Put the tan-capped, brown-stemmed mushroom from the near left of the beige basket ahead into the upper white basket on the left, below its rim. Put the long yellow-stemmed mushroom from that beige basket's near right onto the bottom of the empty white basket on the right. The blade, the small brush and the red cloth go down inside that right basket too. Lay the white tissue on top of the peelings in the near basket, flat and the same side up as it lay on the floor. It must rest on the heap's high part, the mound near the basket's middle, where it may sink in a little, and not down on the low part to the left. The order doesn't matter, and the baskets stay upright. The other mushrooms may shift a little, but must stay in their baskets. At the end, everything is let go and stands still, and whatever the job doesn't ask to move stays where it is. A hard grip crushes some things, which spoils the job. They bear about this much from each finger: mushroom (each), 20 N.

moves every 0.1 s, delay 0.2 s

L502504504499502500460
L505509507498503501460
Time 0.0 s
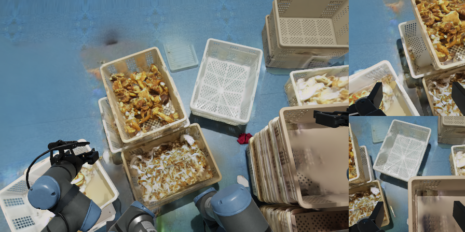C573 R607658301494588547600503507088 L411727285494586550600502509087

L510520516496507502460
L515528522495510502460
L521541532493515502476
L525548538492518503483
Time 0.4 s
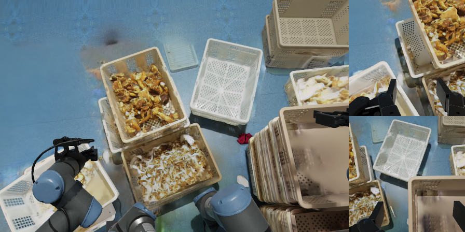C573 R607658301494588547600503507088 L414733290496588547600504501047

L528554542490520504500
L528554543490520504500
L529555543490520504500
L529554543490521504500
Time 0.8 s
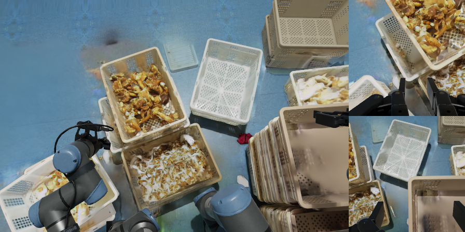C573 R607658301494588547600503507088 L424752304502593536597507477030

L529554543490521504500
L528554543490521504500
L529555542491521504500
L530555541491521505500
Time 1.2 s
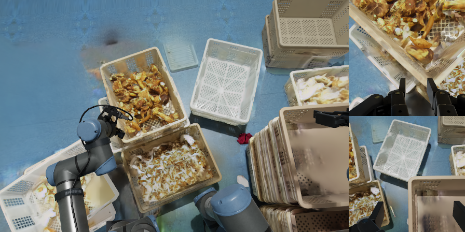C573 R607658301494588547600503507088 L434772320506597523587506451030

L530555538491520505500
L530555536491520505500
L527548528493518504500
L524542521495515503500
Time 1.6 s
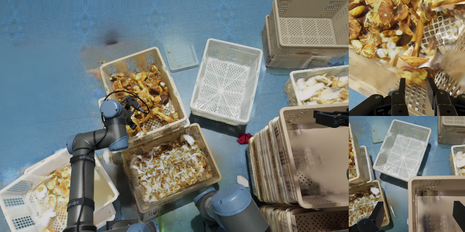C573 R607658301494588547600503507088 L445793334504599510571504430030

L516528512497510502500
L511520509498507502500
L505508504499503501500
L503504503
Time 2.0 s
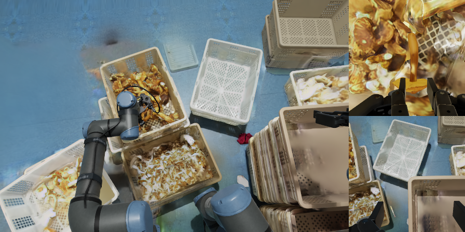C573 R607658301494588547600503507088 L452805340502600504559502420030

hold
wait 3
L500505500500501500492
L500511500500501500492
L499525500500501500492
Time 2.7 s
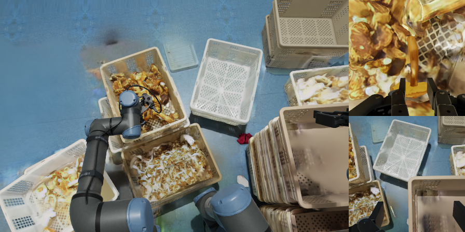C573 R607658301494588547600503507088 L453806340501600503559502419030

L499534499
L499535499
L500529499
L500522500
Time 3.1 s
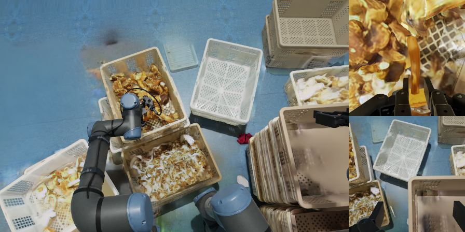C573 R607658301494588547600503507088 L453816340501600504558502419022

L500518500
L500510500
L500504499
hold
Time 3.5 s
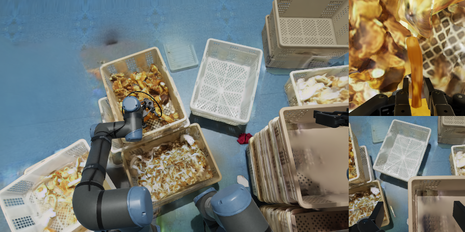C573 R607658301494588547600503507088 L453823341501600504558502419022

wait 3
L500500500500500500493
L500500500500500500493
L500500500500500500493
hold
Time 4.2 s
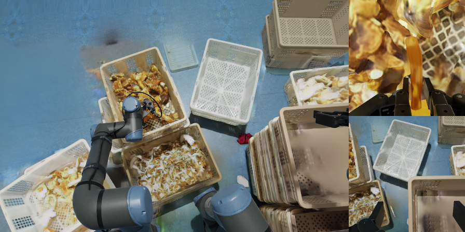C573 R607658301494588547600503507088 L453823340501600503558502419016

L500494500
L500489500
L500474501
L501464501
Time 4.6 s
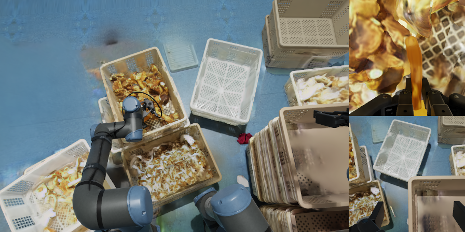C573 R607658301494588547600503507088 L453821340501600503558502419015

L503456502
L504457502
L504467502
L503477502
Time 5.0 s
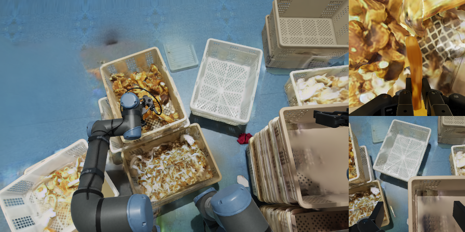C573 R607658301494588547600503507088 L453807340502600503558502419015

L502490501
L501495501
L500499500
hold
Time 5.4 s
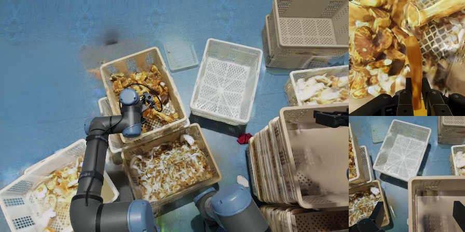C573 R607658301494588547600503507088 L454802341502600503558502419015

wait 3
L500493500
L500487500
L497472495500493501500
L495462490500487502500
L486454475500479503500
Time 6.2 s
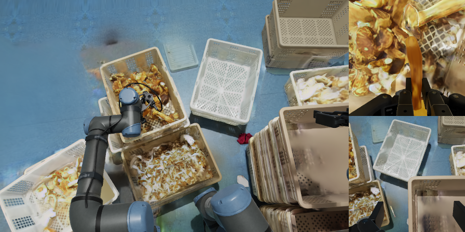C573 R607658301494588547600503507088 L454798340501600503559502419015

L478455463501475503500
L466466448501472502500
L459477442502472502500
L454489438502474501500
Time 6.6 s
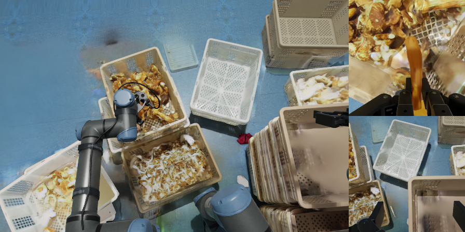C573 R607658301494588547600503507088 L447782328497600504580505441015

L452494438503475501500
L452500439503476500500
L451502439503476500500
L452505439503477499500
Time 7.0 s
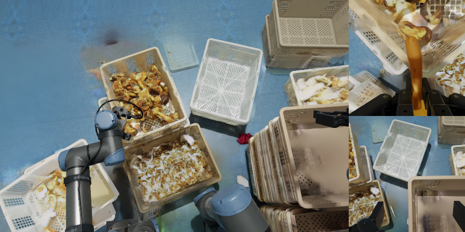C573 R607658301494588547600503507088 L430779305494600505595507470015

L452506439503477499500
L453511439503477499500
L453514439503477499500
L457524441502477498500
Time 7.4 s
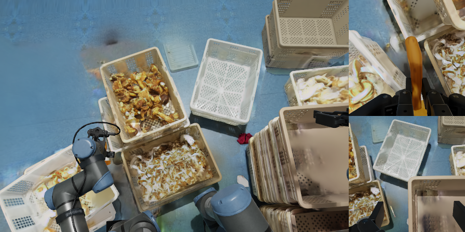C573 R607658301494588547600503507088 L412781282493599507600507500015

L460531443502477498500
L469546450500477497500
L474556455500478497500
L483565465498479496500
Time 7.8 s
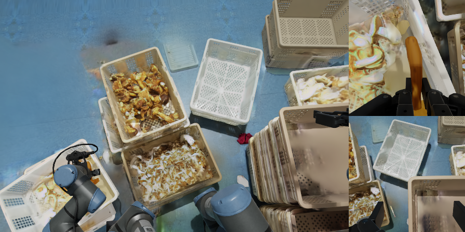C573 R607658301494588547600503507088 L397792261493599508596505529015

L487567470498481497500
L494560481497484497500
L497552487497486498500
L500539495498492499500
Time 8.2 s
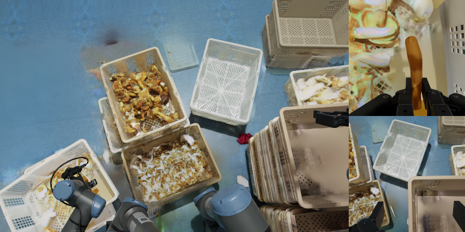C573 R607658301494588547600503507088 L392816250496600504586502552015

L500532498499497500500
L500522500
L500519500
L500510499
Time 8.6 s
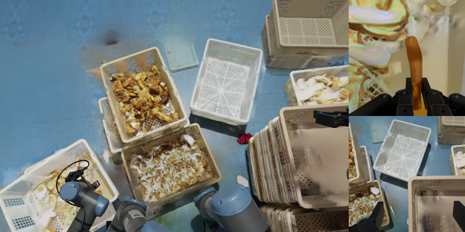C573 R607658301494588547600503507088 L392828249496600502582502557015

L500505499
hold
hold
hold
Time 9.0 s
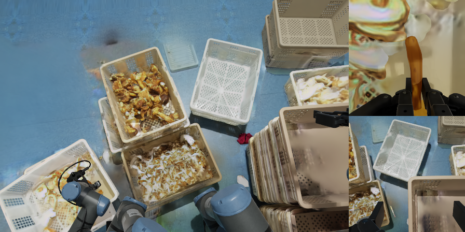C573 R607658301494588547600503507088 L392830249496600502582502557015

R500500500500500500460 L500500500500500499521
R500500500500500500460 L500500500500500499521
R500500500500500500460 L500500500500500500520
R500500500500500500475 L500500501500500500507
R500500500500500500491 L499495500
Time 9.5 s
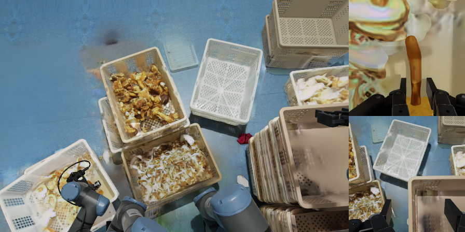C573 R607658301494588547600503507054 L392830249497600502582502557036

L498489499
L495476497
L493467496
R496505502499499500500 L497458495498500503500
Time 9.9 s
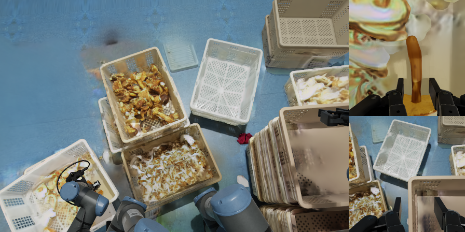C573 R607658301494588547600503507045 L391827248497600501582502557035

R491509503499498499500 L503454495496500505500
R480521507497496498500 L517447496494500507500
R472529509496495497500 L527441496493500508500
R461542514494493496500 L537440497493500508500
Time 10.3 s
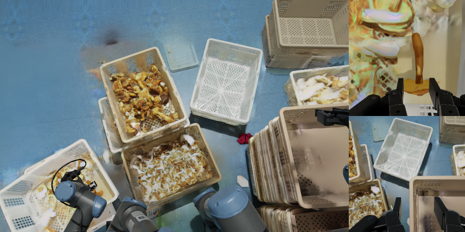C573 R604661303494589545600502509045 L392811246492600497582508557035

R455548516493491495500 L539442498493500508500
R449554518492490495500 L535452499495500507500
R449554518492490495500 L530461499495500506500
R449555518493491495500 L520475499497500504500
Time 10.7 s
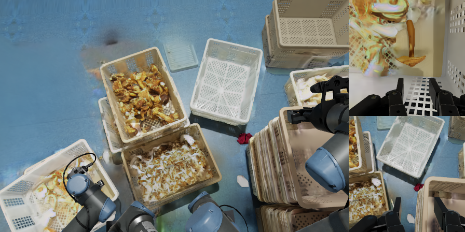C573 R588678308495593537598498520045 L406790245482598488580521555035

R449555519493490495500 L514482500498500502500
R449556519493490495500 L506492500
R449556519492490495500 L503496500
R449556518492491495500
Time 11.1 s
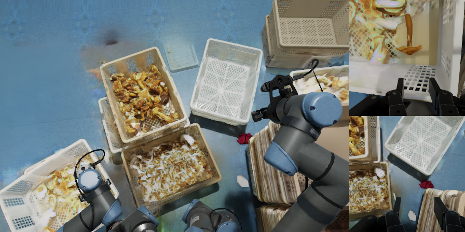C573 R570699315497596527594494533045 L412782245479597485580525555035

R449556519492490495500
R449556519493490494500
R449556519493490494500
R449556519493491494500
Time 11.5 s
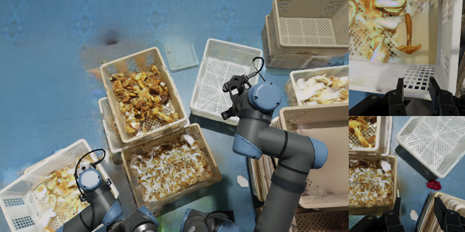C573 R551719322500598518589492545045 L412782245479597485580525555035

R450556519493491495500
R450557519493490495500
R450557519493490495500
R449557519493490494500
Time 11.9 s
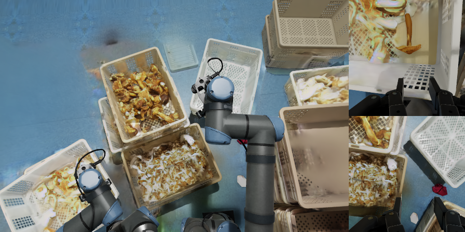C573 R532740329506599509582490556045 L412782245479597485580525555035

R450557519493491494500
R450557518493491494500
R450556519493491495500
R449555519493490495500
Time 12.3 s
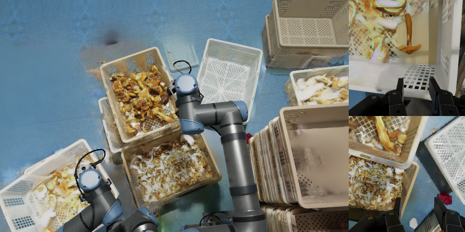C573 R514761336513599501574490567045 L412782245479597485580525555035

R449556520493490495500
R450555519494490494500
R451555519494491494500
R458547516495492495500
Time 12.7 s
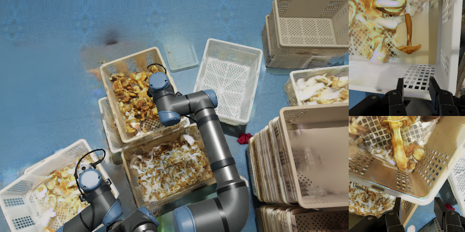C573 R495781342519598495564491576045 L412782245479597485580525555035

R464540514495493496500
R476527509497495498500
R483519507498497498500
R493508503
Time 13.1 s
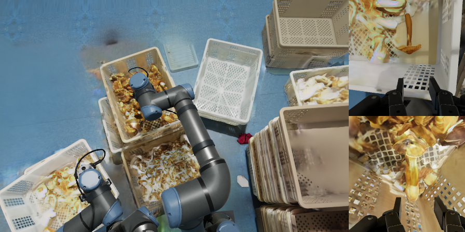C573 R481796348525596491556493582045 L412782245479597485580525555035

R496504502
hold
hold
hold
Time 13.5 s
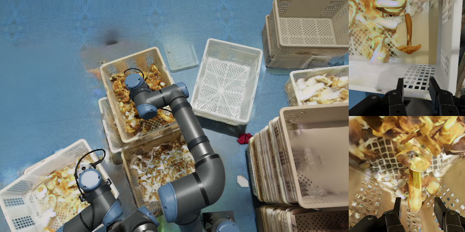C573 R479799348526596491556493583045 L412782245479597485580525555035

hold
R501506500500500500492
R502512500500500501492
R504526500500501501493
R506536500
R506537499
R505531498
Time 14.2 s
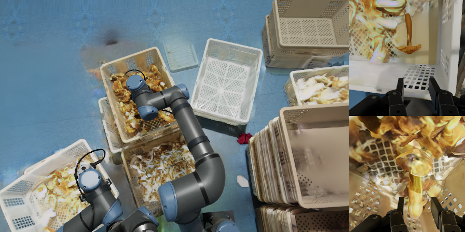C573 R480806349525596491556493582037 L412782245479597485580525555035

R504523499
R504519499
R503510499
R502505499
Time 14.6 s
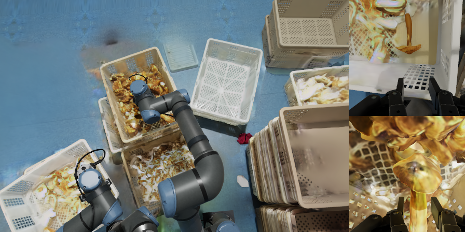C573 R481815348525596491556493582037 L412782245479597485580525555035

hold
hold
R501501500500501500489
R501501500500501500489
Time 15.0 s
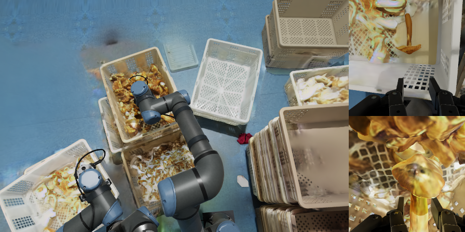C573 R481816348525596491556493582037 L412782245479597485580525555035

R501501500500500500490
hold
R500495500
R499488500
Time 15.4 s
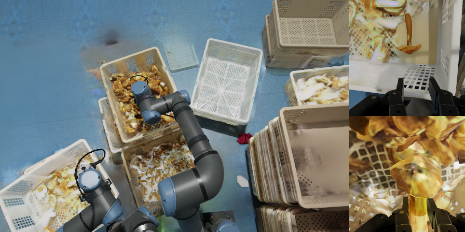C573 R482817348525596491556493582026 L412782245479597485580525555035

R497473502
R495462505
R492456508
R491457510
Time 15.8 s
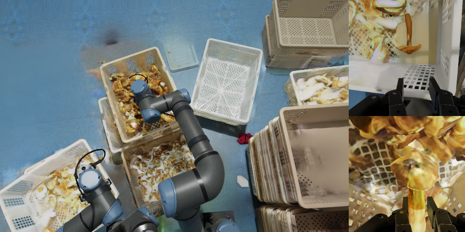C573 R481810349526596490556493582026 L412782245479597485580525555035

R492467509
R494478507
R497491503
R498495501
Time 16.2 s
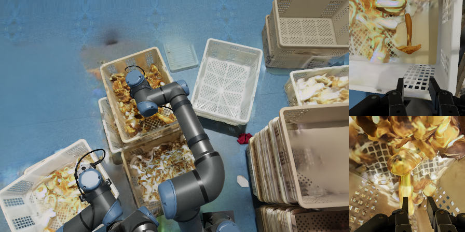C573 R479797352525596491556493582026 L412782245479597485580525555035

hold
hold
R499499500500500500511
R499499500500500500511
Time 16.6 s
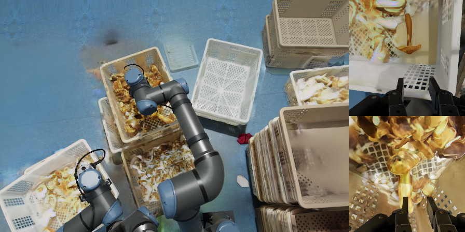C573 R479796352525596491556493582026 L412782245479597485580525555035

R499504498500500500510
R500509496
R502520490500498500500
R503526487500497500500
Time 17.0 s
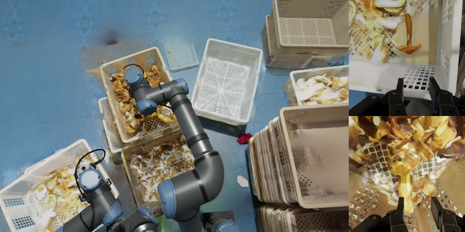C573 R479798352526596490556493582037 L412782245479597485580525555035

R504532486500497500500
R504532489500498500500
R504528493
R503523496
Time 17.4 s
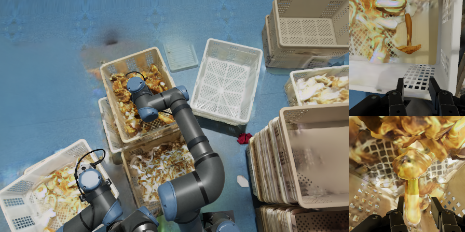C573 R480809347526596491554494584037 L412782245479597485580525555035

R503517499
R503515499
R503508500
R502504500
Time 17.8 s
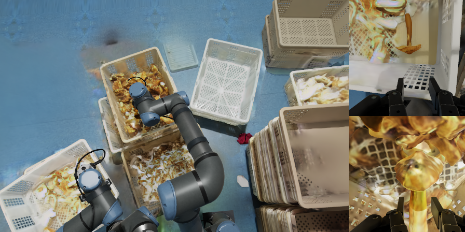C573 R480815346525596491553493584037 L412782245479597485580525555035

hold
hold
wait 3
R500500500500499500488
R500500500500499500488
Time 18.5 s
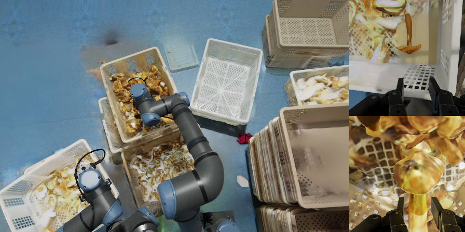C573 R481816346526596491553493584037 L412782245479597485580525555035

R500500500500500500490
hold
R499495500
R498489501
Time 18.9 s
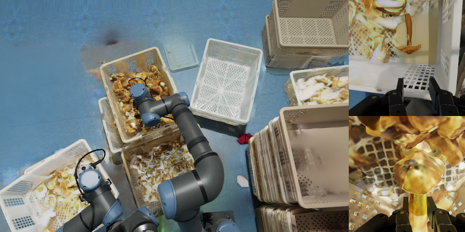C573 R481817346526596491553493584026 L412782245479597485580525555035

R496474503
R494463505
R491457510
R489459513
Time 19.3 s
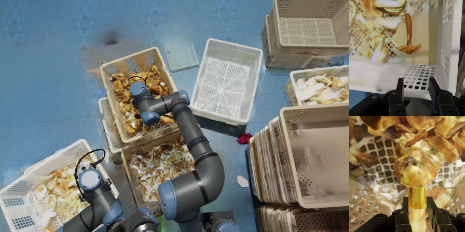C573 R480810347526596491553494584026 L412782245479597485580525555035

R490469512
R493481508
R497492503
R498496502
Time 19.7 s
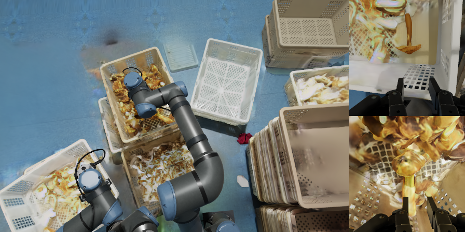C573 R477798351526596491553493584026 L412782245479597485580525555035

hold
hold
R499500500500500500511
R499500499500500500511
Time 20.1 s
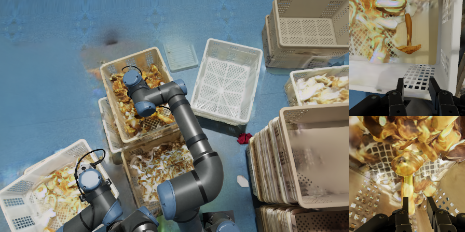C573 R477797351526596491553493584026 L412782245479597485580525555035

R500504498500500500511
R502508496
R505519492
R508526489
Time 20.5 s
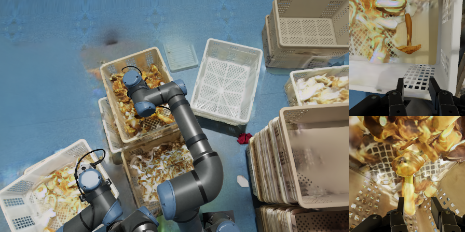C573 R477798351526596491553493584037 L412782245479597485580525555035

R509531489
R509531491
R507526494
R506522496
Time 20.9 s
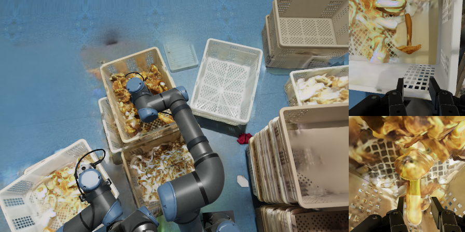C573 R480809347526596491553494584037 L412782245479597485580525555035

R504516499
R503515499
R502508500
R502504500
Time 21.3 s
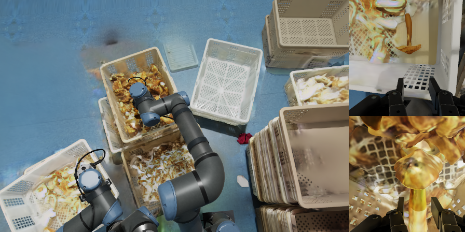C573 R481815346526596491553493584037 L412782245479597485580525555035

hold
hold
hold
hold
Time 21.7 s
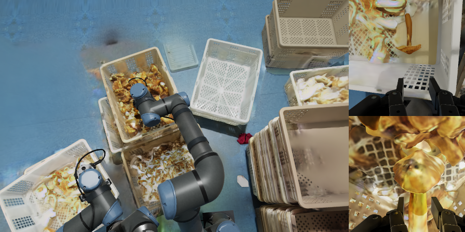C573 R481816346526596491553493584037 L412782245479597485580525555035

hold
R500501500501499500488
R500500499501499500488
R500500499500500500489
R499498500
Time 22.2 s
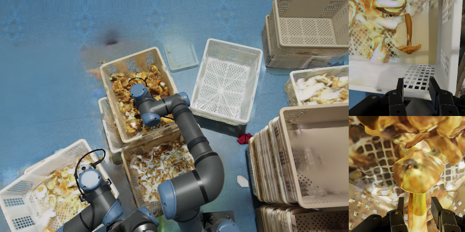C573 R482817346526596492553493585026 L412782245479597485580525555035

R498494501
R498490501
R497475502
R495464504
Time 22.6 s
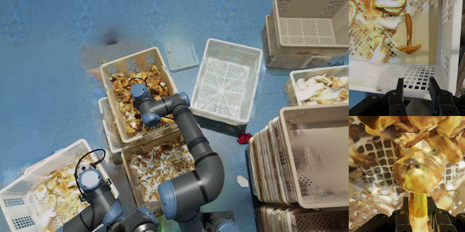C573 R481815346526596491553493584026 L412782245479597485580525555035

R492458509
R489460513
R491470512
R494482508
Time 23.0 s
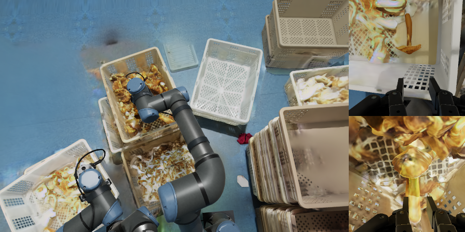C573 R479802349526596492553493584026 L412782245479597485580525555035

R497493503
R498497502
hold
hold
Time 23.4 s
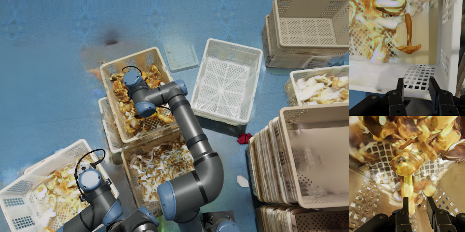C573 R477797351526596492553493584026 L412782245479597485580525555035

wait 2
R500500500500500500512
R500500500500500500512
R501506498500499500511
R502512495
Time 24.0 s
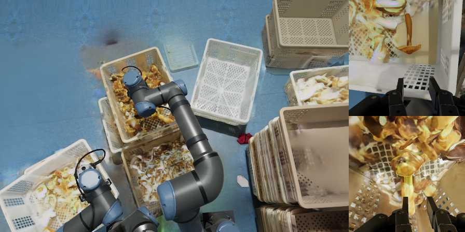C573 R477797351526596491553493584037 L412782245479597485580525555035

R505527490
R508535488501499500500
R508537489
R507531493
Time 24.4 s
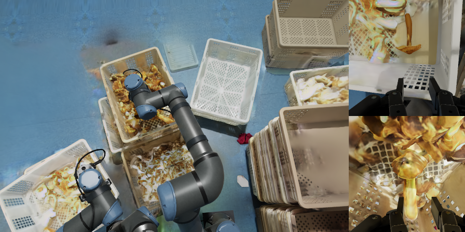C573 R478805348526596492552493585038 L412782245479597485580525555035

R505523497
R504520498
R503514499
R503511499
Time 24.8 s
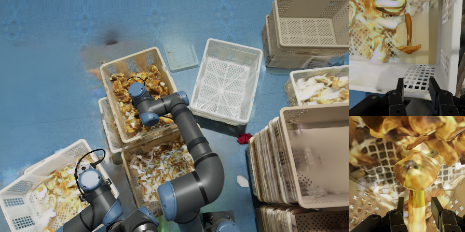C573 R480815346526596493552493585038 L412782245479597485580525555035

R502506500
R502503500
hold
hold
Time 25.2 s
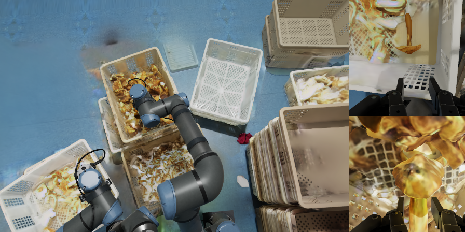C573 R480818346526596493552493585038 L412782245479597485580525555035

hold
R501500500500499500488
R501500500500499500488
R501500500500500500489
hold
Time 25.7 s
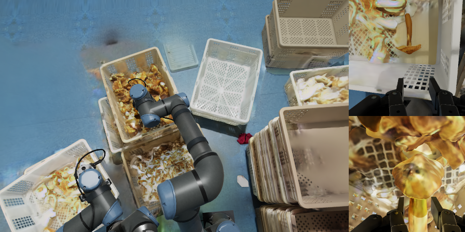C573 R481818346526596493551493586026 L412782245479597485580525555035

hold
hold
hold
hold
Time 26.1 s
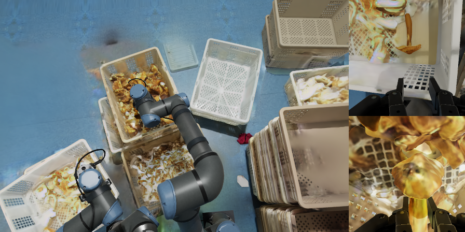C573 R481818346526596493552493585026 L412782245479597485580525555035

R499500500500500500505
R499500500500500500505
R499500500500500500505
hold
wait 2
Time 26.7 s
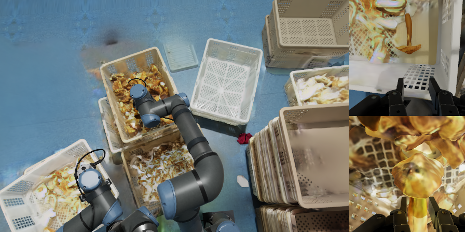C573 R481817346526596493552493585031 L412782245479597485580525555035

R500500500500500500495
R500500500500500500495
R500500500500500500495
hold
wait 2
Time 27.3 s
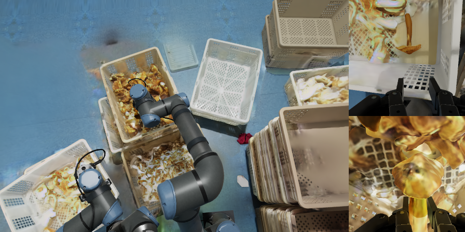C573 R481817346526596493552493585026 L412782245479597485580525555035

R500494500
R499488500
R497475502
R495467504
R492460510
R490460513
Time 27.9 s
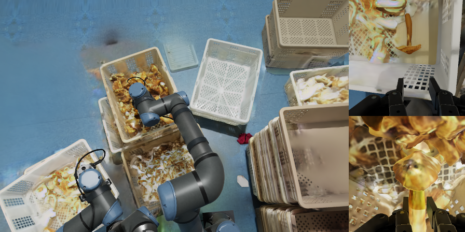C573 R480810347526596492552493585026 L412782245479597485580525555035

R491469513
R494480508
R498492504
R499497501
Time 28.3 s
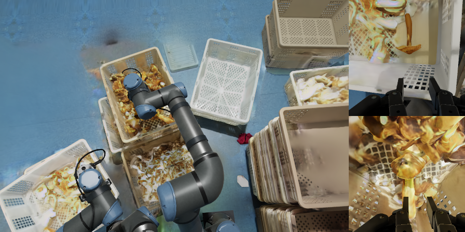C573 R477799351526596493552493585026 L412782245479597485580525555035

hold
hold
R500501500500500500511
R500501500500500500511
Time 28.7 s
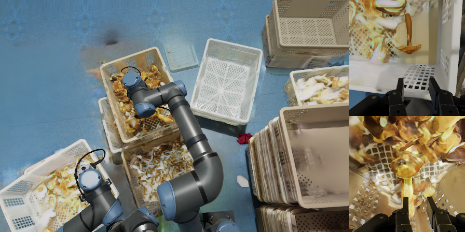C573 R477797351526596493552493585026 L412782245479597485580525555035

R501505498499500500511
R502510496
R506521492
R508529489
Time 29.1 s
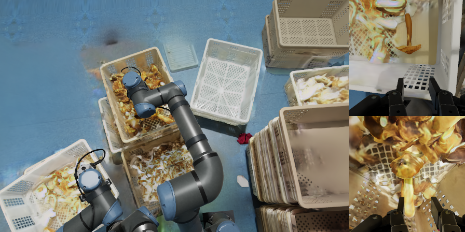C573 R477799351526596492551493585037 L412782245479597485580525555035

R509532489
R508530492
R507525495
R505521497
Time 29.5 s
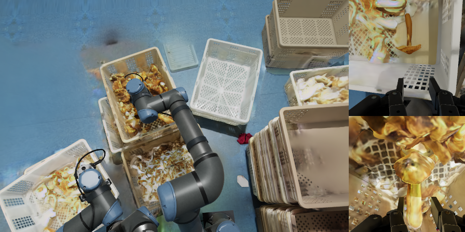C573 R479810347526596492551493585037 L412782245479597485580525555035

R503516499
R503514500
R502508501
R502504501
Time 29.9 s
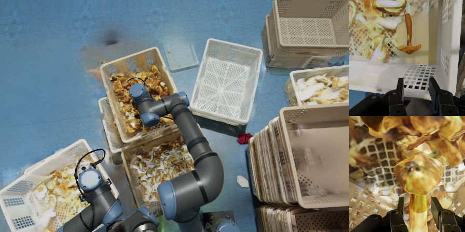C573 R480817346526596492551493585037 L412782245479597485580525555035

hold
hold
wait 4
R500500500500500500488
R501499501500500500488
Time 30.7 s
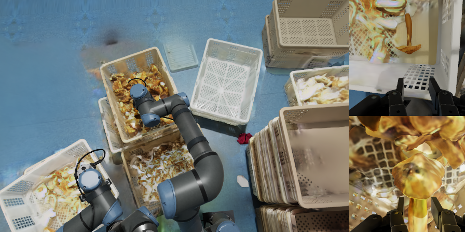C573 R481818346526596492551493585037 L412782245479597485580525555035

R501499501500500500488
R500500500
hold
hold
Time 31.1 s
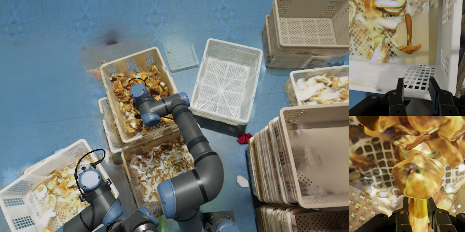C573 R481818346526596492552493585025 L412782245479597485580525555035

R500497500
R499495500
R499492500
R499491500
R500493500
R500496500
R499497500
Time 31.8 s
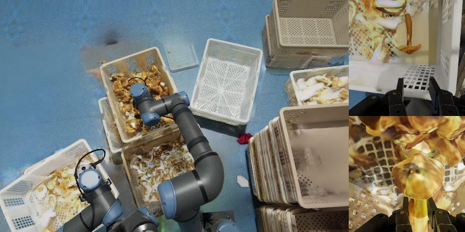C573 R481816346526596492552494585025 L412782245479597485580525555035

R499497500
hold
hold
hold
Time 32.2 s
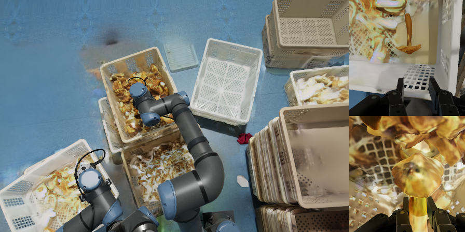C573 R481815346526596492552493585025 L412782245479597485580525555035

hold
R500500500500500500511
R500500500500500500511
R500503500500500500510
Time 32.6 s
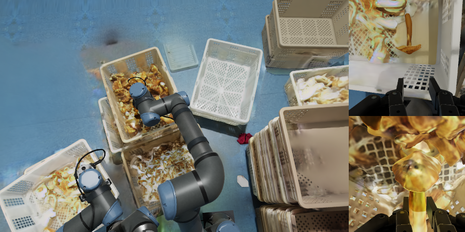C573 R481815346526596492552493585025 L412782245479597485580525555035

R500506500
R500508500
R501510498
R501508498
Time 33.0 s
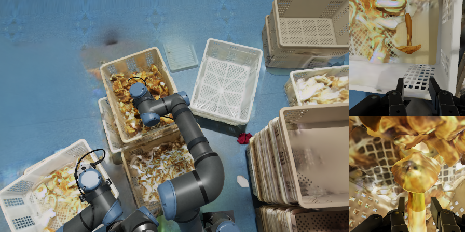C573 R481816347526596492552493585036 L412782245479597485580525555035

R501505499
R501503499
R501503499
R500503499
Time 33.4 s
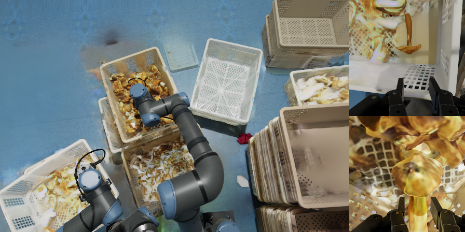C573 R481817346526596492552493585036 L412782245479597485580525555035

R500503500
R500502500
hold
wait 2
R500500500501500500489
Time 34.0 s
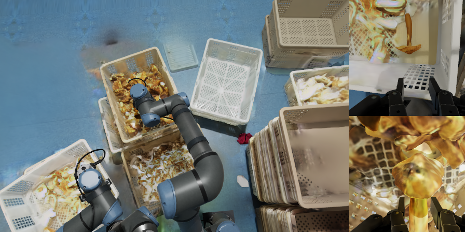C573 R481818346526596492552493585036 L412782245479597485580525555035

R500500500501500500489
R500500500500500500489
hold
hold
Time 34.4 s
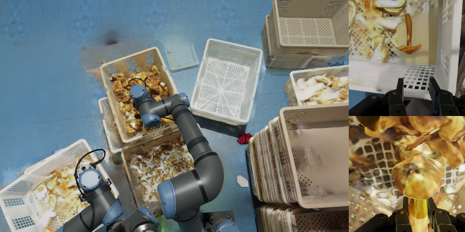C573 R481818346526596492552493585025 L412782245479597485580525555035

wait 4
R501498499
R500495499
R500493500
R500491501
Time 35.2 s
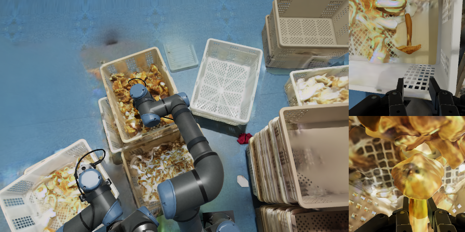C573 R481817346526596492551493585025 L412782245479597485580525555035

R500492501
R500495501
R500497501
R500497501
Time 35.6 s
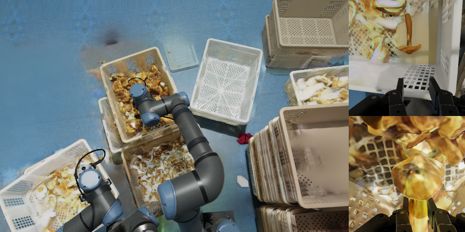C573 R481816346526596492551494585025 L412782245479597485580525555035

R500497501
R500497501
R500498501
hold
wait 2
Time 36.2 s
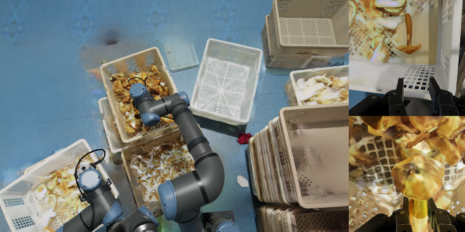C573 R481815346526596492551493585025 L412782245479597485580525555035

R499495501
R499490501
R496479503
R494471505
R491466510
R490467512
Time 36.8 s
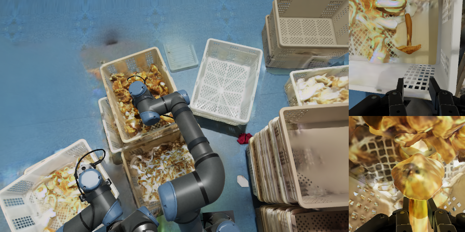C573 R480808347526596492552493585025 L412782245479597485580525555035

R492476510
R494485506
R497495502
R498499501
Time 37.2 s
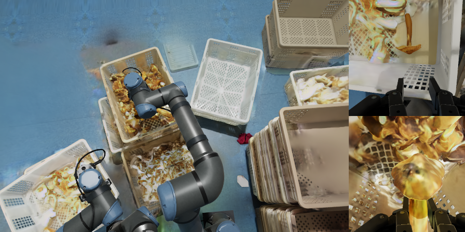C573 R478798351526596492552493585025 L412782245479597485580525555035

R499503499
R499503499
R499502499
hold
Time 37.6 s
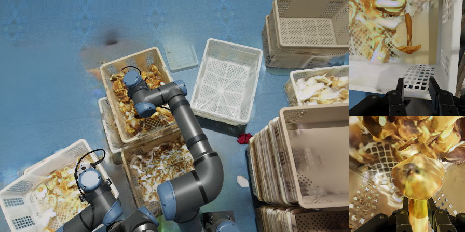C573 R477797351526596492552493585025 L412782245479597485580525555035

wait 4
R499494500
R498488501
R501477505503502503500
R505469508505504505500
R521463518508508508500
R534462525509510509500
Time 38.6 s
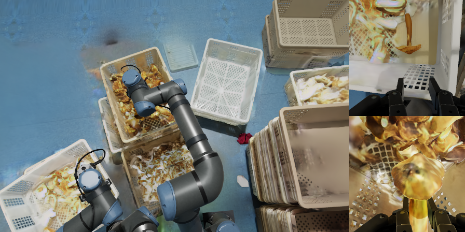C573 R477792352523597494553493584025 L412782245479597485580525555035

R550467535511512510500
R557473538510512510500
R563485541509511510500
R564492542508511509500
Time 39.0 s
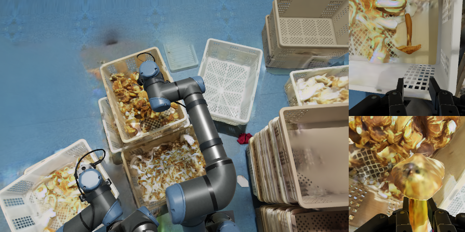C573 R492780364511599503566490575025 L412782245479597485580525555035

R563507541507510507500
R562516541506510505500
R560530538504510504500
R558534537503510503500
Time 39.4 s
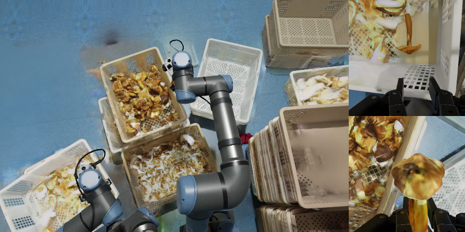C573 R515781379502599512576491565025 L412782245479597485580525555035

R556539536502509503500
R555540536502509502500
R554541537502508502500
R553542536502509501500
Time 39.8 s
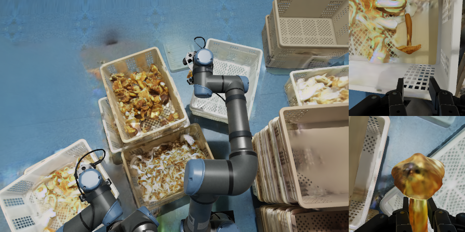C573 R536795392500599515583492555025 L412782245479597485580525555035

R552544536501508501500
R551545536501508501500
R549548536501508501500
R547549536501508501500
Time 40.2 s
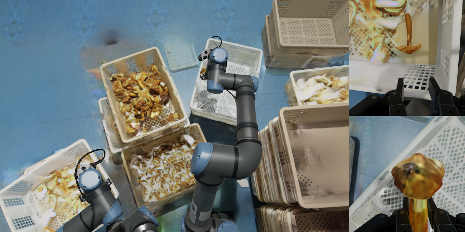C573 R554812405500599516589492546025 L412782245479597485580525555035

R544552535500508500500
R543553535500507500500
R538556532499508500500
R535556530500508500500
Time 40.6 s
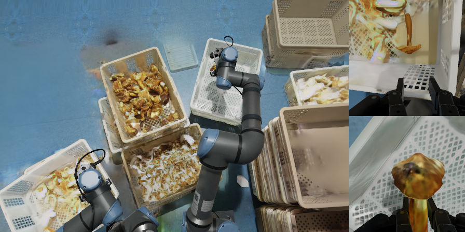C573 R570831418501599516593493537025 L412782245479597485580525555035

R525552521499507500500
R518546515500505500500
R509534508
R505527505
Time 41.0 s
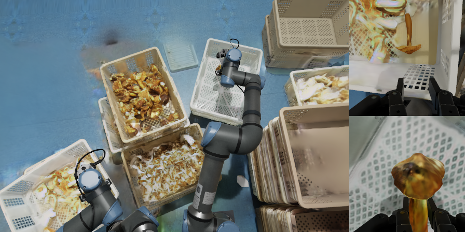C573 R580850427502599515596493529025 L412782245479597485580525555035

R502519502
R502516502
R502509502
R502503502
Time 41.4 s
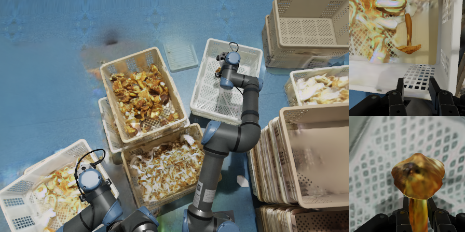C573 R581859428502599516596493528025 L412782245479597485580525555035

hold
hold
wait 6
R500500500500500500519
R500500500500500500519
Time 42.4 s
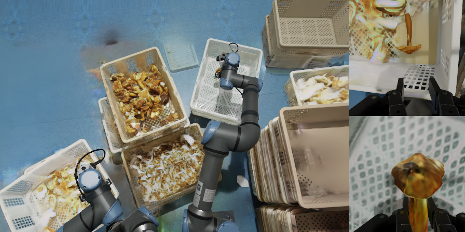C573 R581860428502599516596493528025 L412782245479597485580525555035

R500500500500500500519
R500500500500500500506
R500493499
R500487498
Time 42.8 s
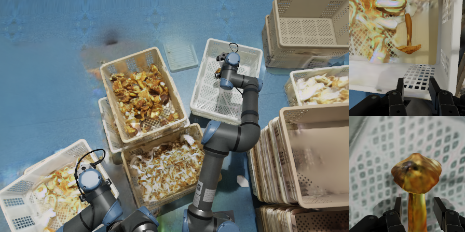C573 R581860428502599516596493528044 L412782245479597485580525555035

R499473497
R499464497
R494456488499494499500
R488455480499488499500
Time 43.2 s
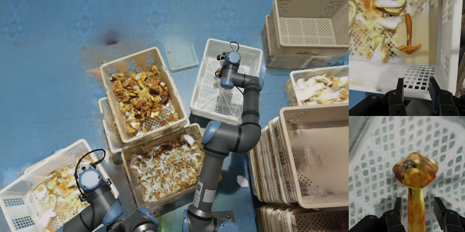C573 R581852428502599516596493528044 L412782245479597485580525555035

R477455462499482498500
R469457451499481499500
R464460440499480499500
R464464439500481500500
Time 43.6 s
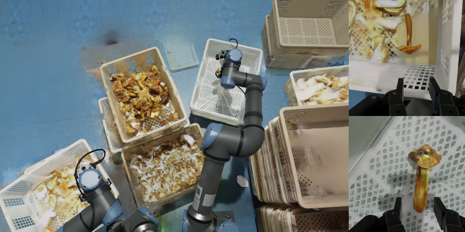C573 R575837415502599514589492545044 L412782245479597485580525555035

R463469436500481501500
R463471436500481501500
R463474435500480502500
R463476434501481502500
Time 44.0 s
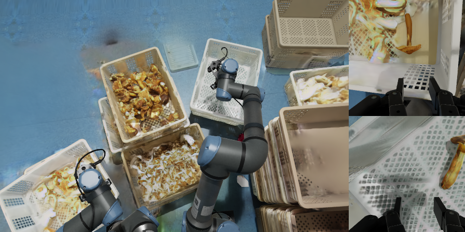C573 R562825392497599513575493565044 L412782245479597485580525555035

R463481432501481502500
R462485432501481501500
R462493431501480501500
R462498431501481501500
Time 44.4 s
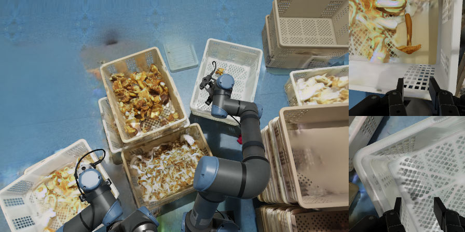C573 R549819367492599512557494582044 L412782245479597485580525555035

R461503430502481500500
R461506431502481500500
R460509432501481499500
R460510433500481499500
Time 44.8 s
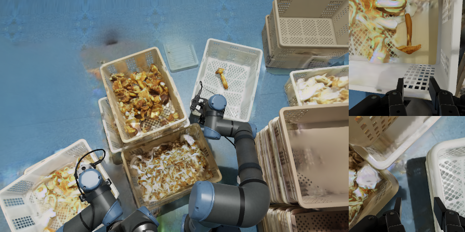C573 R535819342489599512536493593044 L412782245479597485580525555035

R458512434500481497500
R457514435500481497500
R455516437499481495500
R455518438498481495500
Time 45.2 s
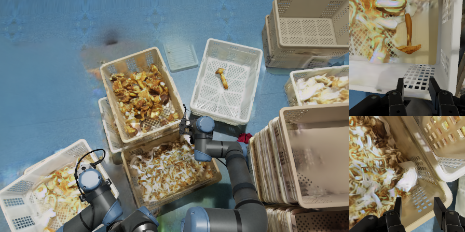C573 R520824318489599509513492599044 L412782245479597485580525555035

R455520439497481494500
R455520440496481494500
R460518448497484495500
R466516456497486495500
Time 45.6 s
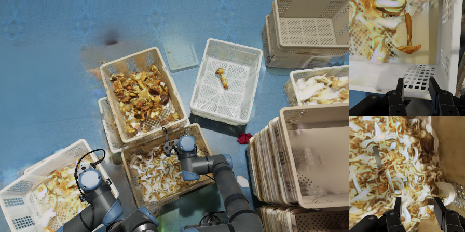C573 R504831295495600503488496599044 L412782245479597485580525555035

R478511470498491497500
R485507479498494498500
R494503490
R497502494
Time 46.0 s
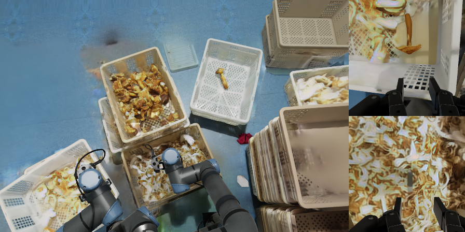C573 R494835283499600500475500597044 L412782245479597485580525555035

R500501498
R500501498
hold
hold
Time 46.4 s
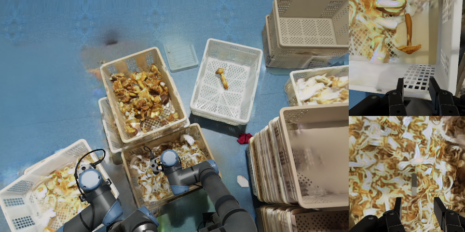C573 R494836282499600500474500597044 L412782245479597485580525555035

R499507499500500500484
R499513499500500500484
R500527499500500499485
R500535499
R500537499
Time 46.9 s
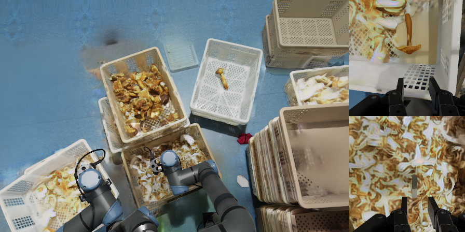C573 R494840282499600500474500597028 L412782245479597485580525555035

R500531499
R501523499
R501518499
R500509500
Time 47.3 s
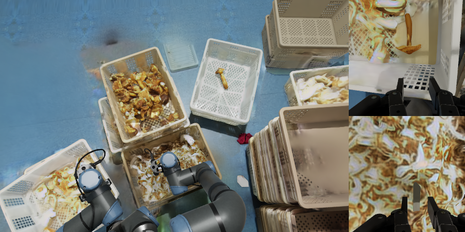C573 R494852282500600500474500597028 L412782245479597485580525555035

R500504500
hold
hold
R500501501500501500472
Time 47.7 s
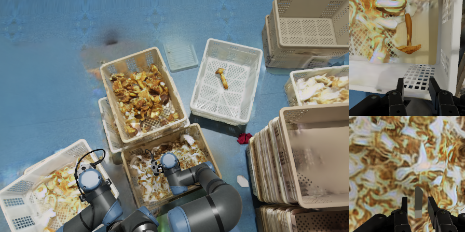C573 R494854281500600500474500597028 L412782245479597485580525555035

R500501501500501500472
R500501501501501500473
R501498499501500500488
R501500500
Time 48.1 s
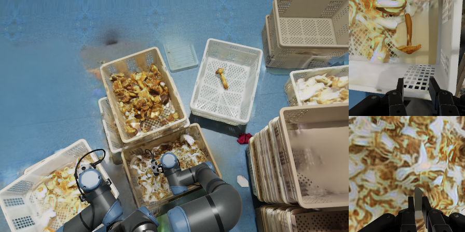C573 R494854281500600500475500597000 L412782245479597485580525555035

R501497498
R500495500
R500492500
R500483500
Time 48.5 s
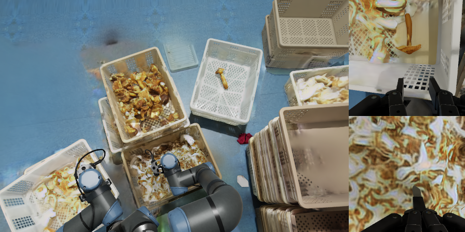C573 R494854281500600500475500597001 L412782245479597485580525555035

R500478500
R500478501
R499484501
R499492501
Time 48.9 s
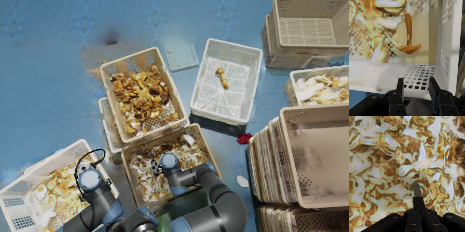C573 R494847281500600500475500597001 L412782245479597485580525555035

R499497501
hold
hold
R500499501500500500528
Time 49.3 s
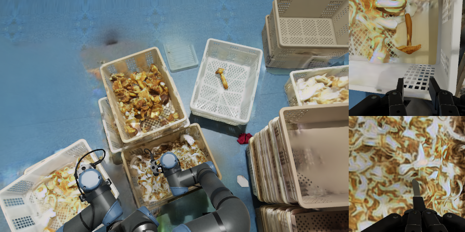C573 R494845281500600500475500597001 L412782245479597485580525555035

R500499501500500500528
R501504501500498500526
R502510501500496500513
R503518501500496500500
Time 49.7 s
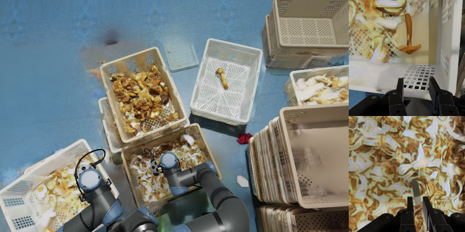C573 R494845281500600500474500597028 L412782245479597485580525555035

R502523499
R501521499
R501517499
R501509499
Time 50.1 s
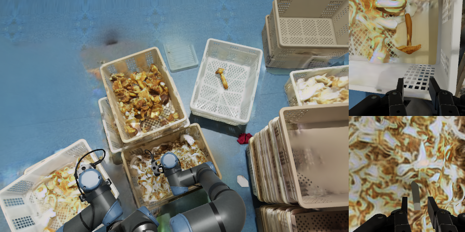C573 R494852282500600500471500596028 L412782245479597485580525555035

R501504499
hold
hold
R501501499500499500472
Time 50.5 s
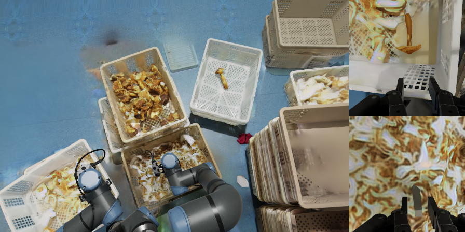C573 R494855281500600500471500596028 L412782245479597485580525555035

R501501499500499500472
R501501500500500500473
R501499499500500500484
hold
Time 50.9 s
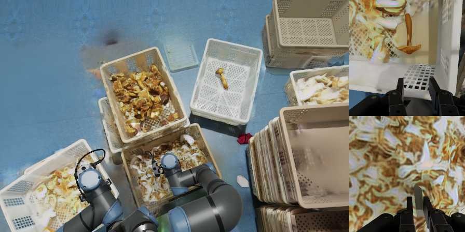C573 R494854281500600500470500595000 L412782245479597485580525555035

R500498498
R500496499
R500492499
R500483500
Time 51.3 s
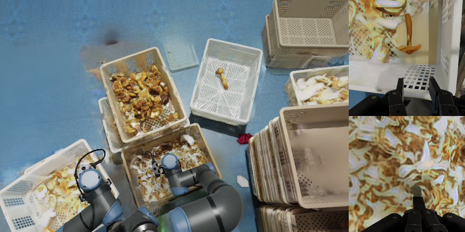C573 R495854281500600500470500595000 L412782245479597485580525555035

R500478500
R500479501
R500485501
R499492501
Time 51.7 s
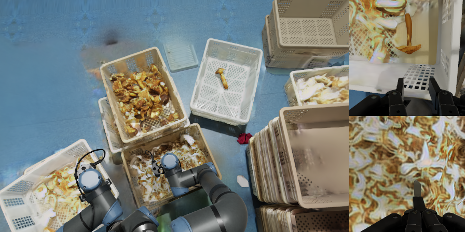C573 R495847280500600500470500595000 L412782245479597485580525555035

R499496501
hold
hold
hold
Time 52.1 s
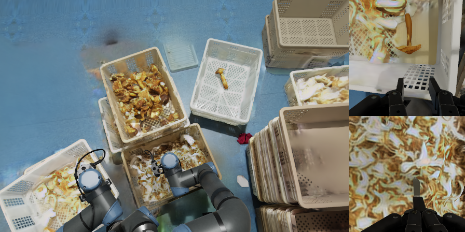C573 R495845281500600500470500595000 L412782245479597485580525555035

R500500500500500500528
R500500500500500500528
R500505500500499500527
R499510500500499500513
R499519500
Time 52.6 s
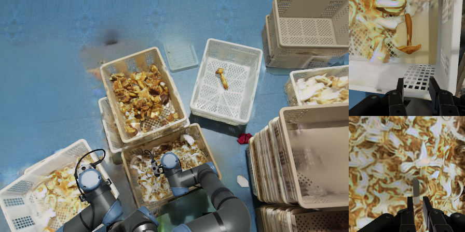C573 R495846281500600500470500595028 L412782245479597485580525555035

R499524499
R500522498
R501517498
R501509498
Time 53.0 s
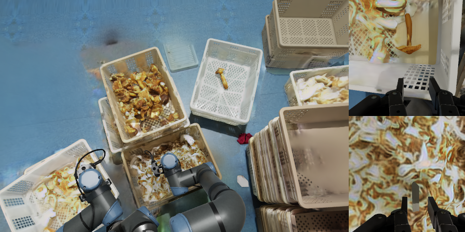C573 R494853281500600500469500595029 L412782245479597485580525555035

R501505499
hold
hold
R501501499500499500472
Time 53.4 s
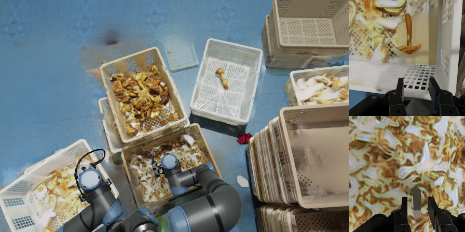C573 R494855281500600500469500595029 L412782245479597485580525555035

R501502499500499500472
R501502499499500500473
R502501497499500500483
R501502498
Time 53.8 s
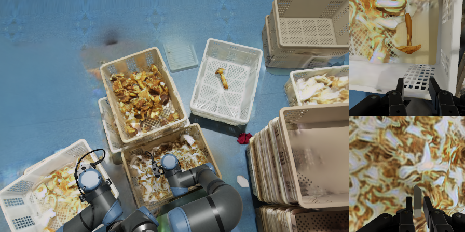C573 R494854280500600500469500595000 L412782245479597485580525555035

R500500500
R500500500
hold
R500503500
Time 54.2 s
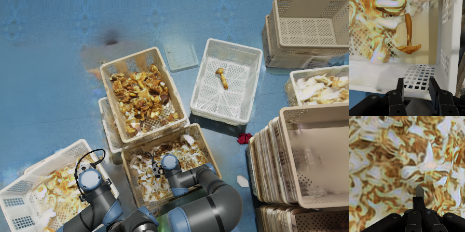C573 R494855280500600500469500595001 L412782245479597485580525555035

R500505500
R500504500
hold
R500505500
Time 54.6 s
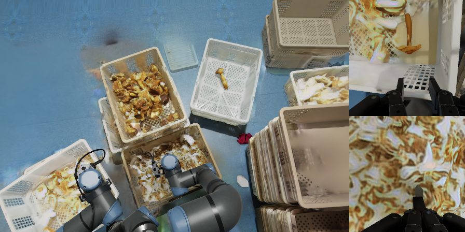C573 R494854280500600500469500595001 L412782245479597485580525555035

hold
R500505500
hold
R500498501
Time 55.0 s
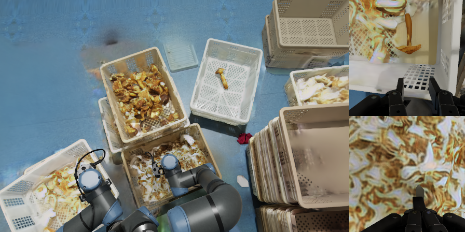C573 R494854280500600500469500595001 L412782245479597485580525555035

R500500500
R500500500
hold
R501497499
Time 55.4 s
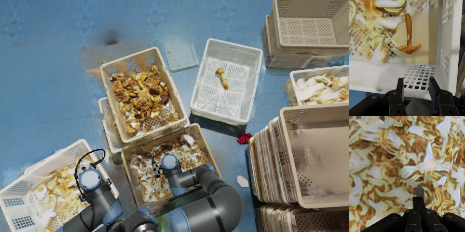C573 R494855280500600500469500595001 L412782245479597485580525555035

hold
hold
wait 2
R500498499500501500520
R500495500500502500520
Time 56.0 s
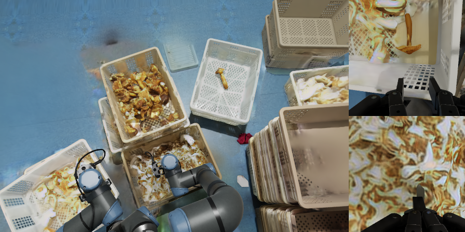C573 R495854280500600500469500595001 L412782245479597485580525555035

R499495500500504500519
R499496501500505500506
R499498502500506500500
R499498502500506500500
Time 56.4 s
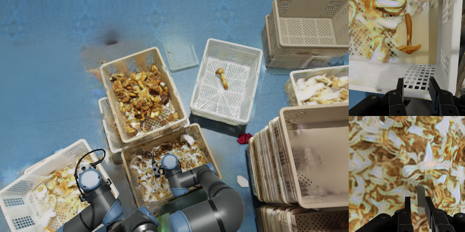C573 R495853280500600499473500596021 L412782245479597485580525555035

R499498502500504500500
R499499502
hold
hold
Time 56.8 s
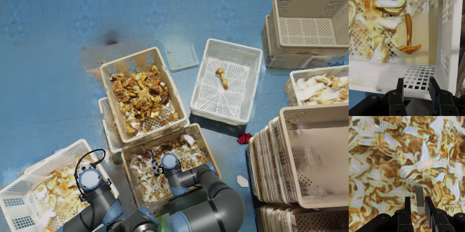C573 R495852280500600499478501598021 L412782245479597485580525555035

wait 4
R500500500500498500500
R500501500500496500500
R500502501501494500500
R500503501501494500500
R500504501500494500500
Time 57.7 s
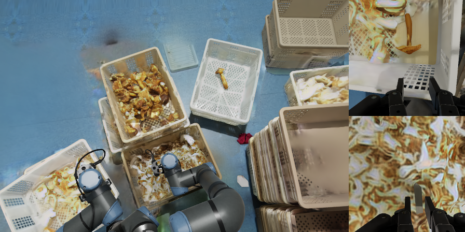C573 R494852281500600500474500597021 L412782245479597485580525555035

R500504500499494500500
R500504500500496500500
R501504500
R501504500
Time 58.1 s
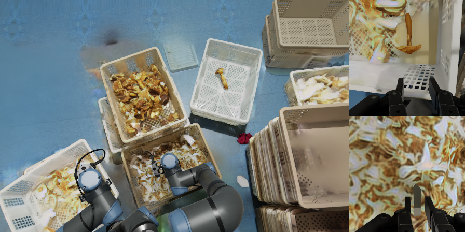C573 R494854281500600500467500594021 L412782245479597485580525555035

R501502499
hold
hold
hold
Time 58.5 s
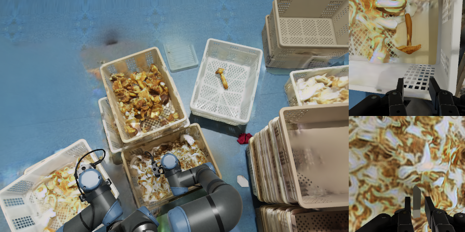C573 R494854281500600500467499594021 L412782245479597485580525555035

R501500499499500500488
R501500499499500500488
R501500500500500500489
R500497501
hold
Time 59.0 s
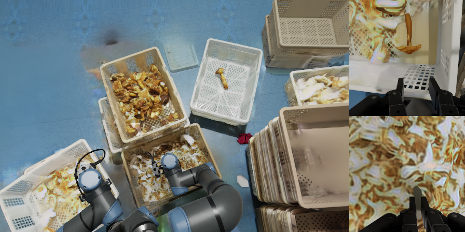C573 R494854280500600500467500594009 L412782245479597485580525555035

R500498499
hold
hold
hold
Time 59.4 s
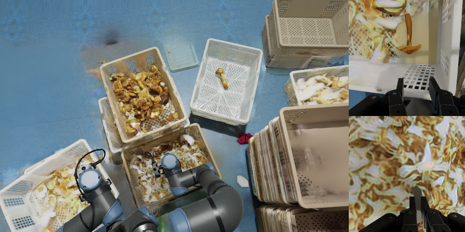C573 R494854281500600500467500594009 L412782245479597485580525555035

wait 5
R500496500
R500492500
R500483500
R500478501
R500479501
R500484501
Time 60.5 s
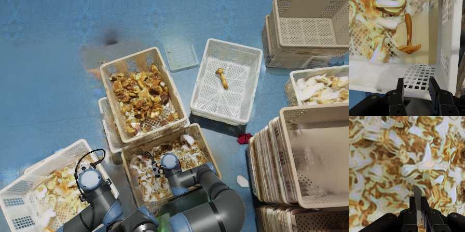C573 R494849280500600500467500594009 L412782245479597485580525555035

R500492501
R499496501
hold
hold
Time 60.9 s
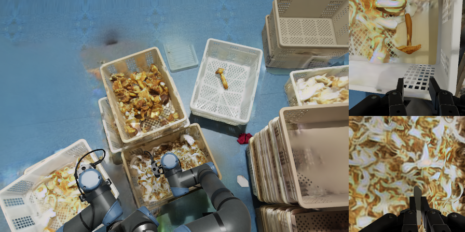C573 R494845280500600500467500594009 L412782245479597485580525555035

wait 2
R500493501
R500487501
R504476505501502501500
R508470509501504502500
R520465524502507504500
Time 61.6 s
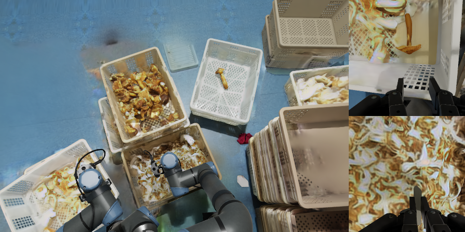C573 R494841281500600500467500595009 L412782245479597485580525555035

R528465536503509504500
R539469550504510505500
R543473555503510505500
R546479559503510505500
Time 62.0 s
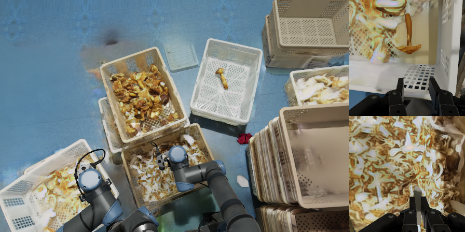C573 R504829292495600504478495597009 L412782245479597485580525555035

R546481560502509504500
R544484561502508503500
R542485564501508502500
R538488565500508502500
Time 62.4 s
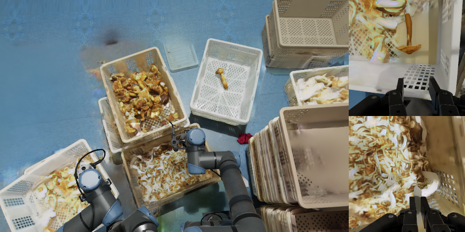C573 R520821315490599508489491599009 L412782245479597485580525555035

R536489567500508501500
R535491568499507501500
R534493569499507500500
R534499569498507501500
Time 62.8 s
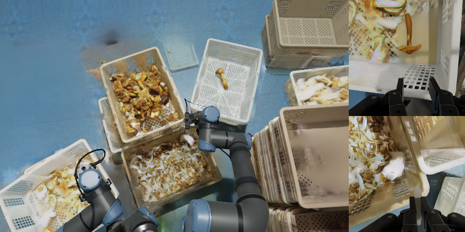C573 R534817339490599509499491600009 L412782245479597485580525555035

R533503569499507501500
R532515567498507502500
R531524566498507502500
R529535562498508502500
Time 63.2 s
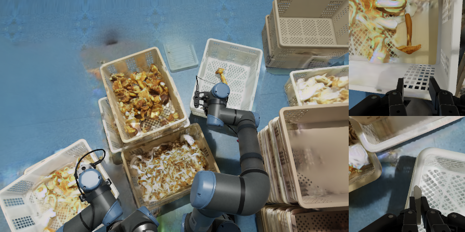C573 R546817365489599508508492599009 L412782245479597485580525555035

R529539560499508502500
R527546556498508503500
R527549554498508504500
R523553549497508504500
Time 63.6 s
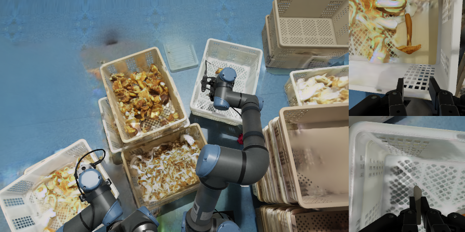C573 R556831388487599508518495598009 L412782245479597485580525555035

R521555545498508504500
R514551532498506503500
R509547522499505503500
R502536509499503502500
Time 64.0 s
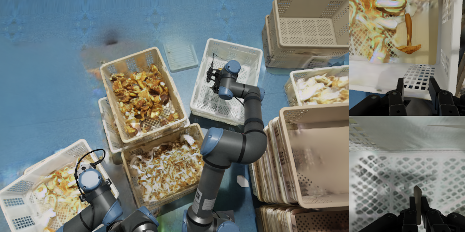C573 R564850404483598506527498596009 L412782245479597485580525555035

R500530505
R498522500
R498519501
R498510500
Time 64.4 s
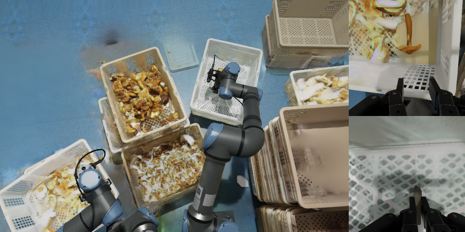C573 R564862407482598506530500595009 L412782245479597485580525555035

R499505500
hold
hold
R500500500500500500521
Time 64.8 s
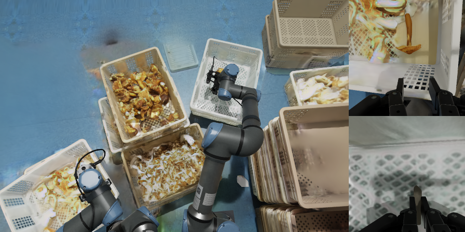C573 R564864407482598506530500595009 L412782245479597485580525555035

R500500500500500500521
R500501500500500500520
R500501500500500500507
R500494499
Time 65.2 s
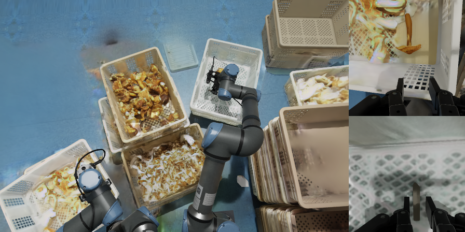C573 R564864407482598506530500595031 L412782245479597485580525555035

R501488499
R502473498
R503463499
R503451491500498496500
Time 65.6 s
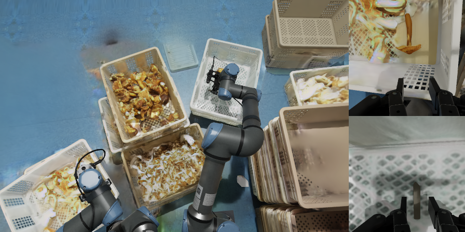C573 R564861407482598506530500595030 L412782245479597485580525555035

R501447484501496493500
R497440471501493491500
R493437463502493491500
R491437455501492491500
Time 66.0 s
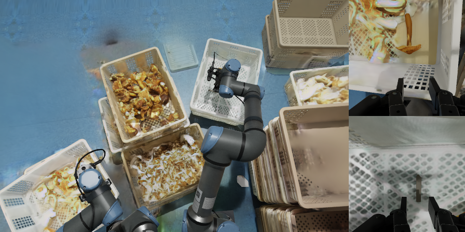C573 R564843401488599506526497597030 L412782245479597485580525555035

R491439453502493491500
R491441451501492493500
R490442450501493493500
R490442449501493494500
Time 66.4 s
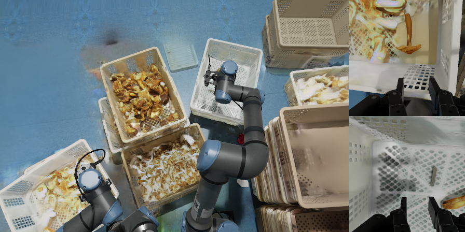C573 R561821384498600507516493598030 L412782245479597485580525555035

R490443449501493494500
R491443448501492495500 L506501502
R490444448501492494500 L512503504
R490444447502493494500 L527509510500498500500
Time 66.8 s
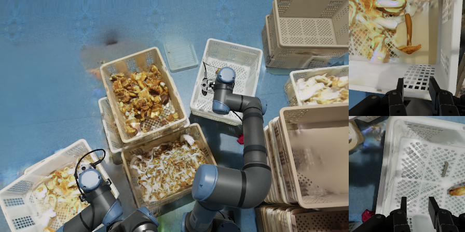C573 R557800366505600508506492599030 L413782245479597486580525555035

R490444448502493495500 L538513514
R490444448501493495500 L555518520500496500500
R490444448501493495500 L564520522500496500500
R490445447501493495500 L571522525500496500500
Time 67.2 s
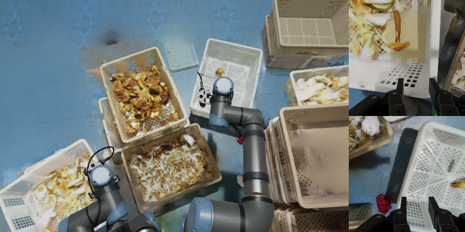C573 R553779347511599511496489599030 L425786250479597485578526557035

R491445447501493495500 L571522526500496500500
R491445447501492495500 L572523526500496499500
R491445447501492495500 L572523526500496499500
R490445447501493495500 L572523526500496500500
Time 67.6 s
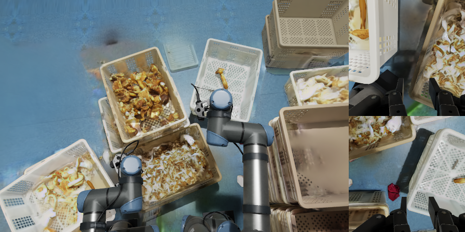C573 R550759328516598513487489598030 L451795259480597484575525561035

R490445447501493495500 L572523526500496500500
R490443448502493495500 L572523526501496500500
R491443448502492495500 L571523526501496499500
R491443448502493495500 L571523526500496500500
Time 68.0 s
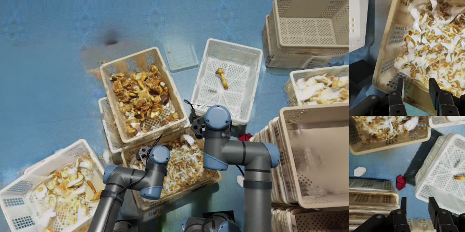C573 R546739308520597516477489597030 L478803269482597483572525565035

R491444448501493495500 L572523526500496500500
R490444448501493495500 L572523525500496500500
R490444448501493494500 L572523525501496499500
R490444448501493494500 L571524525500496500500
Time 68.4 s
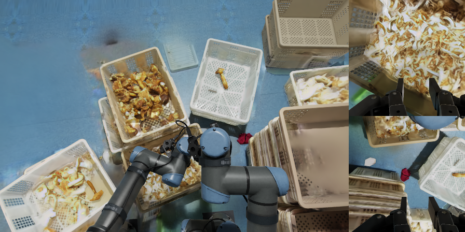C573 R543719289525595520467489594030 L504812279482597483569525569035

R490445448501494494500 L572524526500496500500
R490444448500494494500 L571525525500496500500
R490444448500494494500 L571526525501496500500
R489444449499494493500 L570529524501497501500
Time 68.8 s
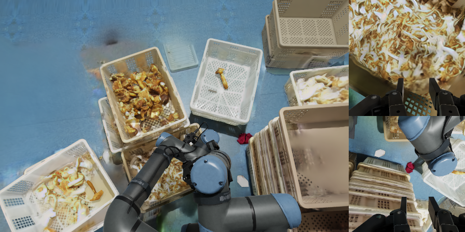C573 R539699270530593523459491591030 L530820288484597482565524572035

R488446451499495492500 L570530524501497501500
R488453459498496492500 L565536522501498501500
R489460467497497492500 L561540520502498502500
R492474478497499494500 L545551513503500504500
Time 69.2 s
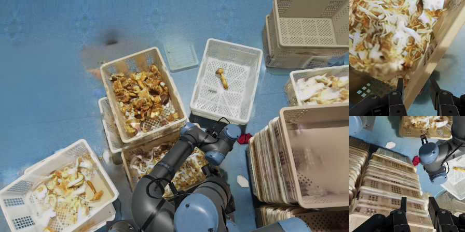C573 R535679252537590524452497588030 L556831297484597483562523575035

R495481485498499496500 L532558508505501505500
R498492493 L511566499506503508500
R499496497 L502567494507504510500
L491557489506505511500
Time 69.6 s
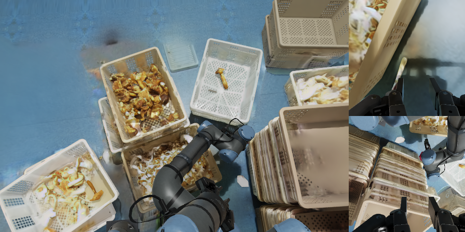C573 R532671246542588522451502587030 L569851301478597489561523576035

L487547487505505511500
L487531489503504509500
L489523491502503507500
L494511496501502503500
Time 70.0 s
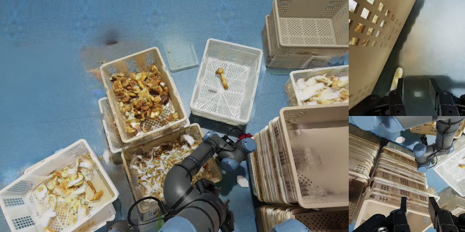C573 R532671246542588522451502587030 L565869297464593497563526573035

L497505498
hold
hold
hold
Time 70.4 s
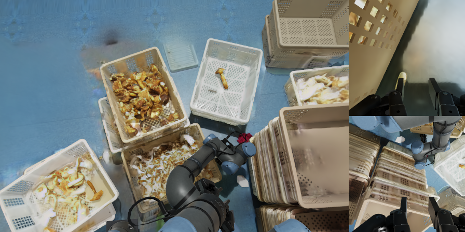C573 R532671246542588522451502587030 L564871296462592499563527573035

L500502495500499500500
L500503490501498501500
L501504482501497501500
L502504478501497501500
L502504478
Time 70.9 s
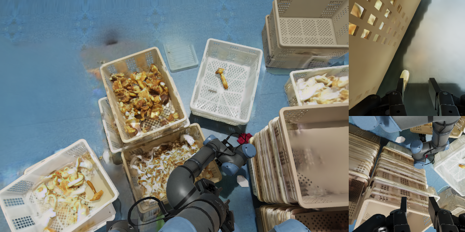C573 R532671246542588522451502587030 L564873293461592498561527574035

L502504481501498500500
L501504485
L501505487
L501504489
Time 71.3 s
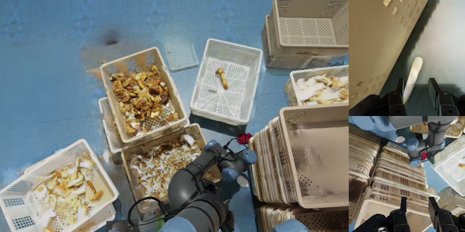C573 R532671246542588522451502587030 L564875285460592498559527576035

L501504490
L500504490
L501504491
L501502495
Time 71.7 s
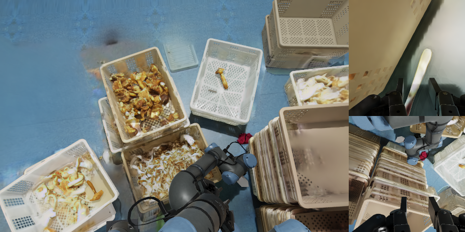C573 R532671246542588522451502587030 L564877281460592498559527576035

L501500499
L500499500
hold
hold
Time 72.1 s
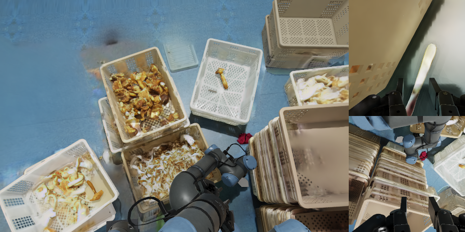C573 R532671246542588522451502587030 L564877280461592498559527576035

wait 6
L500501500
L500502500
L500503500
L500505500
L499504500
L500503500
hold
hold
hold
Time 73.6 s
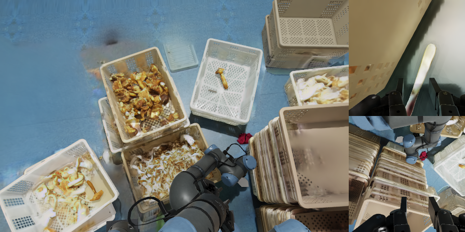C573 R532671246542588522451502587030 L564878280461592498559527576035

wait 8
L499501499500500500464
L499502499500500500464
L499502499500500500465
L499502500500500501481
L499502500500500501488
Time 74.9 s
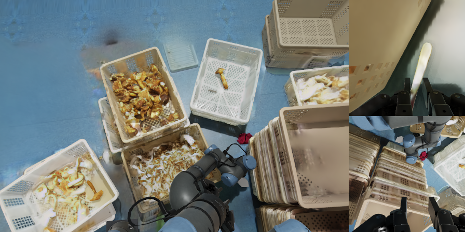C573 R532671246542588522451502587030 L564878280461592498559527576012

L499502500500500500488
L499502499500500500488
L499502499
hold
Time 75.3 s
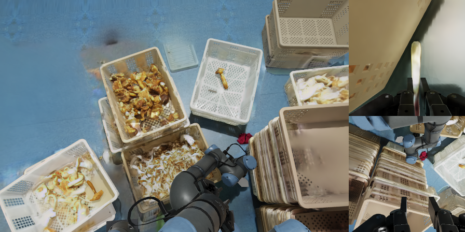C573 R532671246542588522451502587030 L564878280460592499559527576012

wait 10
L499497505
L499493509
L498487516
L499484519
L499482520
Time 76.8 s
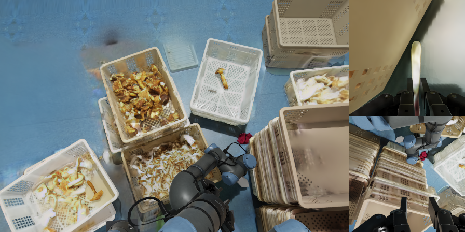C573 R532671246542588522451502587030 L563877282460592498559528576012

L500484517
L500490510
L500494505
L500497501
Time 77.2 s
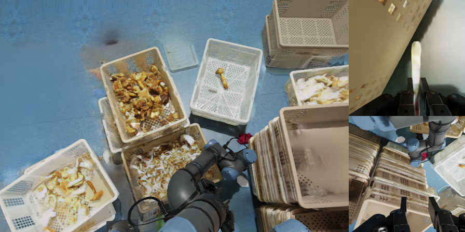C573 R532671246542588522451502587030 L563872288460592498559528576012

L500498501
L500498501
L500498501
hold
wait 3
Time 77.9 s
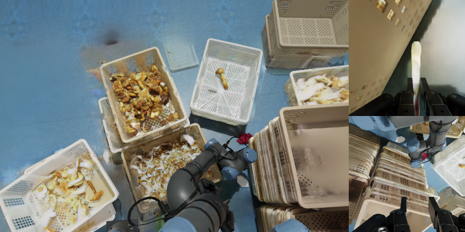C573 R532671246542588522451502587030 L563871288460592498559527576012

L503494502
L505489504
L510481509501501497490
L512478513502502493490
L514473518504503490490
L512472520504503490490
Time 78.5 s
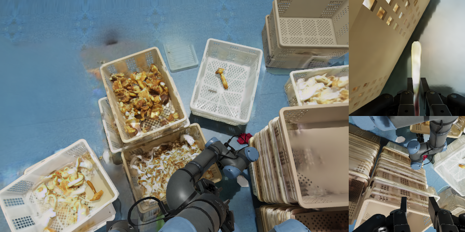C573 R532671246542588522451502587030 L566866291463593500561524576012

L512462527505505490490
L511454534506507490490
L510445541507510491490
L508442545508510493490
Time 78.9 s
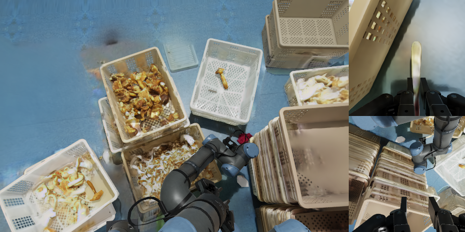C573 R532671246542588522451502587030 L570853301476597508568511573012

L506439549508511496490
L506439552508511497490
L506444555507513499490
L506447558506514500490
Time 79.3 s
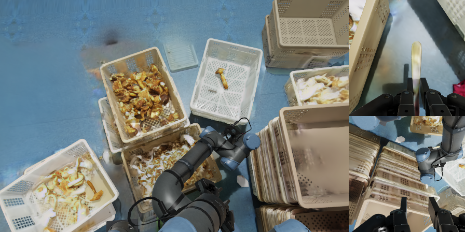C573 R532671246542588522451502587030 L573831318484597520578499563012

L508460565505515501490
L509472569503516502490
L512491574502517503490
L513502574501518504490
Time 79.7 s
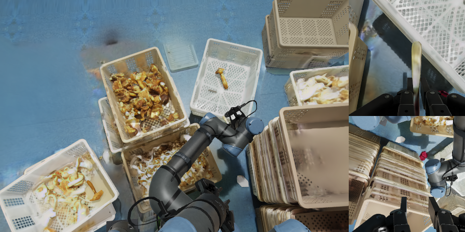C573 R532671246542588522451502587030 L576815342489595529588496547012

L512523566501518505490
L511535557501518505490
L508554545501519506490
L506564541501519507490
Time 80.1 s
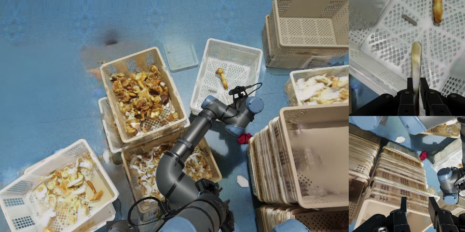C573 R532671246542588522451502587030 L580819366491594534597500526012

L503572532502519508490
L502572528502518508490
L500563519502516507490
L500554515501513505490
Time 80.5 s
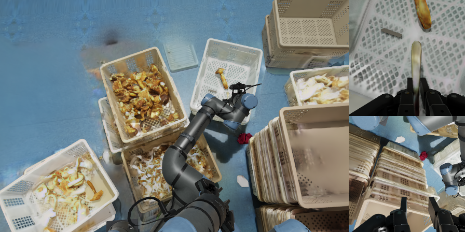C573 R532671246542588522451502587030 L581842379491592538600509502012

L499540509501507503490
L499532507500503501490
L499524504
L499520503
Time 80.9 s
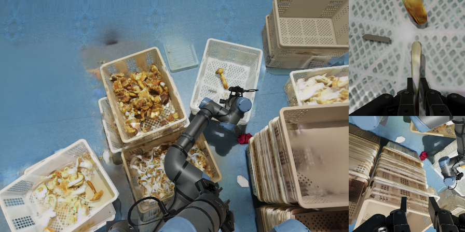C573 R532671246542588522451502587030 L581858384491591540599514491012

L500513501
L500507500
L500503500
L500503499
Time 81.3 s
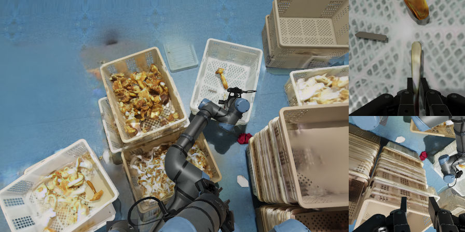C573 R532671246542588522451502587030 L581862385491591540599514491012

L500503499
L500502499
hold
hold
L500501500500500500540
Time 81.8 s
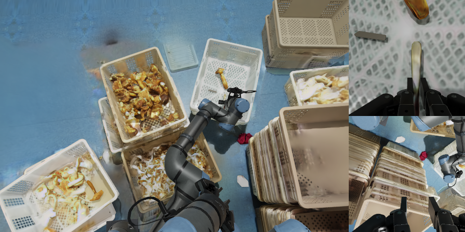C573 R532671246542588522451502587030 L581863385491591540599514491012

L500501500500500500540
L500501500500500500540
L500500500500500500540
L499494499500500500540
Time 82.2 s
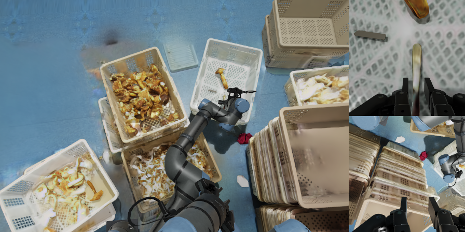C573 R532671246542588522451502587030 L581863385491591540599514491036

L498488498500500500539
L496471495500499500525
L496459494500498499512
L497444486498491496500
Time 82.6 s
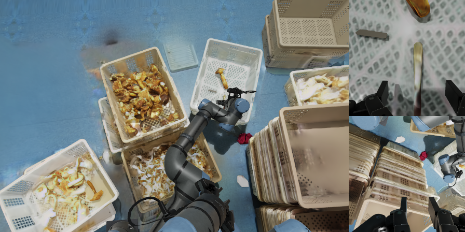C573 R532671246542588522451502587030 L580860384491591540599514491087

L499438480496485494500
L502433469495480491500
L506433463495479490500
L508441454495478488500
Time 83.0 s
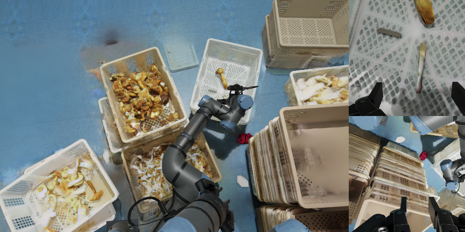C573 R532671246542588522451502587030 L579840377491593534600507506087

L508449450495477487500
L508470440496475483500
L508482434497473481500
L508501429497471478500
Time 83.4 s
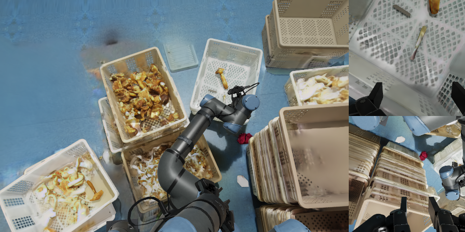C573 R532671246542588522451502587030 L582822359498596526593492535087

L509510430497470478500
L511526437495470478500
L512535444494470478500
L516548460491470479500
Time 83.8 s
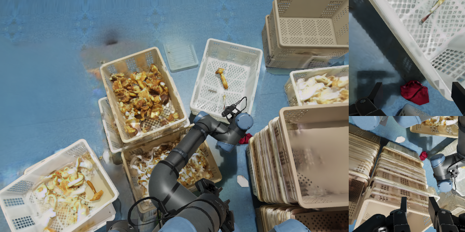C573 R532671246542588522451502587030 L585826333515596525568472567087

L519555470490470480500
L523563485487471482500
L522566490486471483500
L521558501487476486500
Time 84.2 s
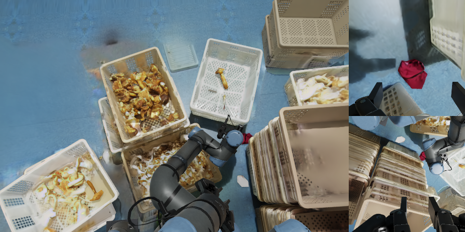C573 R532671246542588522451502587030 L592846321531593522530469590087

L519547507489480488500
L514531509492488492500
L510521507494491495500
L504509504497496498500
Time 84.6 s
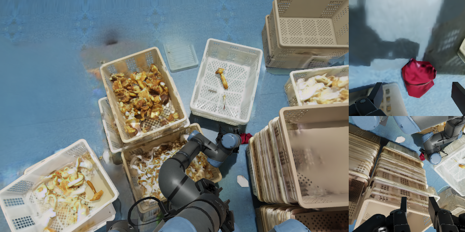C573 R532671246542588522451502587030 L599864322540590518500481598087

L502503502
hold
hold
hold
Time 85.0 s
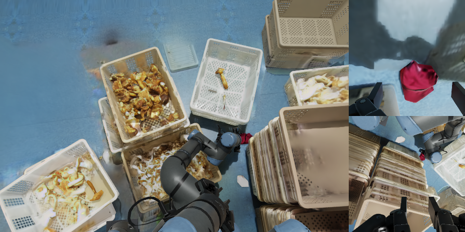C573 R532671246542588522451502587030 L600867323541590517496483599087

L502504502500498500500
L504508503500495499500
L509516506500492499500
L513520508500490498500
L515520508500492499500
L513518507500495499500
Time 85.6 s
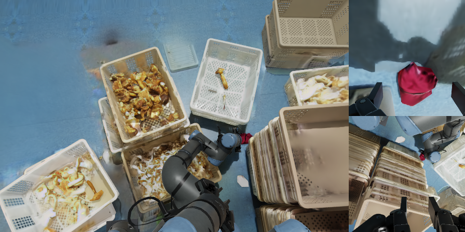C573 R532671246542588522451502587030 L603871325541589520488484598087

L512514505
L511512504
L510509503
L509508503
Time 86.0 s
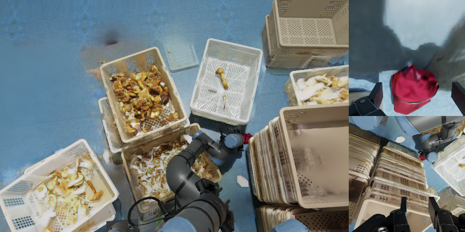C573 R532671246542588522451502587030 L608877327541589522483484597087

L505505502
L502503500
hold
hold
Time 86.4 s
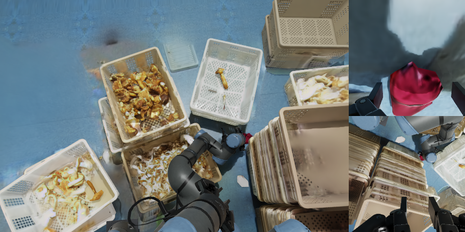C573 R532671246542588522451502587030 L610879328541589522483484597087

L500500500500499500460
L500500500500499500460
L500501500500500500460
L500501500500500500460
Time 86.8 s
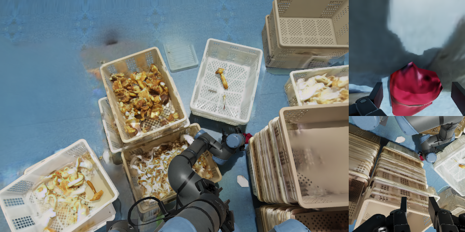C573 R532671246542588522451502587030 L610879328541589522482484597070

L499501499500500501460
L499498500500500500460
L499498500500500500460
L499499499500500500460
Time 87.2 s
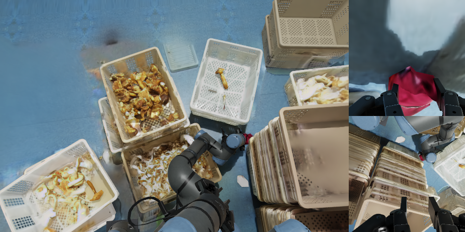C573 R532671246542588522451502587030 L610878328541589522483483597045

L498495500500500500460
L496492500
L492484498
L489479498
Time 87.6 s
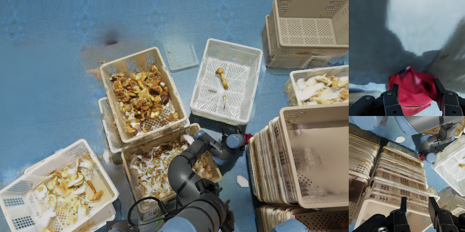C573 R532671246542588522451502587030 L609878327541589522483484597045

L490479498
L493484499
L497491500
L499494501
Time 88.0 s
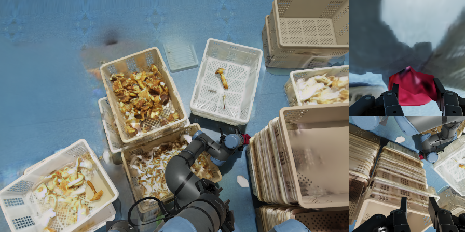C573 R532671246542588522451502587030 L605872326540589522483484597045

L501497501
L501497501
L501497501
L501497501
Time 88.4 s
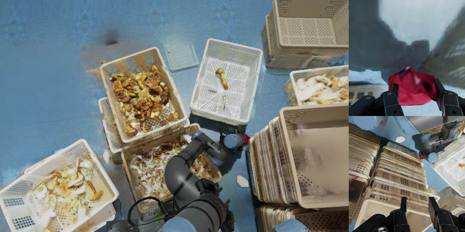C573 R532671246542588522451502587030 L605871326541589522483484597045

L500498501
hold
hold
hold
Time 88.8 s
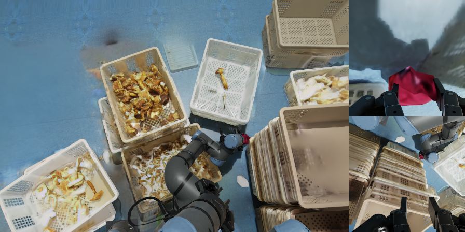C573 R532671246542588522451502587030 L605871326541589522483484597045

hold
L497494501
L494489501
L486477499502501503490
L480470497503502505490
L471454497504504509490
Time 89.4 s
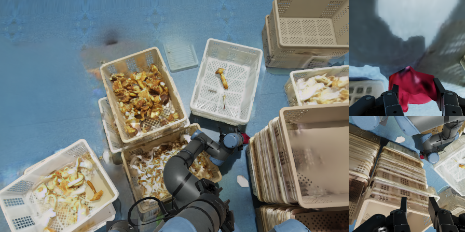C573 R532671246542588522451502587030 L603867326540589522483483597045

L467446498504506510490
L467436500503508512490
L470433502502509512490
L474429504501510513490
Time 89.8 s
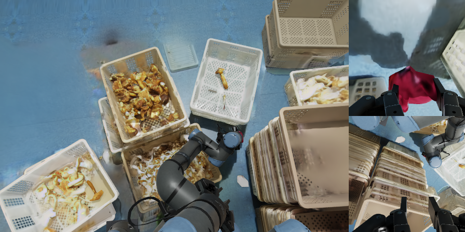C573 R532671246542588522451502587030 L592848325531592524493477597045

L476427507501510513490
L480428515501511513490
L481431521501512514490
L486443535502512514490
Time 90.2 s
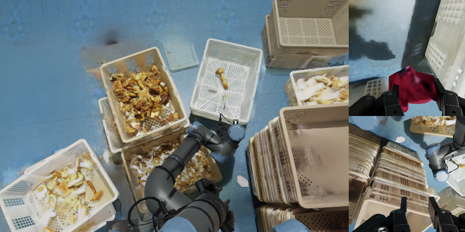C573 R532671246542588522451502587030 L583821328519596522509476597045

L489453544503512514490
L494474559504512513490
L494489566505512514490
L495512568505511514490
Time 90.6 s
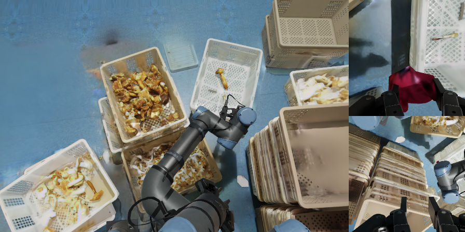C573 R532671246542588522451502587030 L579802343505597524528476593044

L495525564505511515490
L494546556504511515490
L492556551504511515490
L490567543504511514490
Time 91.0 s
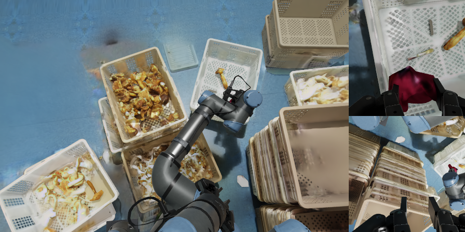C573 R532671246542588522451502587030 L577809367492595530545476586044

L490569539505510513490
L490571531506510513490
L490570526506509512490
L490560517506508510490
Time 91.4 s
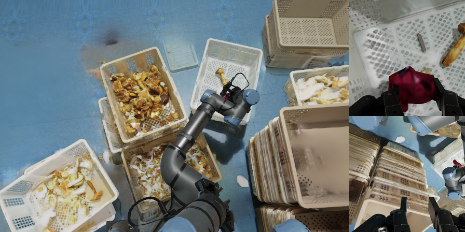C573 R532671246542588522451502587030 L574832382481590538560480578044

L493551511505506508490
L494538506503504505490
L496533505501502503490
L497523505
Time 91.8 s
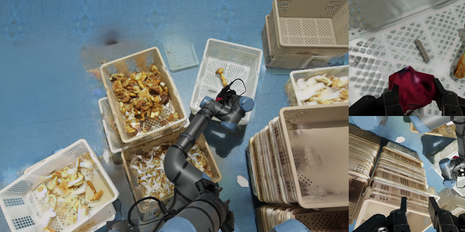C573 R532671246542588522451502587030 L571851387475585546568482571044

L497521504
L498512502
L498507500
L499503500
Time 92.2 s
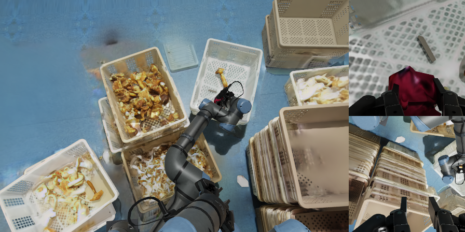C573 R532671246542588522451502587030 L570858389475585546569482571044

L499503499
hold
L499504499
hold
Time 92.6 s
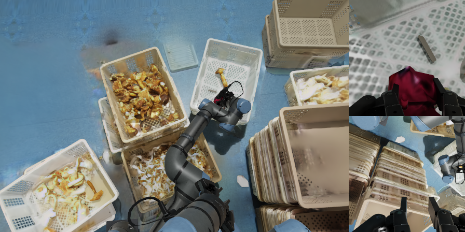C573 R532671246542588522451502587030 L570858388474585546569482571044

hold
hold
hold
hold
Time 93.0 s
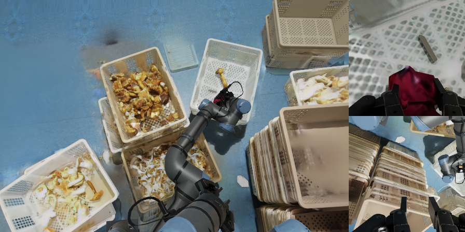C573 R532671246542588522451502587030 L570858389474585546569482571044

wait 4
L500499500500500500536
L500499500500500500536
L500500500500500500536
L500500500500500500529
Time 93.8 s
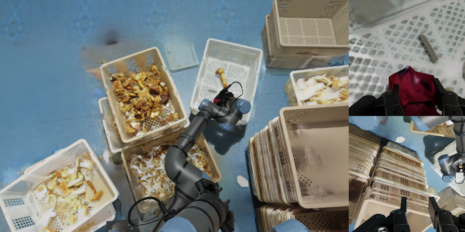C573 R532671246542588522451502587030 L570859388474585546569482571051

L501494499500500500516
L502488498
L506472496499500499500
L508460494
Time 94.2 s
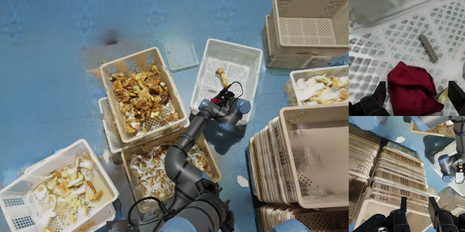C573 R532671246542588522451502587030 L570858388474585546569483571080

L511445486492503496500
L512437479486507494500
L512435466481509492500
L511439459482508492500
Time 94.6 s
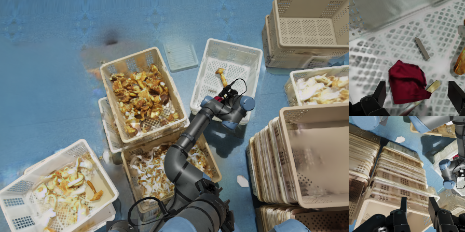C573 R532671246542588522451502587030 L573841384479590539571486569080

L509450446483506491500
L508461439484506491500
L505477430485505490500
L505488427486504489500
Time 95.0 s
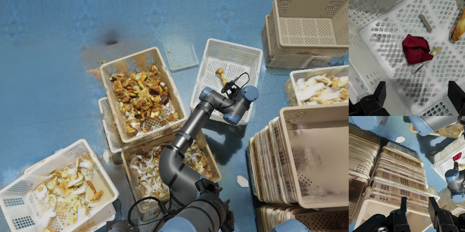C573 R532671246542588522451502587030 L577823365492598519576494565080

L504503424486503489500
L505509426487502490500
L506523430486501491500
L507531434486501491500
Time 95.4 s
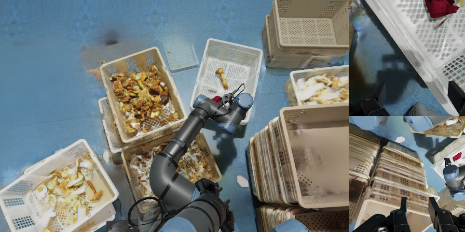C573 R532671246542588522451502587030 L578822338506600501578495563080

L508541439485500492500
L509544441485500492500
L512548444485499492500
L513551444485499492500
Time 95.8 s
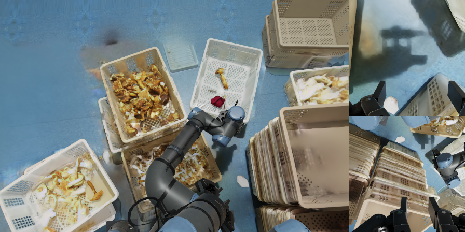C573 R532671246542588522451502587030 L581836315516597482578499563080

L517551446485498492500
L520549446485497492500
L526545447487496491500
L529540446488495490500
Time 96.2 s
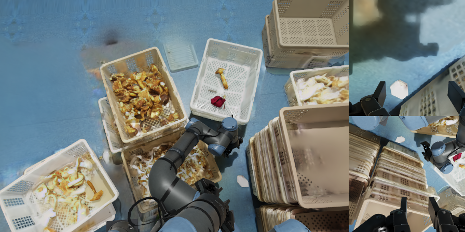C573 R532671246542588522451502587030 L587854295527590465576503565080

L528530453491494490500
L525522459493494491500
L517513471496495494500
L511509479497496496500
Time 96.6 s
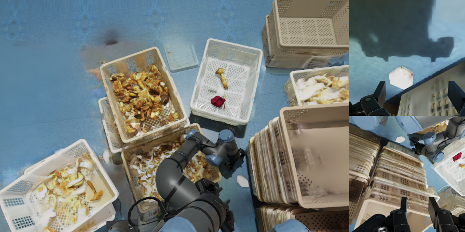C573 R532671246542588522451502587030 L597866278540581457572501569080

L504504490499498498500
L502502495
hold
hold
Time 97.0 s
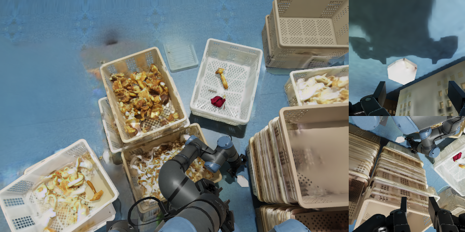C573 R532671246542588522451502587030 L600868273544578457570500572080

hold
L501504495500500500490
L502507492500499500490
L504515483500499500490
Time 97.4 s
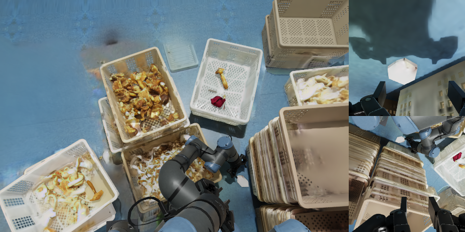C573 R532671246542588522451502587030 L600868273544578457570500572080

L505521477
L505522476
L505518480
L504513486
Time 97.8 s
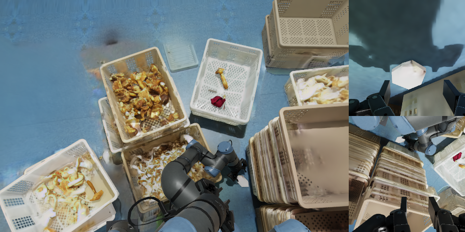C573 R532671246542588522451502587030 L602875265545578457569500572070

L504511488
L502506494
L501503497
hold
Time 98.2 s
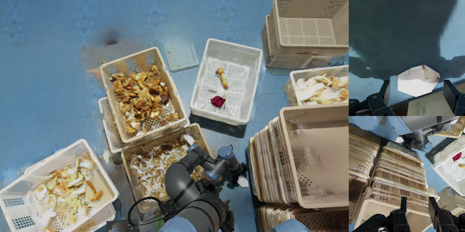C573 R532671246542588522451502587030 L603879261545578457569500572070

hold
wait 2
L500500500500499500460
L500500500500499500460
L500500499500499500460
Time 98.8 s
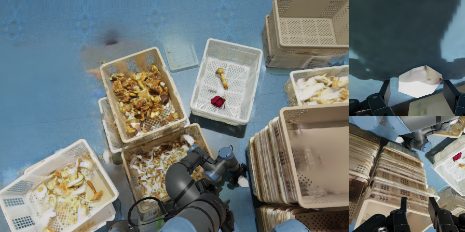C573 R532671246542588522451502587030 L603879261545578457569500572069

L500500500500500500460
L499499500500500501463
L499499500500500501466
L499500500500500500466
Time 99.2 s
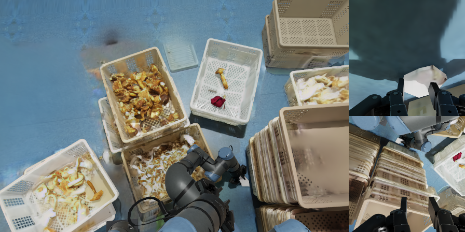C573 R532671246542588522451502587030 L603879261545578457569500573034

L500500500500500500466
L500496503
L499493505
L497485510
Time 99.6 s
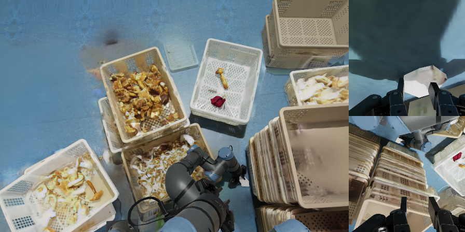C573 R532671246542588522451502587030 L603879261545578457569501573034

L497479513
L497481512
L498486508
L499493505
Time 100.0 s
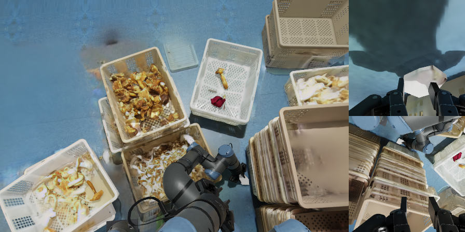C573 R532671246542588522451502587030 L602873264545578457569501573034

L500495503
L500498501
hold
L500498501
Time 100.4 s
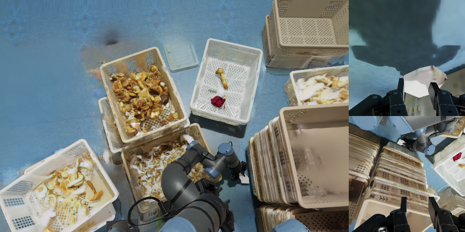C573 R532671246542588522451502587030 L602872265545578457569501573034

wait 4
L498495501
L497489502
L490479505498506500490
L485473508496513500490
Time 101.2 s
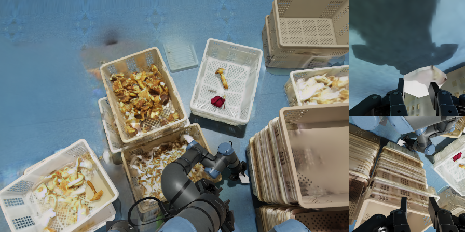C573 R532671246542588522451502587030 L601870266545578457569501573034

L475462514493522500490
L468456517492525500490
L460448521493528500490
L457446521495528500490
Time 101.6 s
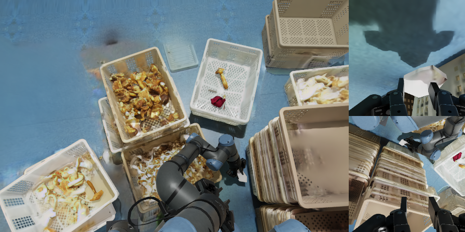C573 R532671246542588522451502587030 L593857270533575442583506555034

L453445521496528500490
L450448520497528499490
L443459518499527498490
L437469516500527498490
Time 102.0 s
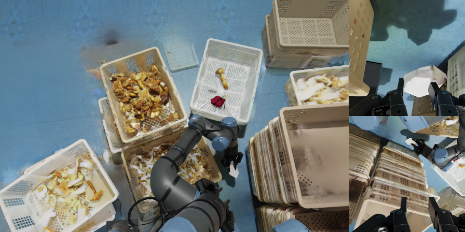C573 R532671246542588522451502587030 L575838277510571430597508522034

L430484512501526498490
L427492510501526498490
L425500508502525497490
L425503508502525497490
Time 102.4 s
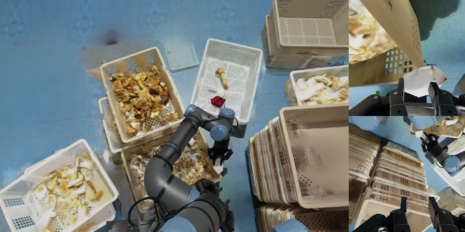C573 R532671246542588522451502587030 L551830282488571431599505488034

L426509506503525496490
L426512505503525496490
L431519503503524496490
L435523501503524496490
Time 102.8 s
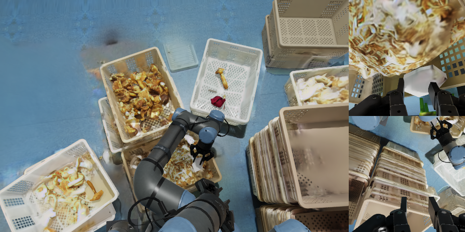C573 R532671246542588522451502587030 L523833284470574440590502457034

L453528498503521497490
L466529496502518497490
L484527495501509499490
L490524494500504499490
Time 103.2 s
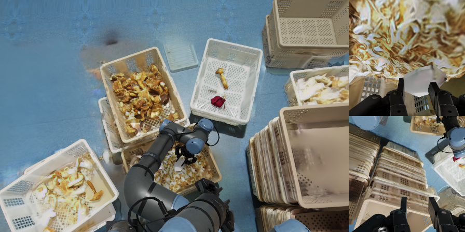C573 R532671246542588522451502587030 L504842284459578453575500434034

L495520495
L495518495
L498511497
L499505498
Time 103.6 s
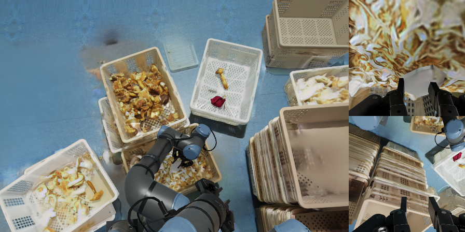C573 R532671246542588522451502587030 L501849282458579455573500432034

hold
hold
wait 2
L500501499500500501536
L500501499500500501536
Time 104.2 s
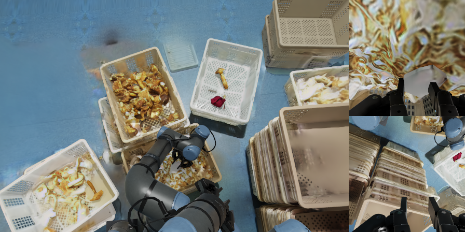C573 R532671246542588522451502587030 L501850282458579455573500432034

L500501500500500500536
L500500501500500500529
L502495502500500500516
L503490502
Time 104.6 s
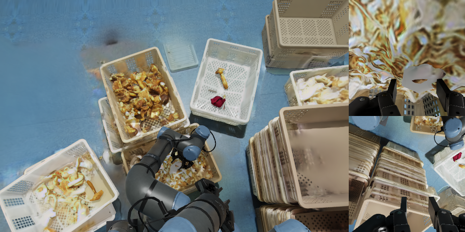C573 R532671246542588522451502587030 L501851282457578455573500432067

L505479505
L507470508
L506461507
L503458503
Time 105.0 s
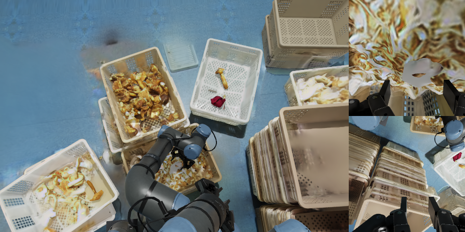C573 R532671246542588522451502587030 L502845283457578454573500432070

L498458497
L495460494
L494470494
L495479495
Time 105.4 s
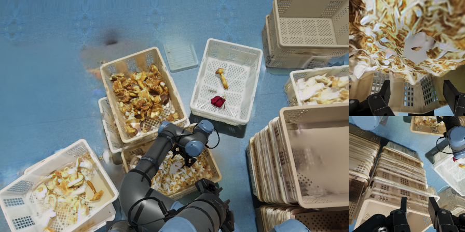C573 R532671246542588522451502587030 L502830283457578455573500432070

L497491498
L499496499
hold
hold
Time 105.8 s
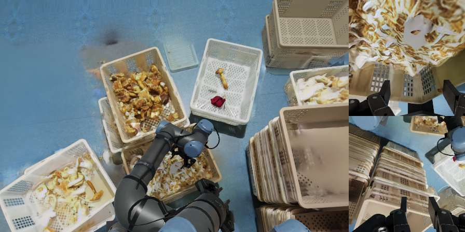C573 R532671246542588522451502587030 L501825282457578455573500432070

hold
hold
hold
hold
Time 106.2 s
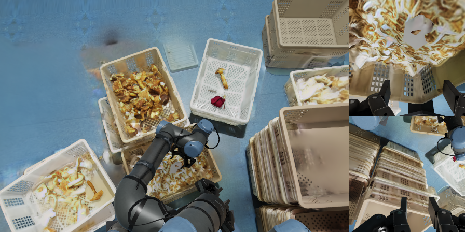C573 R532671246542588522451502587030 L501825282457578455573500432070

hold
hold
hold
hold
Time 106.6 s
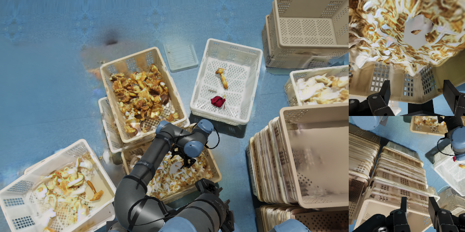C573 R532671246542588522451502587030 L501825282457578455573500432070

hold
hold
hold
hold
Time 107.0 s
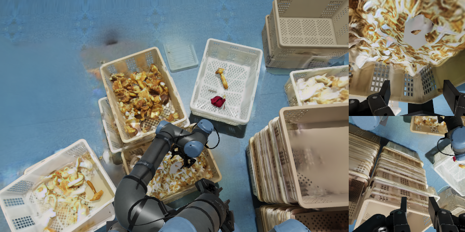C573 R532671246542588522451502587030 L501825282457578455573500432070

done
